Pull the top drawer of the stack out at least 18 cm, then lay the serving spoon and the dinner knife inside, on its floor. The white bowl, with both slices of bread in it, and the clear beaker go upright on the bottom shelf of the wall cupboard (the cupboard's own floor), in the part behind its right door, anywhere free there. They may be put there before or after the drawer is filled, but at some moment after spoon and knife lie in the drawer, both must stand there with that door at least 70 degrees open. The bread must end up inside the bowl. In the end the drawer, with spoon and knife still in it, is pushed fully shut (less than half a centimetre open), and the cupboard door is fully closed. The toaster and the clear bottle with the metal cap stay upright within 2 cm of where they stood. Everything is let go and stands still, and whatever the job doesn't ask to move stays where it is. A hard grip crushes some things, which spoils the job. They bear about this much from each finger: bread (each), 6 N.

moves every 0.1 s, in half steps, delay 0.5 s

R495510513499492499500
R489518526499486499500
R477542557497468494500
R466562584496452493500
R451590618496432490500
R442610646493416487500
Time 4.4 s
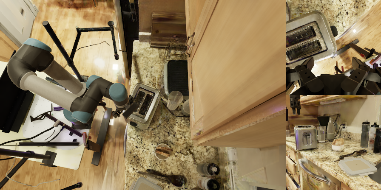C570 R476771327501600499430500428085

R437630665494404484500
R434644676494398484500
R438658674492394483500
R442668673494394481500
R449678669494394481500
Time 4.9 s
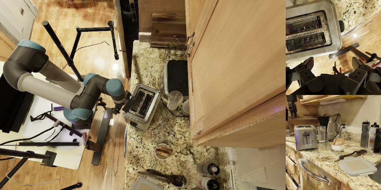C570 R473778336505600498445501417085

R454686665494396481500
R460690663491394481500
R463692660491394481500
R467692661488392481500
R470692662487390480500
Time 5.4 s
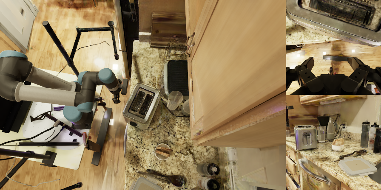C570 R465798362515599499494500400085

R472692662485388478500
R475690662484388477500
R480690661483388475500
R482688661481390477500
R497674650473402473500
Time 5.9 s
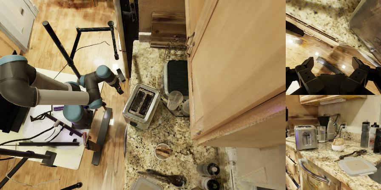C570 R461829389525597507551493415085

R510660641466416472500
R529640623457438469500
R542622611450454464500
R543596588453470467500
R540574569459480470500
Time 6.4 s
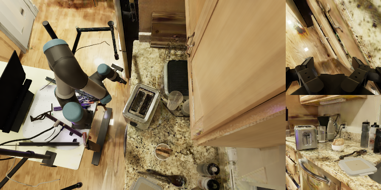C570 R459853411530594514585479452085

R527550544473488479500
R516530526482494487500
R507518513489496494500
R501510504494498497500
R497508500
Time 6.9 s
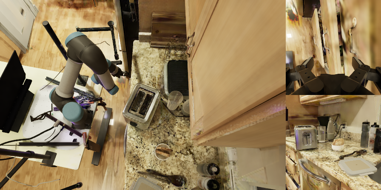C570 R464873429542591506590459488085

R496506498
R497504497
R497502497
hold
hold
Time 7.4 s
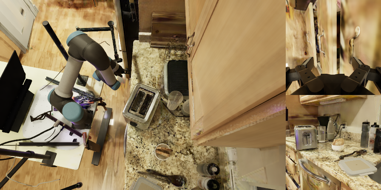C570 R467878434549587499587451495085

hold
R508502500497502497500
R517506503495504494500
R530510505492504491500
R538512509490506490500
R541514509490506490500
R539516510490506490500
R532520508492506491500
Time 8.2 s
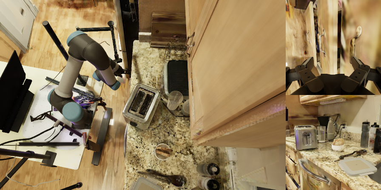C570 R467878433549587498587451496085

R525522507493504493500
R515524505496504496500
R508524503
R506518503
R503512503
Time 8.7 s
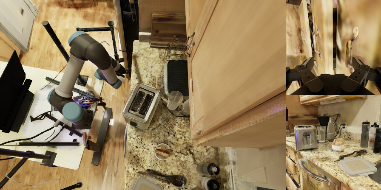C570 R472880434554584492584446496085

R493506504503500500500
R483504502504498502500
R469500504508496503500
R455500504511494506500
R442500502515490511500
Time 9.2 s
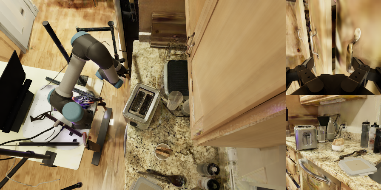C570 R474883435555583490583445496085

R433498502519488515500
R429496500519488515500
R425496498521488516500
R427494497521490514500
R429494497519490512500
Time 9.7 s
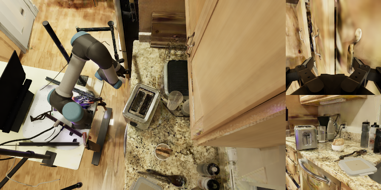C570 R471884435554584493584445496085

R438494498517492509500
R446494498512492508500
R460484498513494505500
R470474497511494503500
R479460492511494503500
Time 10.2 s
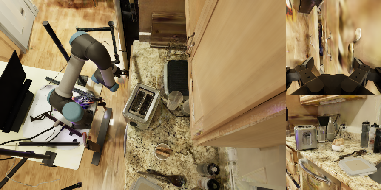C570 R461884435548587504588452496085

R485450489513494502500
R488430478511494503500
R493412469511496503500
R493394457510496505500
R495382450510496505500
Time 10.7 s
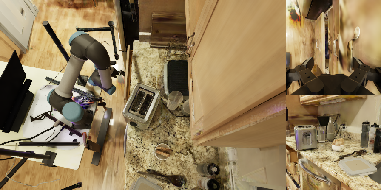C570 R453882435545589513589456496085

R502392449508498503500
R509406451504500502500
R533434450496504496500
R554458450488508490500
R565482456482508487500
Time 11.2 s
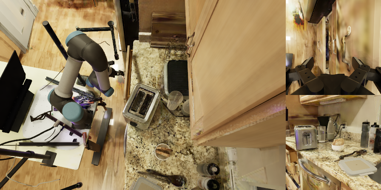C570 R452871430542589519590458496085

R571498459481510485500
R562516473485508487500
R553532484488506490500
R543540493493504493500
R534544499496504496500
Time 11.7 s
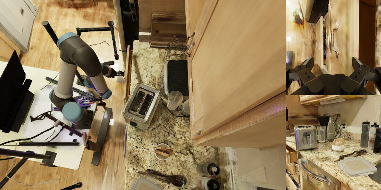C570 R455860423544588517590456496085

R514534506501502504500
R498522513505500512500
R475508520510498523500
R456498527516496532500
R445490532520494539500
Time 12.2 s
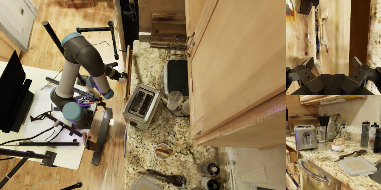C570 R463863420549587510587451496085

R434484534522494542500
R428482537522494542500
R423482538524494541500
R419482539523496539500
R415482541524496538500
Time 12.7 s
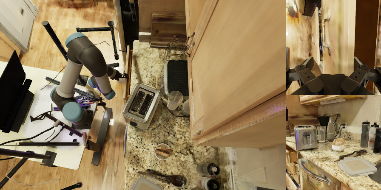C570 R461866421542590513591458495085

R415482538521498535500
R415482535520498533500
R421484529516498529500
R426484523513500526500
R429486517510500523500
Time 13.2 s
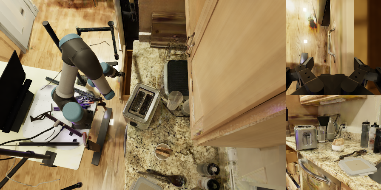C570 R450865427522595524598479495085

R432486511508500523500
R436488507506500521500
R440488506506500519500
R456490505504500513500
R470492503502500509500
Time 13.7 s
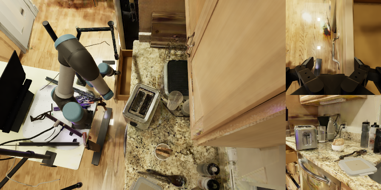C570 R438863431506594533600495495085

R483494502
R491496502
R496496501
R497496503
R497496503
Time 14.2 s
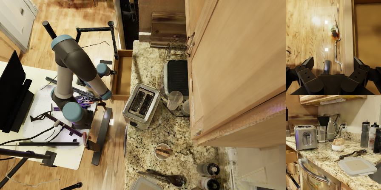C570 R430862432497593536600505495085

R499496501
hold
hold
hold
hold
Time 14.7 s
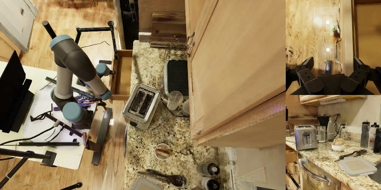C570 R428861433495593536600507495085

hold
R506484500
R510466499
R520442484499506501500
R529422470497514503500
R542402434493528504500
R553388402490540507500
R563376368486550505460
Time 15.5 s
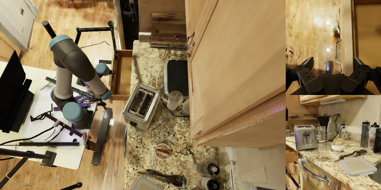C570 R428860433495593536600507495085

R571370344483554505460
R577368330480556505460
R578368322479554503490
R579364321477556505463
R581360322476556503478
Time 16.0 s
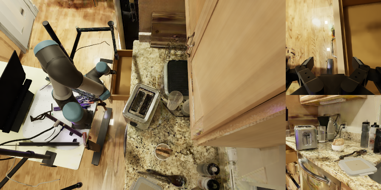C570 R434846425497594534598509483085

R582350326476560503491
R582344332476562503491
R583338336476566503500
R583334339476568503500
R586338336479570503500
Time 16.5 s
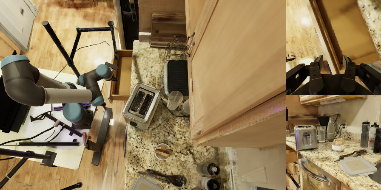C570 R444828402503597525590508458045

R589344331479570503500
R596364321483572502500
R602382313486572502500
R608410305492572500500
R614432296496570498500
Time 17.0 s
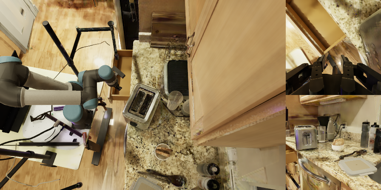C570 R457806378506599511572503430036

R617456291499568499500
R619474287502568496500
R620486285502566496500
R622494284503566494500
R622498284505566493500
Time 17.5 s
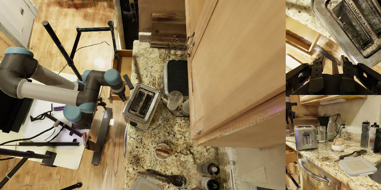C570 R473786349507600500539497408036

R622500284505564493500
R622510284505560493500
R619518284503556492500
R616534284502546490500
R610548284500538489500
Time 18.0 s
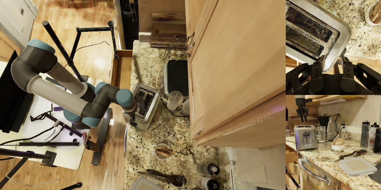C570 R491783318509600498505498400036

R605568286499526487500
R599582289498516486500
R593598291495506486500
R589608295495500486500
R581608311495496486500
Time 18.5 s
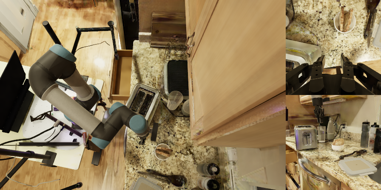C570 R509785287513599497477500403036

R572604324493494487500
R558586356495494488500
R546570384495496491500
R530548421497498494500
R519530450
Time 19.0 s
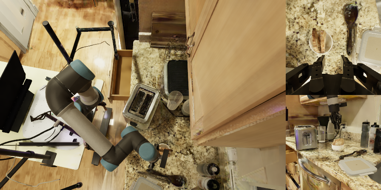C570 R522796260519598495471501404036

R511518471
R505510482
R503506489
R502504490
R500502494
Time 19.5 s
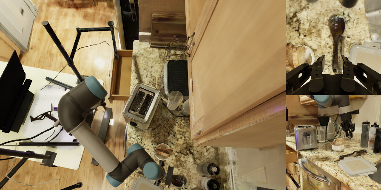C570 R531809240525597493474500404036

hold
hold
hold
hold
hold
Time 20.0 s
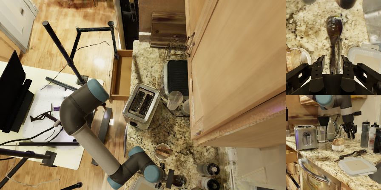C570 R531810238525597493473500404036

hold
R506518500
R513538499
R528578495
R540614493
R540634493
R536644494
R526628495
R516612499
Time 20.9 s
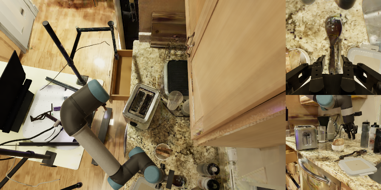C570 R532811237525597493473500404036

R507588502
R503568503
R501546504
R500532506
R500520506500500500464
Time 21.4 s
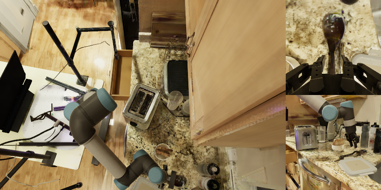C570 R538830235525596493473500404036

R500514506500500500464
R498512504500500500464
R498510504
R498508504500500500476
R498508504501500501486
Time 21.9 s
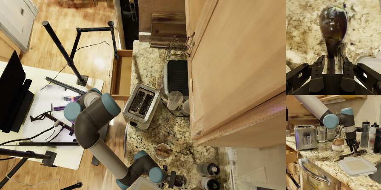C570 R538838235525596493473500404036

R498490504501500501485
R498472504501500501485
R498440504
R500408503
R500394500
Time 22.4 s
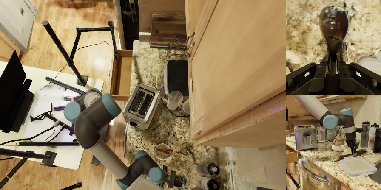C570 R538838235526596492473499404015

R501392499
R501414499
R503438497
R503458497
R503472497
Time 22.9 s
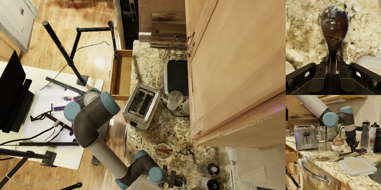C570 R538834236525597493473500404015

R503480497
R503484497
R503486497
R503490497
R501494499
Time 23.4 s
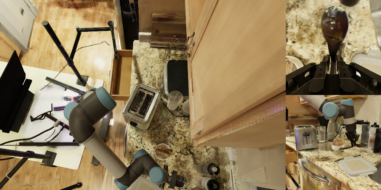C570 R537824236525597494473500404015

hold
hold
hold
hold
hold
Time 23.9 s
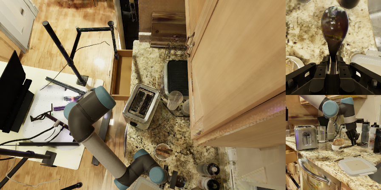C570 R538822236525596493473500404015

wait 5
R496484501
R493466501
R484420506501498501490
R478378509500496500490
R462340532500486503490
R447314555500478506490
R429310588501466510490
R416312613501456513490
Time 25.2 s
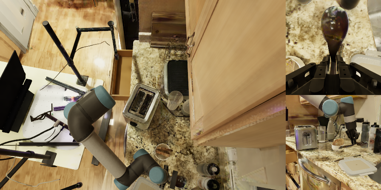C570 R538820236525597493473500404015

R404328641499448514490
R397344660499442514490
R393370678498436513490
R389394692498432513490
R389422704497430511490
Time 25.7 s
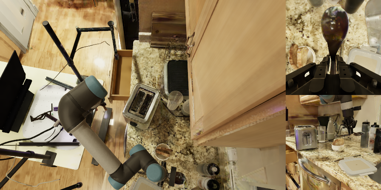C570 R530796244522597496484500401015

R387442711497428508490
R388464718497428508490
R388478721497428506490
R389490722497428506490
R389498722496430504490
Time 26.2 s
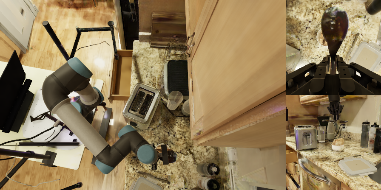C570 R517777266516599501512499401015

R389502722496430504490
R389504722496430504490
R389504722497428503490
R389506722498428504490
R389508722498428504490
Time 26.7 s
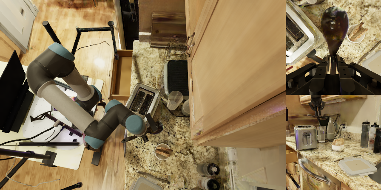C570 R499771302511599505550499414015

R391512721498430504490
R391530718500432503490
R391546712503436500490
R396580700507442499490
R399608689513450496490
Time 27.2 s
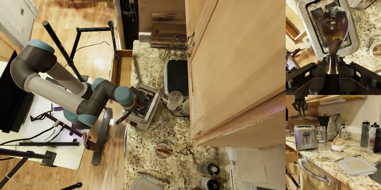C570 R485771332508600506576498435015

R409644663519460494490
R416670645523470492490
R426692623529478493490
R433708608530484491490
R438716598531490493490
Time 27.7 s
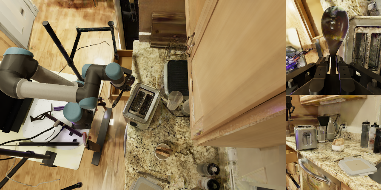C570 R469777364504600509593499464015

R441720593531492493490
R448708597528492495490
R456696603526492495490
R470668615519492496490
R481648624513492499490
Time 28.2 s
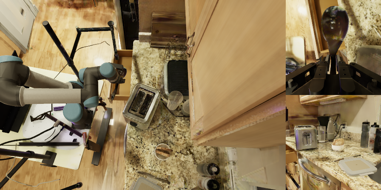C570 R458802386506597522598499479014

R495626636506492500490
R504612643501492501490
R513602649499492501490
R518598652499492501490
R521596655499492501490
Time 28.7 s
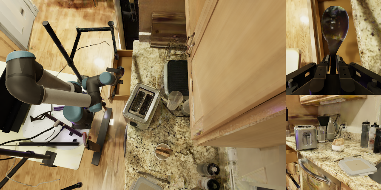C570 R452835403508593536599498483014

R524594655499492501490
R523592642496490501490
R522588630493490501490
R520586607487486501490
R516584588483484502490
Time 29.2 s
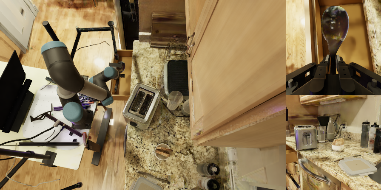C570 R453849422506593536599499487014

R518580570480480502490
R519578559480478502490
R525570545485476498490
R533564535487476495490
R537556526490474490490
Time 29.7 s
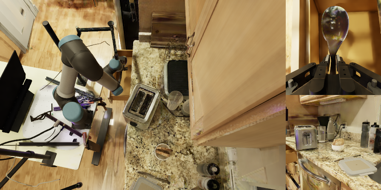C570 R457863443503594533600499493014

R542550519493474487490
R539544510496474484490
R537538504496474481490
R535534497499474479490
R534530493500474476490
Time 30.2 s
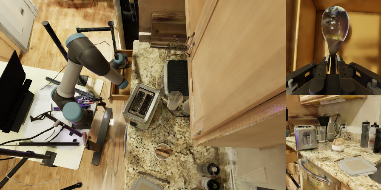C570 R460873450500597526600499503014

R531528493501476477490
R527524491501478477490
R520520492499484484490
R513514493499490490490
R509510495500494494514
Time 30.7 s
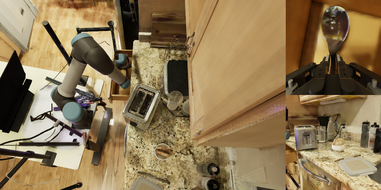C570 R465879451505597524598491517014

R504506496500498497512
R503506494500498500512
R502504496500500500512
R502504496499500501510
R500504497
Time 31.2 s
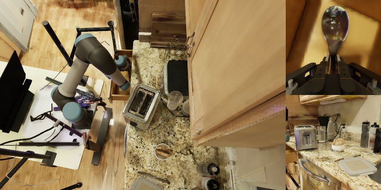C570 R469882451513596525595481526014

hold
hold
hold
hold
hold
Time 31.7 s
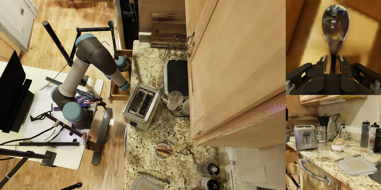C570 R469883450513596525594480527026

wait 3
R491490505501508507500
R483482508499516514500
R467468511500526524500
R456456514500534533500
R444442508502538531500
R436434499505540528500
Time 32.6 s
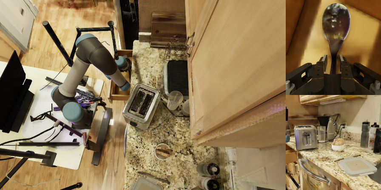C570 R469883450512596525594481527026

R443418479512540522500
R449408463519538512500
R465394445525540504500
R479384433530544497500
R491368410529554490506
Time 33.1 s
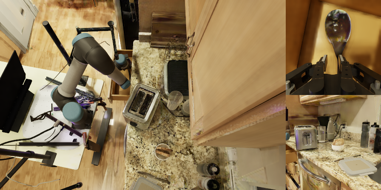C570 R464879451504597524599493514026

R497356391526564484506
R496356360515564489506
R490358333504562496506
R485366310494556503500
R480372295487550509500
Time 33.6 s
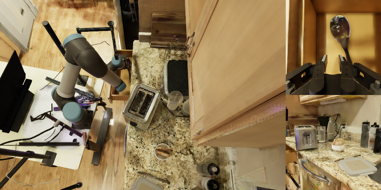C570 R458864444505594534599498490026

R481372291484548515500
R485370293482548516500
R495360300481550518500
R505352308479550519500
R516342319479552519500
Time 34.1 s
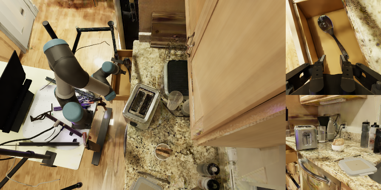C570 R458844425518592534592496462032

R527330328479554519500
R536324333479556519500
R542320336479556519500
R552330329482556516500
R562342323484556515500
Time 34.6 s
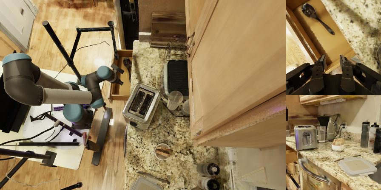C570 R458824395517596521580499440032

R574368312487554512500
R584390302490552510500
R596422294494548505500
R603448288499546501500
R609470285501542499500
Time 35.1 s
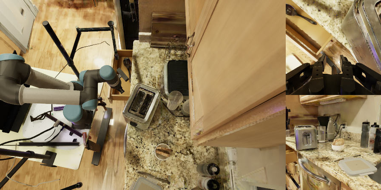C570 R465796367511599505557498418032

R613486284503542497500
R615494282503540494500
R618498282503540494500
R618500282503540494500
R619500281503540494500
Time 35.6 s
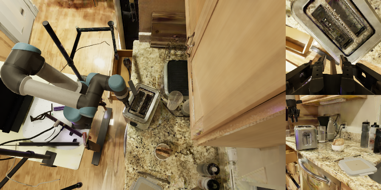C570 R478783341508600499536496407032

R619502281504538496500
R619504281504538496500
R613516281504538496500
R609530282503540497500
R598554284503540500500
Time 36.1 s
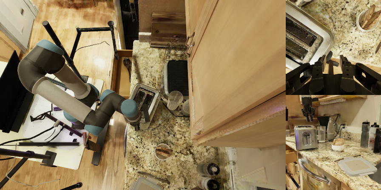C570 R495782309509600499516497401032

R589578287503538503500
R573606296503536506500
R561628304502534509500
R548638322502532511500
R537640340502528511500
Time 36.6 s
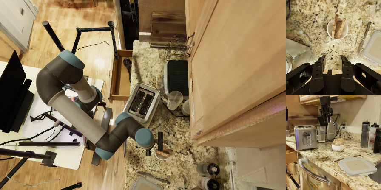C570 R513783276511599499496499400032

R526618372501524510500
R519596400501518507500
R512564434500512506500
R506540459500508503500
R504522478
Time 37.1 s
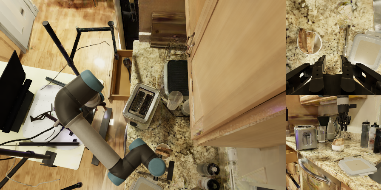C570 R524799247507600499477500403032

R502512487
R502506493
R500504494
hold
hold
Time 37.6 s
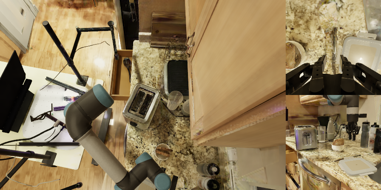C570 R527812233503600499469500405032

hold
hold
hold
hold
R506516500
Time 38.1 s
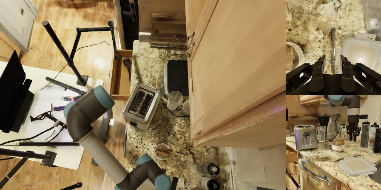C570 R527813232503600499468500405032

R510532499
R523568495
R533600494
R534618496
R531626496
R521614499
R514600503
R507582505
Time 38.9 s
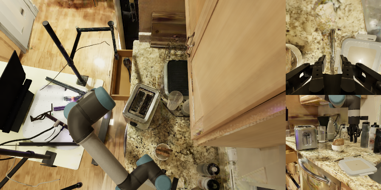C570 R529816231503600498468500405032

R503566506
R501554507
R501546507
R500538508
R500532508
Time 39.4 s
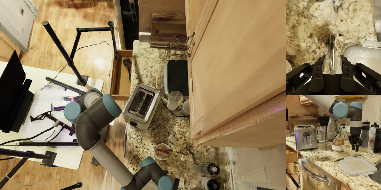C570 R533834229504600498468499405032

R498524507
R498518507
R498512507501498501468
R498510507501498501468
R498508507501498501468
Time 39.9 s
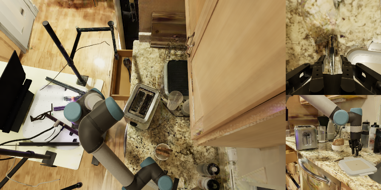C570 R533840229504600498468499405032

R500504506
R500502503501498501480
R500502503501500501485
R501488507501500501485
R504472510500500500485
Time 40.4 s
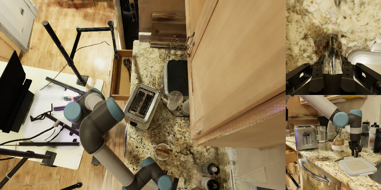C570 R533842229503600498468500405026

R504436510
R505400509
R505388506
R507384502
R504410499
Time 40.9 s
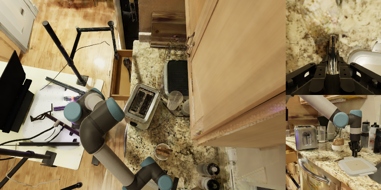C570 R533842230503600499469500405016

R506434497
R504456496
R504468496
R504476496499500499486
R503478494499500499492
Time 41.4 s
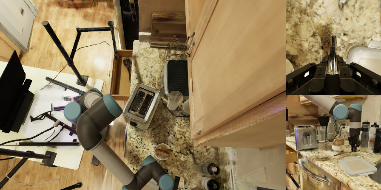C570 R533832232502600500469500405016

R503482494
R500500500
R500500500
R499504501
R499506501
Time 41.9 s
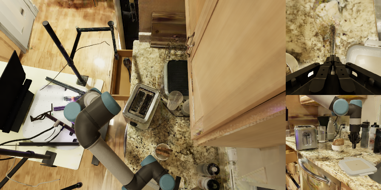C570 R533827232502600500469500405002

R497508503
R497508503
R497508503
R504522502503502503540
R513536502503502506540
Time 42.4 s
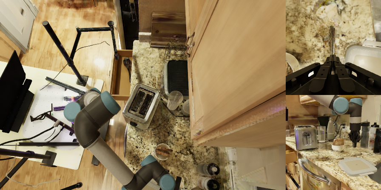C570 R534825231503600499469500405001

R520556501503504506540
R527570500504504507540
R524580500503504506532
R520584498503502506517
R513578499
R507572499
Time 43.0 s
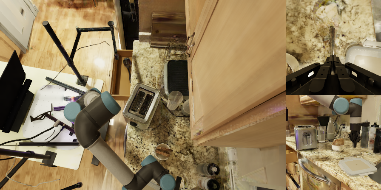C570 R535827232502600499468500405012

R504558499
R503548500
R500540503
R498536504
R498530504
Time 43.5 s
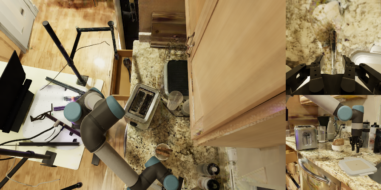C570 R537836231500600500467500406044

R497524503
R497520503
R497518503
R497516503
R497514503
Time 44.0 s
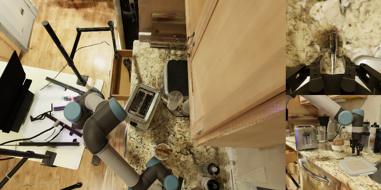C570 R538841231500600500467500406044

R497510503
R497506503
R499504501
hold
hold
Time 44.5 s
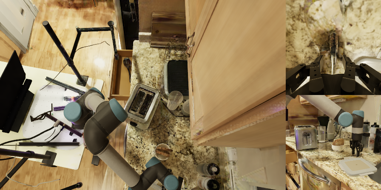C570 R538843231500600500467500406044

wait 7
R497502500
R497502497
R497502497500500500482
R499502499500500500482
R499502499500500500482
hold
R500500500500500500489
R500500500
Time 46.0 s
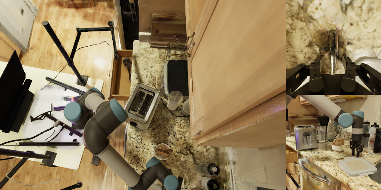C570 R538844231499600500467500406044

hold
hold
hold
hold
R500500500500500500474
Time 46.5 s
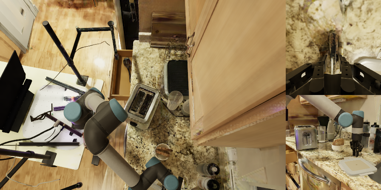C570 R538843231500600500467500406026

R500500500500500500474
R500500500500500500474
hold
R497494503500500500484
R497494503500500500485
R497494503500500500485
R497496503
R497496503
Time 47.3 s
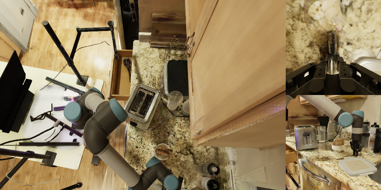C570 R538843231500600500467500406016

R497496503
R497496503
R497494503
R497496503
R497496503
R497496503
R497496503
R497494503
R497494503
R497496503
R497496503
R497496503
R497494503
R497496503
R497496503
R497486503
R497478503
R497462503
R499446501
R501438499
R503434497
R504444496
R504456496
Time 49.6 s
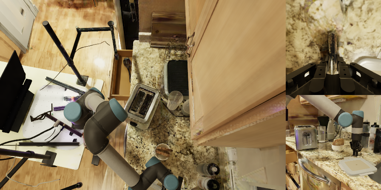C570 R538843232499600500467500406015

R504466496
R506472495
R506476495
R506476495
R506478495
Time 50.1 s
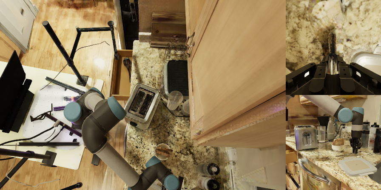C570 R537838232499600501467500406015

R504484496
R503490497
hold
hold
R499504501
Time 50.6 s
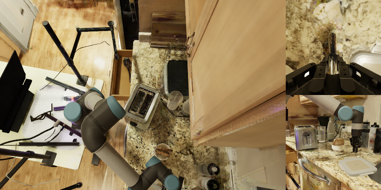C570 R538835232499600500467500406015

R499506501
R499506501
R499506501
R499506501
R499506501
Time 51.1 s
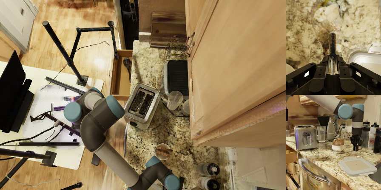C570 R538833231500600499467499406015

R499506501
R499506501
R496486501
R493464501
R484418506
R478372509500496500490
R465330530500488497490
R453302549499480496490
R440292580498468491490
R429294603499458490490
R420304626498450489490
R415312644500444489490
R407332662499440490490
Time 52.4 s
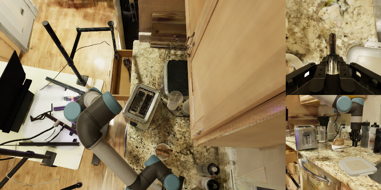C570 R535822233499600500469500405015

R404348676499438490490
R398376693499434493490
R393398702499432496490
R391424712497432497490
R390446716499432499490
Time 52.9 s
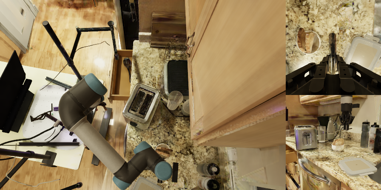C570 R524790251504600500493501400015

R389466722497432500490
R388482723499432501490
R388492726499432501490
R388500726497432503490
R388504726497432503490
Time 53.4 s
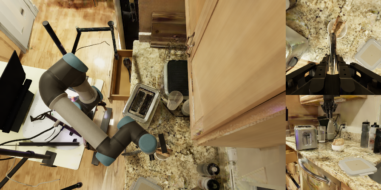C570 R510775277506600502523500403015

R386506725497434503490
R388508723497434503490
R387510722497434503490
R387526719497436500490
R390542716499438499490
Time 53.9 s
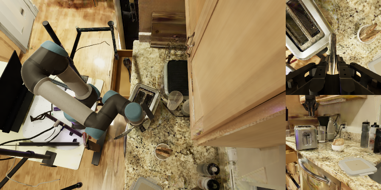C570 R494772311505600503556500417015

R394574707500442494490
R399600697502448490490
R408632678503454486490
R416656662506462483490
R425680643508468479490
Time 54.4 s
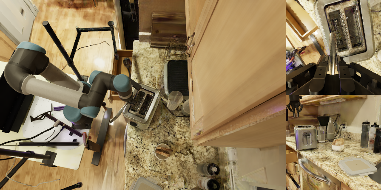C570 R478774345503600503580500440015

R433694630511474476490
R437704621512478475490
R439710616514480476490
R447696622512480478490
R455680628512478478490
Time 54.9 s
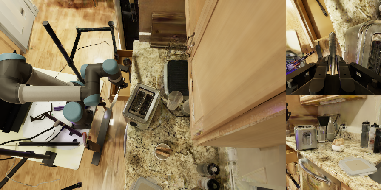C570 R464790373507600505593496463015

R472648640512476481490
R484622648511476482490
R497596658509474483490
R508580664509474486490
R515568669509474486490
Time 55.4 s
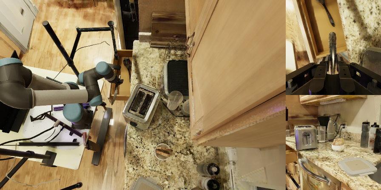C570 R456823394519597513596485475015

R520560669508474488490
R517564645507474496490
R514570621507476505490
R508580582505476517490
R502588552505478528490
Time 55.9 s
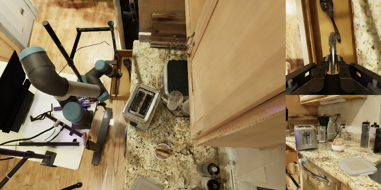C570 R454839414524595520597478486015

R499592528503478535490
R498596513503478541490
R496596504500478544490
R497596500500478544490
R502590496497478538490
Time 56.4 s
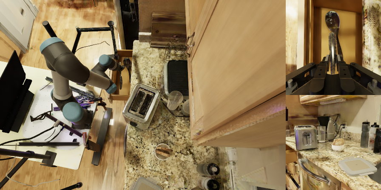C570 R456849434521594526598478498015

R507584493495476530490
R516576491492474515490
R523568487487472504490
R527560486485476495490
R529554484483480491490
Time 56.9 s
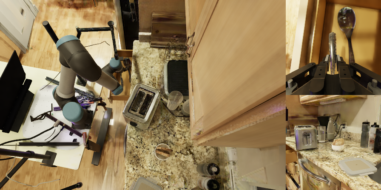C570 R455863436498596527600499509015

R528546483482488489490
R526542484482494489490
R525538485482498489490
R525534485481502488490
R523532487482504489490
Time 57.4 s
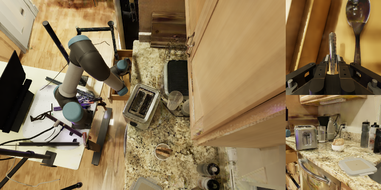C570 R457875434487597521597508522015

R520528487482506489490
R516520491488504492490
R512512495492504494490
R510508499494502497514
R507504502499500499511
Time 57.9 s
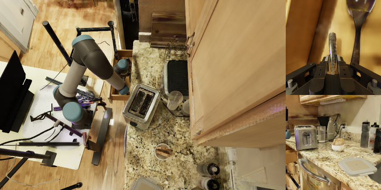C570 R460882431492599510597505524015

R506502503499500499511
R506500503500500500511
R504500502500500500508
hold
hold
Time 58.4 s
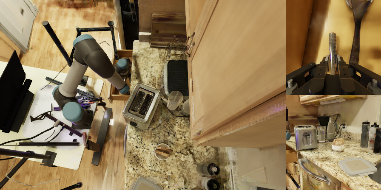C570 R461884430496600505597503522015

hold
hold
hold
R493488507508498503500
R487476512515494508500
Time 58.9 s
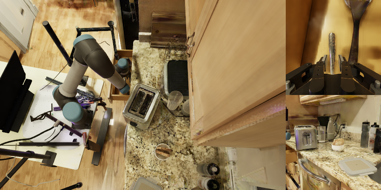C570 R462884430496600505597503522026

R477460519525494512500
R469446526531496515500
R461430528533510518500
R455420528532524520500
R454398515532534520474
R455382501532542520474
R457360486530546518474
R459346473530550518490
R457342469529552517486
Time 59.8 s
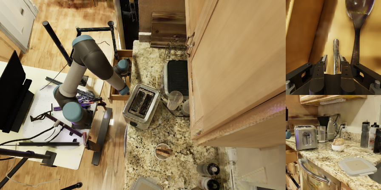C570 R459879433489598517597507523026

R453342467526552517500
R430370475512556510500
R407396485498558504500
R383432494479562498499
R364458503465564494499
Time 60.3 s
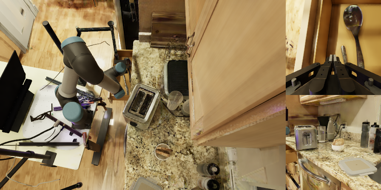C570 R452861433485593535599514504001

R375496501458562498499
R391524497456558503499
R423554487459552508499
R447576481461548514499
R470588476465544516499
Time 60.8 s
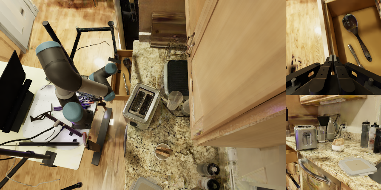C570 R442843430492591541595519476001

R483592475467540517499
R501574475475532512499
R515554478481524509499
R528534480490518504499
R536518480494514500499
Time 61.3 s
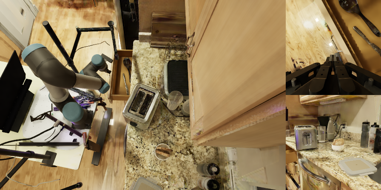C570 R427848429499598522583513446001

R542510480497512497499
R545504481497510494499
R551502475498512489499
R555502468495516483499
R563502456495520474499
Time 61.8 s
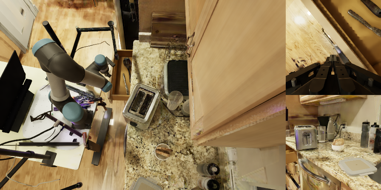C570 R427858426495599510573510433001

R570504446491524467499
R576504441492528461499
R579504438492532459499
R584506441492534456499
R586506445492536456499
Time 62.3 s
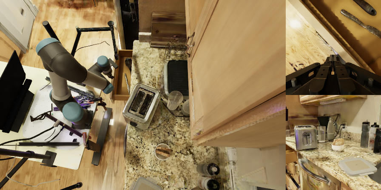C570 R434859423500600509569507428001

R590508450492538453499
R592510456492540453499
R593512463493542452499
R594516473493544452499
R596518480495546450499
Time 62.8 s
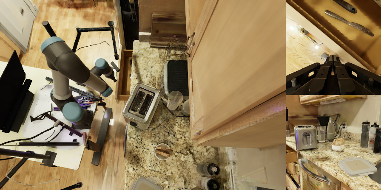C570 R446859415520598504558491419001

R595522485494546449499
R590526491492546453499
R584530493492546456499
R574532497493542463499
R565532500494538467499
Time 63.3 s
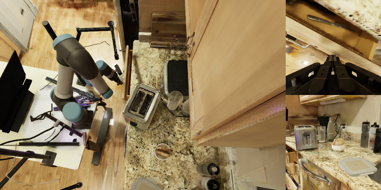C570 R461862409544589492534475409001

R551528499495532474499
R538524500497524479499
R528518501496520484499
R523514501496516487499
R514510501498510491499
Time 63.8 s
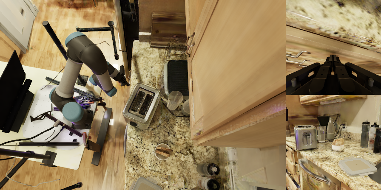C570 R473866407559578478508467406001

R508506500499506493499
R504504502
hold
hold
hold
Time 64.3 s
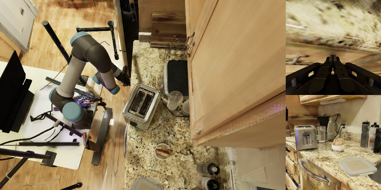C570 R479869407563571468492465407001

hold
hold
hold
hold
R487490501501492507499
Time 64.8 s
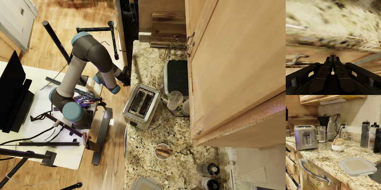C570 R480870407564569466489465407001

R476482500502484514499
R455468495509476522535
R440458491513468529535
R426448467530480527535
R419442444544494524535
R415422423555510518524
R416404409560520515509
R431368414549520506500
R446336421537516499500
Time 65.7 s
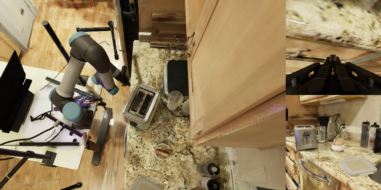C570 R476867407561575474500467405006

R462306432522510488500
R476284438512506481500
R491272443505502473500
R505264446501500466500
R526262451500500453500
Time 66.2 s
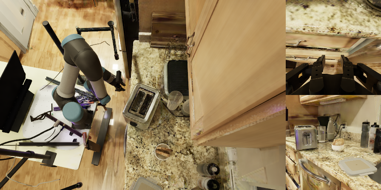C570 R464855397553584493499492400036

R546260455497500443500
R568260462497500432500
R583262466496502425500
R593262468496502419500
R600262470496502416500
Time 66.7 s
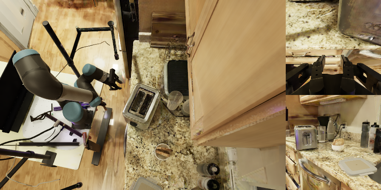C570 R462822389562579497495500400036

R607264472496502416500
R613268475496502416500
R624276478495504421500
R632284481495506423500
R646296485493508428500
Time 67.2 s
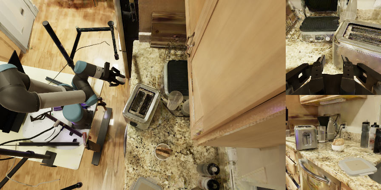C570 R472787384585553496496500400036

R658304488493510433500
R670316493492512439500
R678324496492514444500
R683328497492514447500
R685332500494514449500
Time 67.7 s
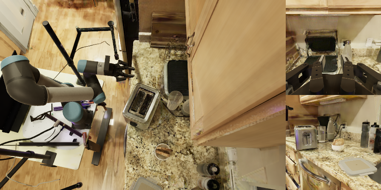C570 R492750380599509494494501400036

R674344500493514452500
R664356501495514456500
R633384500494512464500
R608408499495510472500
R571438497496506481500
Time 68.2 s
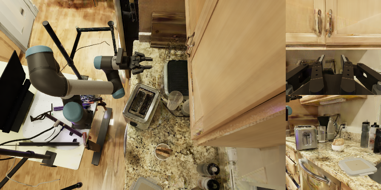C570 R518722380597479488488500401036

R544462497498504489500
R523480498499502493500
R511490498
R506496497
R503498497
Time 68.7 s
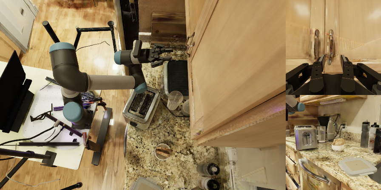C570 R539704381590460483482501402036

hold
hold
hold
hold
hold
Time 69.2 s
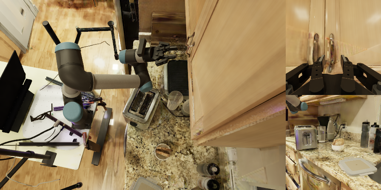C570 R542701381589457483482501402036

R519492496499500501490
R537484496500500503490
R556476492500500503490
R568470491
R564472493
R556476492
R538484494500500500493
R524490497500500500493
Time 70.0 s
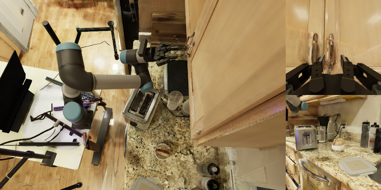C570 R544701380589457483481500402032

R514494498501500499489
R507498499501500499489
R504498499501500499487
R503500500500500500490
R487500498500498500488
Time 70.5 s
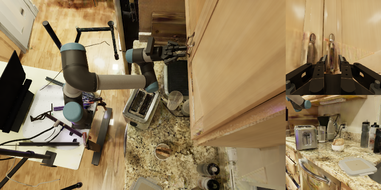C570 R552697379589458483481500402026

R475500496500496500489
R449500492500492500490
R425500490500490500490
R406500486501488501490
R393500482501486501490
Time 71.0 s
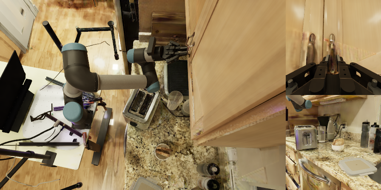C570 R554696379589457483481500402015

R386500477501486501490
R384500474500486500490
R384500471500486500490
R387500469501486499490
R402500471501488499490
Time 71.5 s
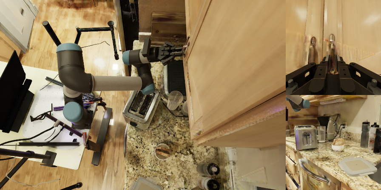C570 R545696378590457488486500401014

R419500474501490499490
R444500481500494500490
R464500487
R476500492500498500516
R485500495500498500516
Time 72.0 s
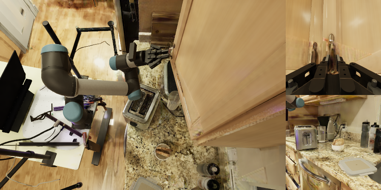C570 R530696375590458494493500400014

R490498498500500500516
R493498498500500500516
R497500500500500500510
hold
hold
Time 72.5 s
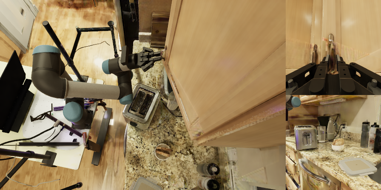C570 R522696372590457497497500400014

hold
hold
R487506501
R472514502
R461516511496502501500
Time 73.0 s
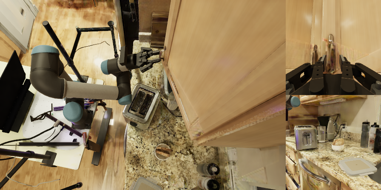C570 R521696372590457497497500400030

R457516521491502502500
R463508551478506509500
R471498578464510514500
R486492597453516519490
R500486609444522522490
R530486592440536523490
R558490574440548523490
R593496553437564526500
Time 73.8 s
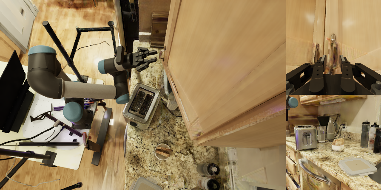C570 R516698374591459498496497400030

R620500539434578526500
R622502520432584530500
R616502507432588533500
R590502482435588538500
R565500462435588544500
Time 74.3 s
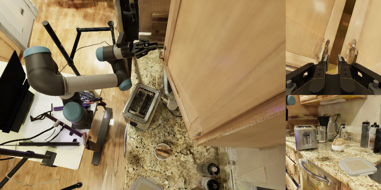C570 R520697388595469492481465408020

R543500449437586544500
R529498440442584546500
R500500441452568539500
R474502442462552532500
R427506442474530524500
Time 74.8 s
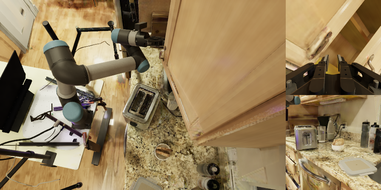C570 R535696389589474463456436437020

R391508441484514518500
R500500500500500500500
R500500500500500500500
R519498509
R519500509
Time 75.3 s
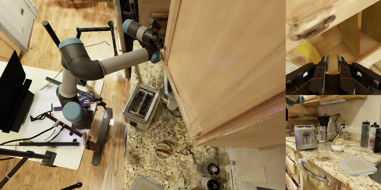C570 R537696380574477436455413479020

R513500505
R508502503
R507502502
R504502502
R504502502
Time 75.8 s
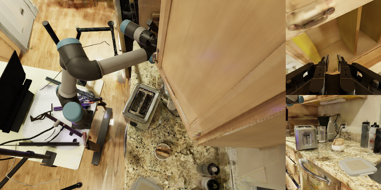C570 R535696378573478436456412481020

hold
hold
hold
hold
hold
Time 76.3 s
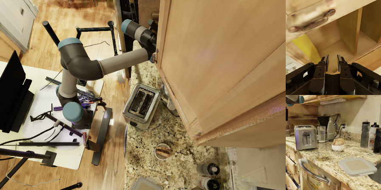C570 R536696379573478436456412481020

R489500494
R479500489
R468500483499498501500
R458498479
R454498477
R451498477500498503500
R449498477
R446498477
R436498475500498503500
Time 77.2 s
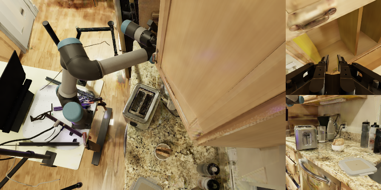C570 R534697378574478436457412481020

R428498472
R409500464498496504500
R393500458498496504500
R378502444
R368504434500498503500
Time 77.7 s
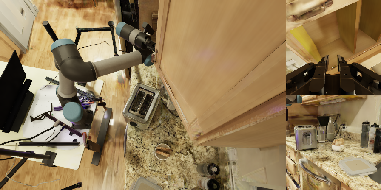C570 R528697375574478437458411481020

R363508420501502501500
R362512407503506500500
R361514394504508499500
R363516384504510496500
R368518375506512495500
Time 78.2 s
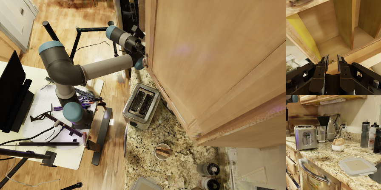C570 R513697369576480438461410482020

R372520370507514493500
R385524364507516493500
R399526359507516490500
R425528360506514492500
R445528361506514492500
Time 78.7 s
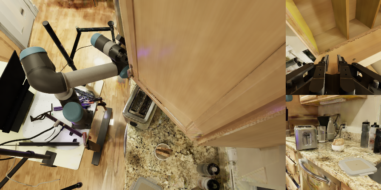C570 R496699356574480436460410482020

R471530363503512492500
R491532367503510492500
R511532370503510492500
R523532372503510492500
R533532374502508493500
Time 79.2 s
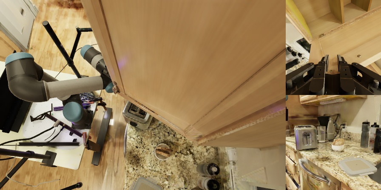C570 R480702335568480429456412482020

R540532376502508493500
R543532376502508493500
R544534377502508493500
R546534379502508493500
R544534380502508493500
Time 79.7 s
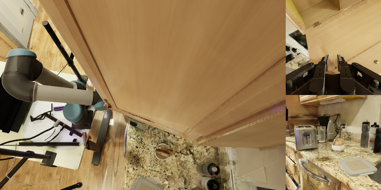C570 R480706315563478425451414484020

R541530391502508493500
R538528402502506496500
R530520421502506496500
R524516437
R516510458
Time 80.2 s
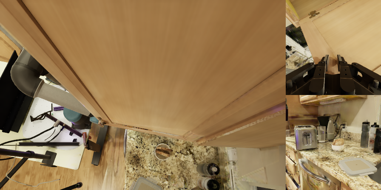C570 R487710297559476423447416486020

R509506475
R505502487
R500500494
hold
hold
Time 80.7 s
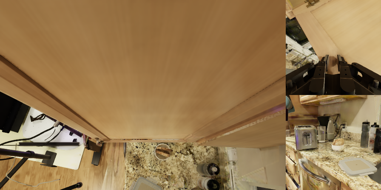C570 R493714283556476420445417487020

hold
hold
hold
hold
hold
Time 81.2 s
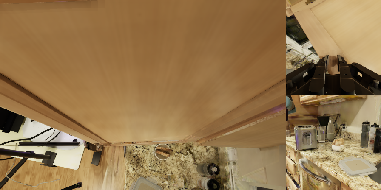C570 R494715280555476420445418487020

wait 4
R502514517
R503524533
R505542544506498500500
R509556548510496502500
R519580532522490507500
R529600514533484513500
R544636486553474522500
R557666464568466530500
R565694443582458536500
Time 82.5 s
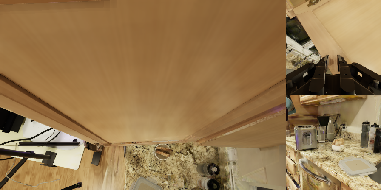C570 R493717284555476420444418486020

R569714431595452541500
R571724424602450542500
R571730421606448544500
R570728419606448544500
R570724416606450544500
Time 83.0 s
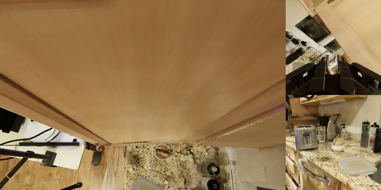C570 R499733285564496424454418465020

R571716412604450542500
R570710408602452542500
R564690411593456539500
R560672415583462537500
R547636430565470529500
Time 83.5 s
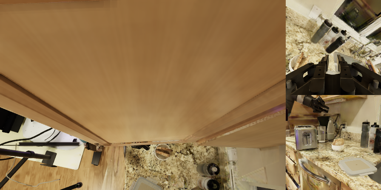C570 R510767274576546454487441420020

R536606442551476523500
R524570458533486515500
R515542472521492508500
R508522482511496503500
R505510487
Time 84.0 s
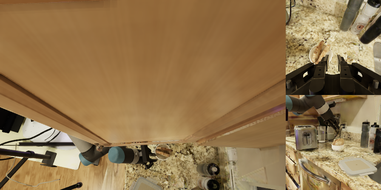C570 R520797261567574503518487402020

R503506492
R502502493
R502502493
R502500496
hold
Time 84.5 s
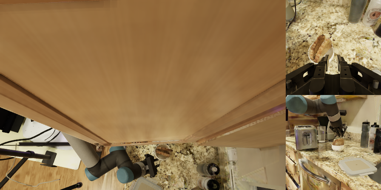C570 R524808256560577522526506404020

hold
hold
hold
R503516506500508497500
R507532510500518494500
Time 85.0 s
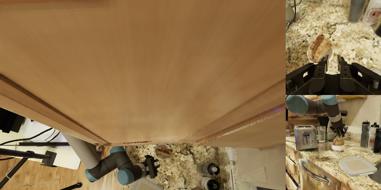C570 R524808255560577522526507404020

R516566520502534490500
R524596529503548486500
R536610533505546487500
R544612533505540487500
R547600527503528492500
R547586522503516494500
R540566517503508497500
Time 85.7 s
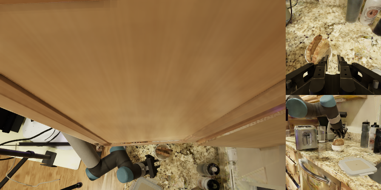C570 R526813256564575516518506402020

R535552514
R524534511
R515522508
R510512505500500500480
R506508503500500500480
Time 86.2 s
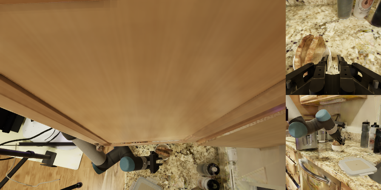C570 R532826259570572506502507400020

R503504503500500500480
R503504503
R501502501500500500491
R501502501500500500494
R500492503500500500494
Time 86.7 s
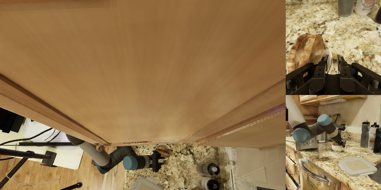C570 R535831260570571506501508400020

R499480501500500500494
R499462501
R500446500
R500428500
R500416500
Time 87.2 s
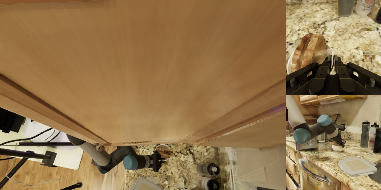C570 R536832260570571506501508400006

R500420500
R499426499
R500446497
R500462497
R500474497
R500482497
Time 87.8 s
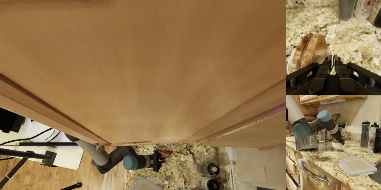C570 R536824260570571506501508400006

R500486497
R500488497
R500492497
R499496499
hold
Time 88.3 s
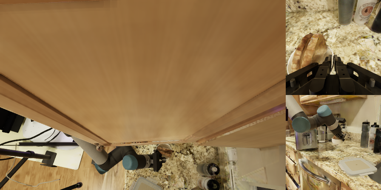C570 R536818260570571506501509400006

hold
hold
hold
hold
hold
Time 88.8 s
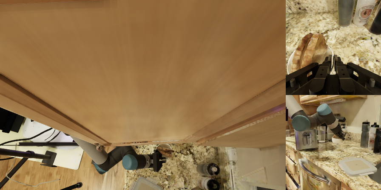C570 R536817260570571506501508400006

R500504503
R500504503
R500504503
R498494510501506501494
R497482517501512501494
R493458537501522501494
R490434551500532500494
R484402574500542500494
R479378593499548499494
R477358608499548499494
R474346619499546499494
R473338623499538499494
R471334628499532499494
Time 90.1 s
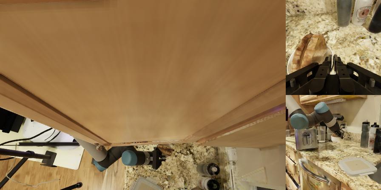C570 R535813264570572501493508401006

R469332629500524500494
R469330632500520500494
R474326631499514499494
R477324628499510499494
R484320627499508499494
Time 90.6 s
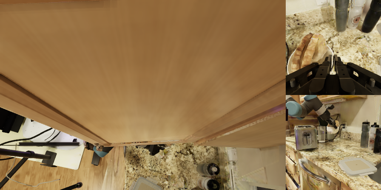C570 R532793279568572484470508405006

R489316624499506499494
R500314620499506499494
R505312618499506499494
R517310612
R525308610
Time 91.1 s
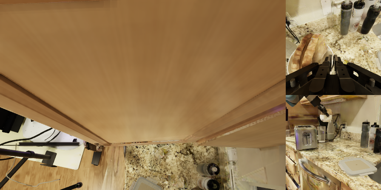C570 R528769298566572478461508408006

R533306606500504497494
R540308602
R547310598
R550314595499504499494
R548330587
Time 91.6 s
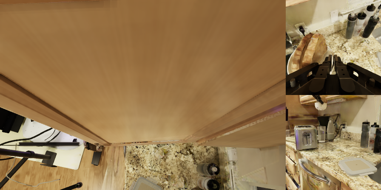C570 R529740318565572476458508410006

R542346578
R533376562
R526402549
R517432533
R511458520
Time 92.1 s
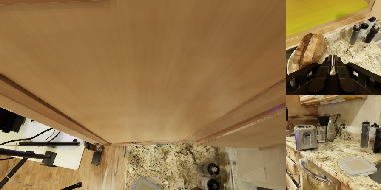C570 R536713332565572475456508410006

R505474512
R503484506
R500490503
R501492501
R500494500
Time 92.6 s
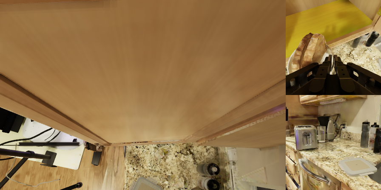C570 R540698340565571474456508411006

hold
hold
hold
hold
hold
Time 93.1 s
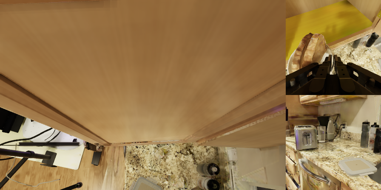C570 R541696341565571474456508411006

R517504503
R531504507
R566506512500498500494
R593508518500496500494
R622510523500494500494
R642512527500492500494
R649514528500492500494
R653514530500492500494
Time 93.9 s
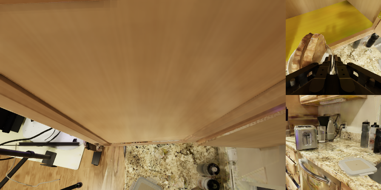C570 R542696341565571474456507411006

R633518526500492500494
R614522523500494500494
R584526517
R560530512
R539532507
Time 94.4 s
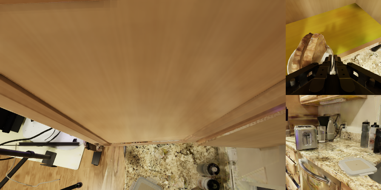C570 R562697344566571476458507409006

R527534505
R517526503
R510522502
R504516499500498500514
R502512496500498500511
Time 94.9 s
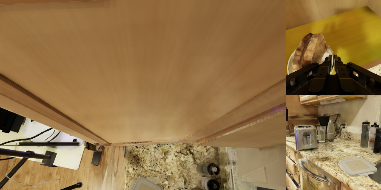C570 R576701347566572477460507408006

R500510497501498501511
R499506496500498500511
R497502497500500500505
R497502497
R497500497
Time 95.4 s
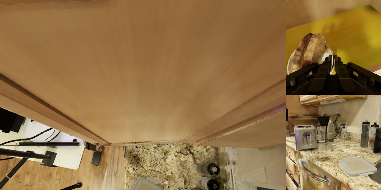C570 R578703347566571477461508408006

R497500497
hold
hold
hold
hold
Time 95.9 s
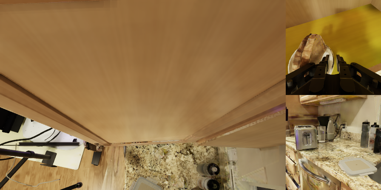C570 R578704347567571478461508408017

hold
R488486505
R476474509
R458454514
R447438519
R430430521499504501500
R419426521496510501500
R411442519493518501500
R407458515489526502500
R410510521487528501515
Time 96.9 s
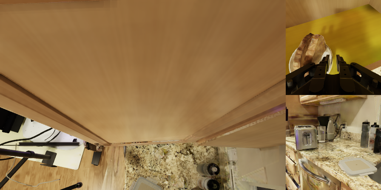C570 R575702347566571477461507408017

R414556525487526501515
R421616535490522501515
R430660543494516500515
R439694549497512500505
R444714552500508500500
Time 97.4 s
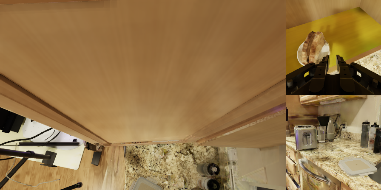C570 R564694350564571471455504411017

R457724556499510501500
R465730559499512501500
R483730564500518503500
R499730566498522504500
R520730569500528506500
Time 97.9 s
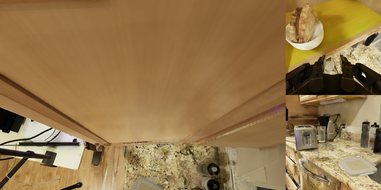C570 R553711354560570461445500416032

R537730572500534508500
R545714570500536508500
R551698567500536508500
R546660556498530507500
R539626545500524506500
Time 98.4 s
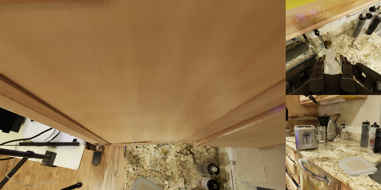C570 R549747364555570456438499422032

R527584532498516504500
R518552522500510503500
R511530515
R507518510
R504510507
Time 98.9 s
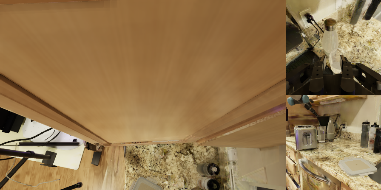C570 R555774372545572447426497433032

R504508507
R503506506
R503504503
hold
hold
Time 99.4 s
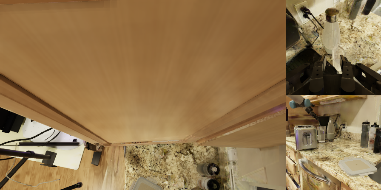C570 R557781374541573445422496437032

hold
hold
hold
R505514493496498496500
R509532483492498494500
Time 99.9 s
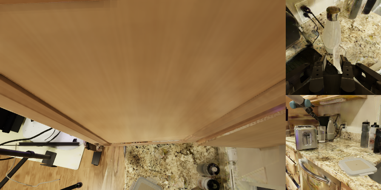C570 R558782375541573445422496437032

R518564470486498488500
R526592457479498484500
R532602446481500485500
R535604441483500488500
R535592443488500492500
R532578446493500495500
R527560456
R521546464
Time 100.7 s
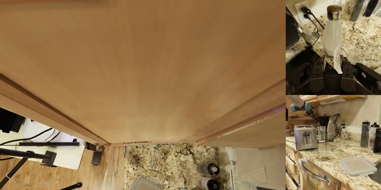C570 R560788373545568442423496436032

R514532474
R508522482
R503514489500502503468
R499510493500502503468
R497508494500502503468
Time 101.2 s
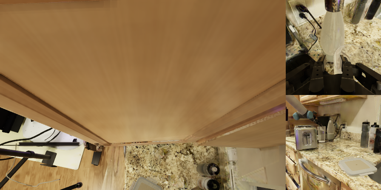C570 R566800365548562438423496436032

R499506496
R500504497500500500480
R501502499500500500492
R500502500500500500492
R500502500500500500492
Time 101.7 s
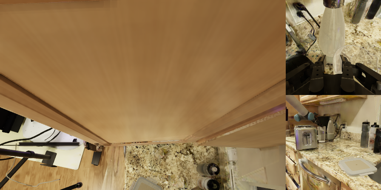C570 R567803363547562438423496437026

R500488500
R500476500
R500452500
R500428500
R501418501
R501416501
R501434501
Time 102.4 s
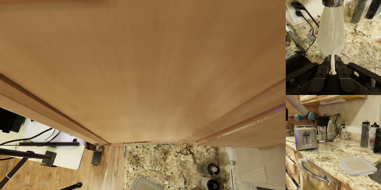C570 R567803362547563438422495437008

R501450501
R501464501
R501474501
R501478501
R501482501
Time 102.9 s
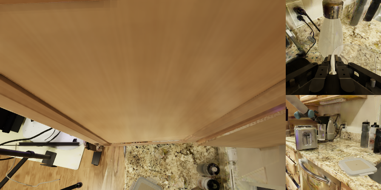C570 R567796362546563438422494437008

R500488500
R500494500
hold
hold
hold
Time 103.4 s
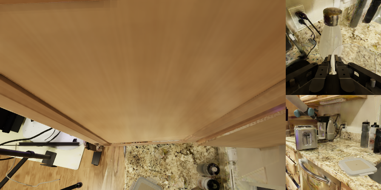C570 R567792362546563438422495437008

R499504501
R499504501
R499504501
R499504501
R499504501
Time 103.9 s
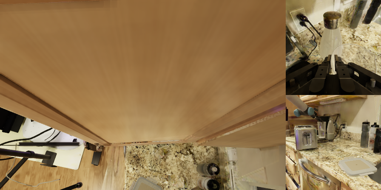C570 R567791362547563438423496437008

R499504501
R500504500
R493494495500494500492
R486482491500490500492
R475454482500480500492
R467428476500472500492
R459390470500464500492
R452360466501458499492
R449334465501452499492
R446316465500450497492
R446306465500450497492
R446300465500450497492
R449296465499454499492
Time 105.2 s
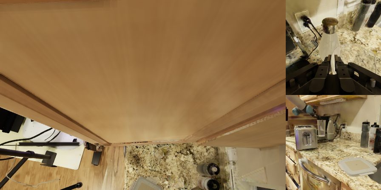C570 R562782360554563444431495427008

R450296464499458499492
R455294463499462499492
R459292464500466497492
R466288463500468497492
R470286462500470497492
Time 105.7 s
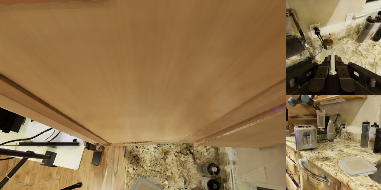C570 R556758355566563459450496414008

R476284462500468497492
R479284462500466497492
R482284462500466497492
R483284464500464497492
R484288465500464497492
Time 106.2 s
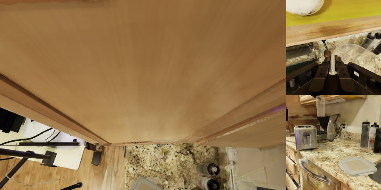C570 R549726350573563473469495405008

R487292466500464497492
R501316469500468497492
R517342471499470499492
R549382474500474500492
R576416476500476500492
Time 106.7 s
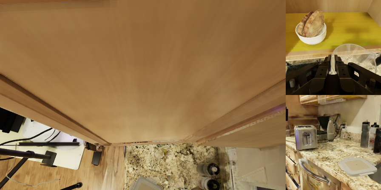C570 R547698345576563485485496401008

R606454479500480500492
R628480482501482499492
R638500484500484497492
R639510486500486497492
R619518488499488499492
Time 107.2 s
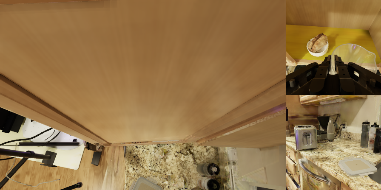C570 R549673341578563498501496400008

R599522490500490500492
R572526493500492500492
R551528494
R534528496
R523530495
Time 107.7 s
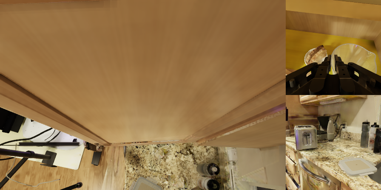C570 R567669338578563506510496401008

R516522496
R510518496
R506510497499500499520
R503504497499500499520
R501500499499500499520
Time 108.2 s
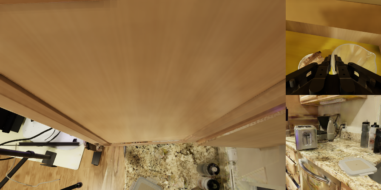C570 R577674338577563509514496401008

R500498500500500500520
R500496500501500499514
hold
hold
hold
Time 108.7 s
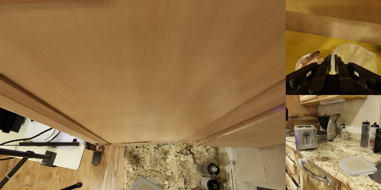C570 R579677337577563508514496401014

hold
hold
hold
hold
hold
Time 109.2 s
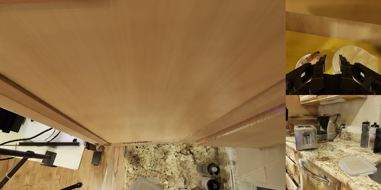C570 R579676337577563509515496401028

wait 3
R485490498
R472478496
R451462494
R435448492
R428442501502502487500
R425436510505504476500
R430448524510506455500
R435462536514508438500
R428510540515506431472
R419556539516502426472
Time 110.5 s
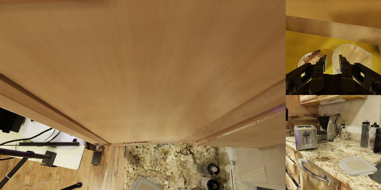C570 R574672337578562509514496401028

R405612533514498430472
R396654528511494435490
R387684522509492440484
R385702520508490444500
R385708505508488447500
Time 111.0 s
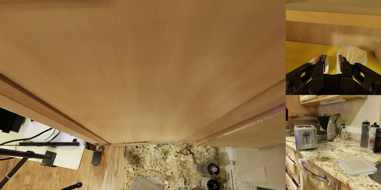C570 R563666340592539509510499401028

R387712493508488447500
R400700454509484451499
R411690419509482454499
R430672377509478459499
R445660346510474464499
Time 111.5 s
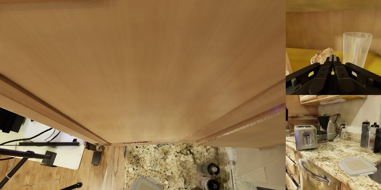C570 R550687343599509513513501401001

R455650324508472468499
R462648312508472471499
R461638302507472472499
R458630296507474475499
R443592291504474480499
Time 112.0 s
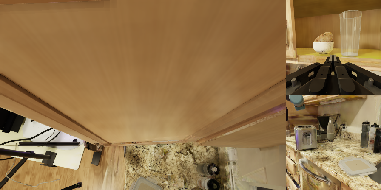C570 R535717332596480522522502403001

R428558289503476486499
R410510294500478494499
R395470295499480499499
R386440306497480503499
R380420314497480506499
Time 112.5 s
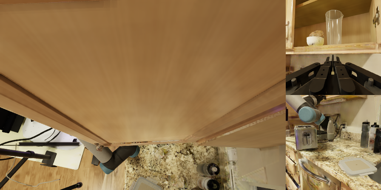C570 R530734307588464532535501406001

R388406350495474507499
R397398386495468507499
R416394439495460507499
R431394482495452507499
R448412515496458504499
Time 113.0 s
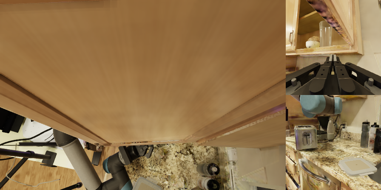C570 R517735279582459541545501411001

R463430537496464504499
R475454550497476503499
R485472557499486501499
R493486563499492499499
R497494568
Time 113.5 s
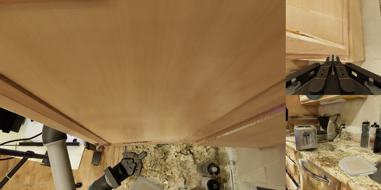C570 R502719264573463557562501421001

R502498585503500494499
R505498599505502493499
R512500622507502493499
R520500639509504492499
R535500653510504490499
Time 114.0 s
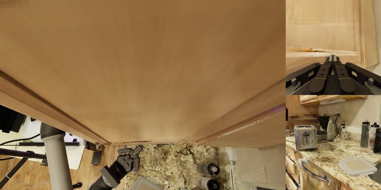C570 R499713271568464564569501428001

R547500660512504489499
R564502661510504488499
R577502657509504489499
R593502651507504490499
R605502643506504495499
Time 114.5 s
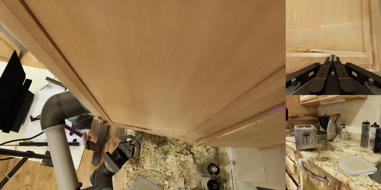C570 R501713288567459562568501427001

R621504631
R631506621
R636506603
R637508589
R629506572
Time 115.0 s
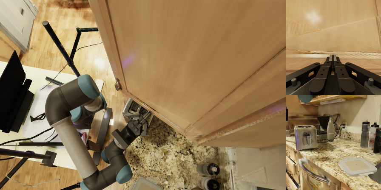C570 R510713309566453559567500425001

R621506557
R609506544
R599506534
R585506525
R574506518
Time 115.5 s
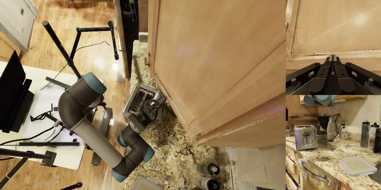C570 R528713326566451557566500425001

R565506514
R558504512
R544504509
R531504504
R497504503
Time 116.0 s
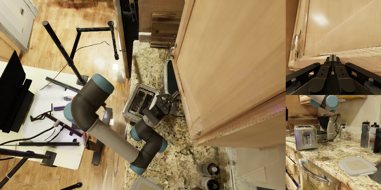C570 R545713333566451557566500425001

R470506500
R422516501500498500540
R382524502500498500540
R350536503500500500540
R329546503500500500540
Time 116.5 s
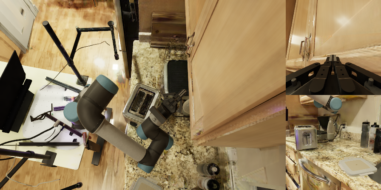C570 R551713334566451557566500425001

R346544504500500500540
R370540503500500500540
R411528504500500500540
R445518502500500500540
R472510502500500500536
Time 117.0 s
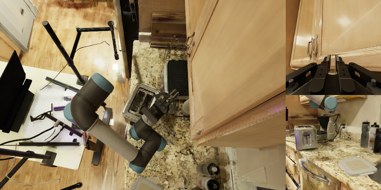C570 R536716334566451558566501425027

R487506501500500500523
R494504500500500500508
hold
hold
hold
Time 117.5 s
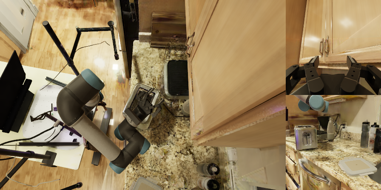C570 R521720334566451558566501425070

hold
hold
hold
hold
hold
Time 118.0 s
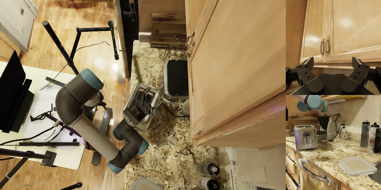C570 R519721334566451557566501425085

hold
hold
hold
hold
hold
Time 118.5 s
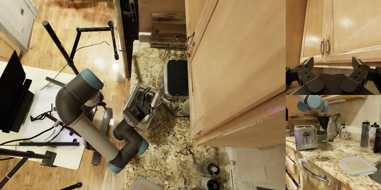C570 R519721334566451558566501425085

hold
hold
hold
hold
hold
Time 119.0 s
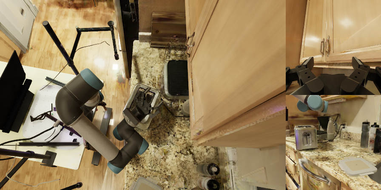C570 R519721334566451557566501425085

done
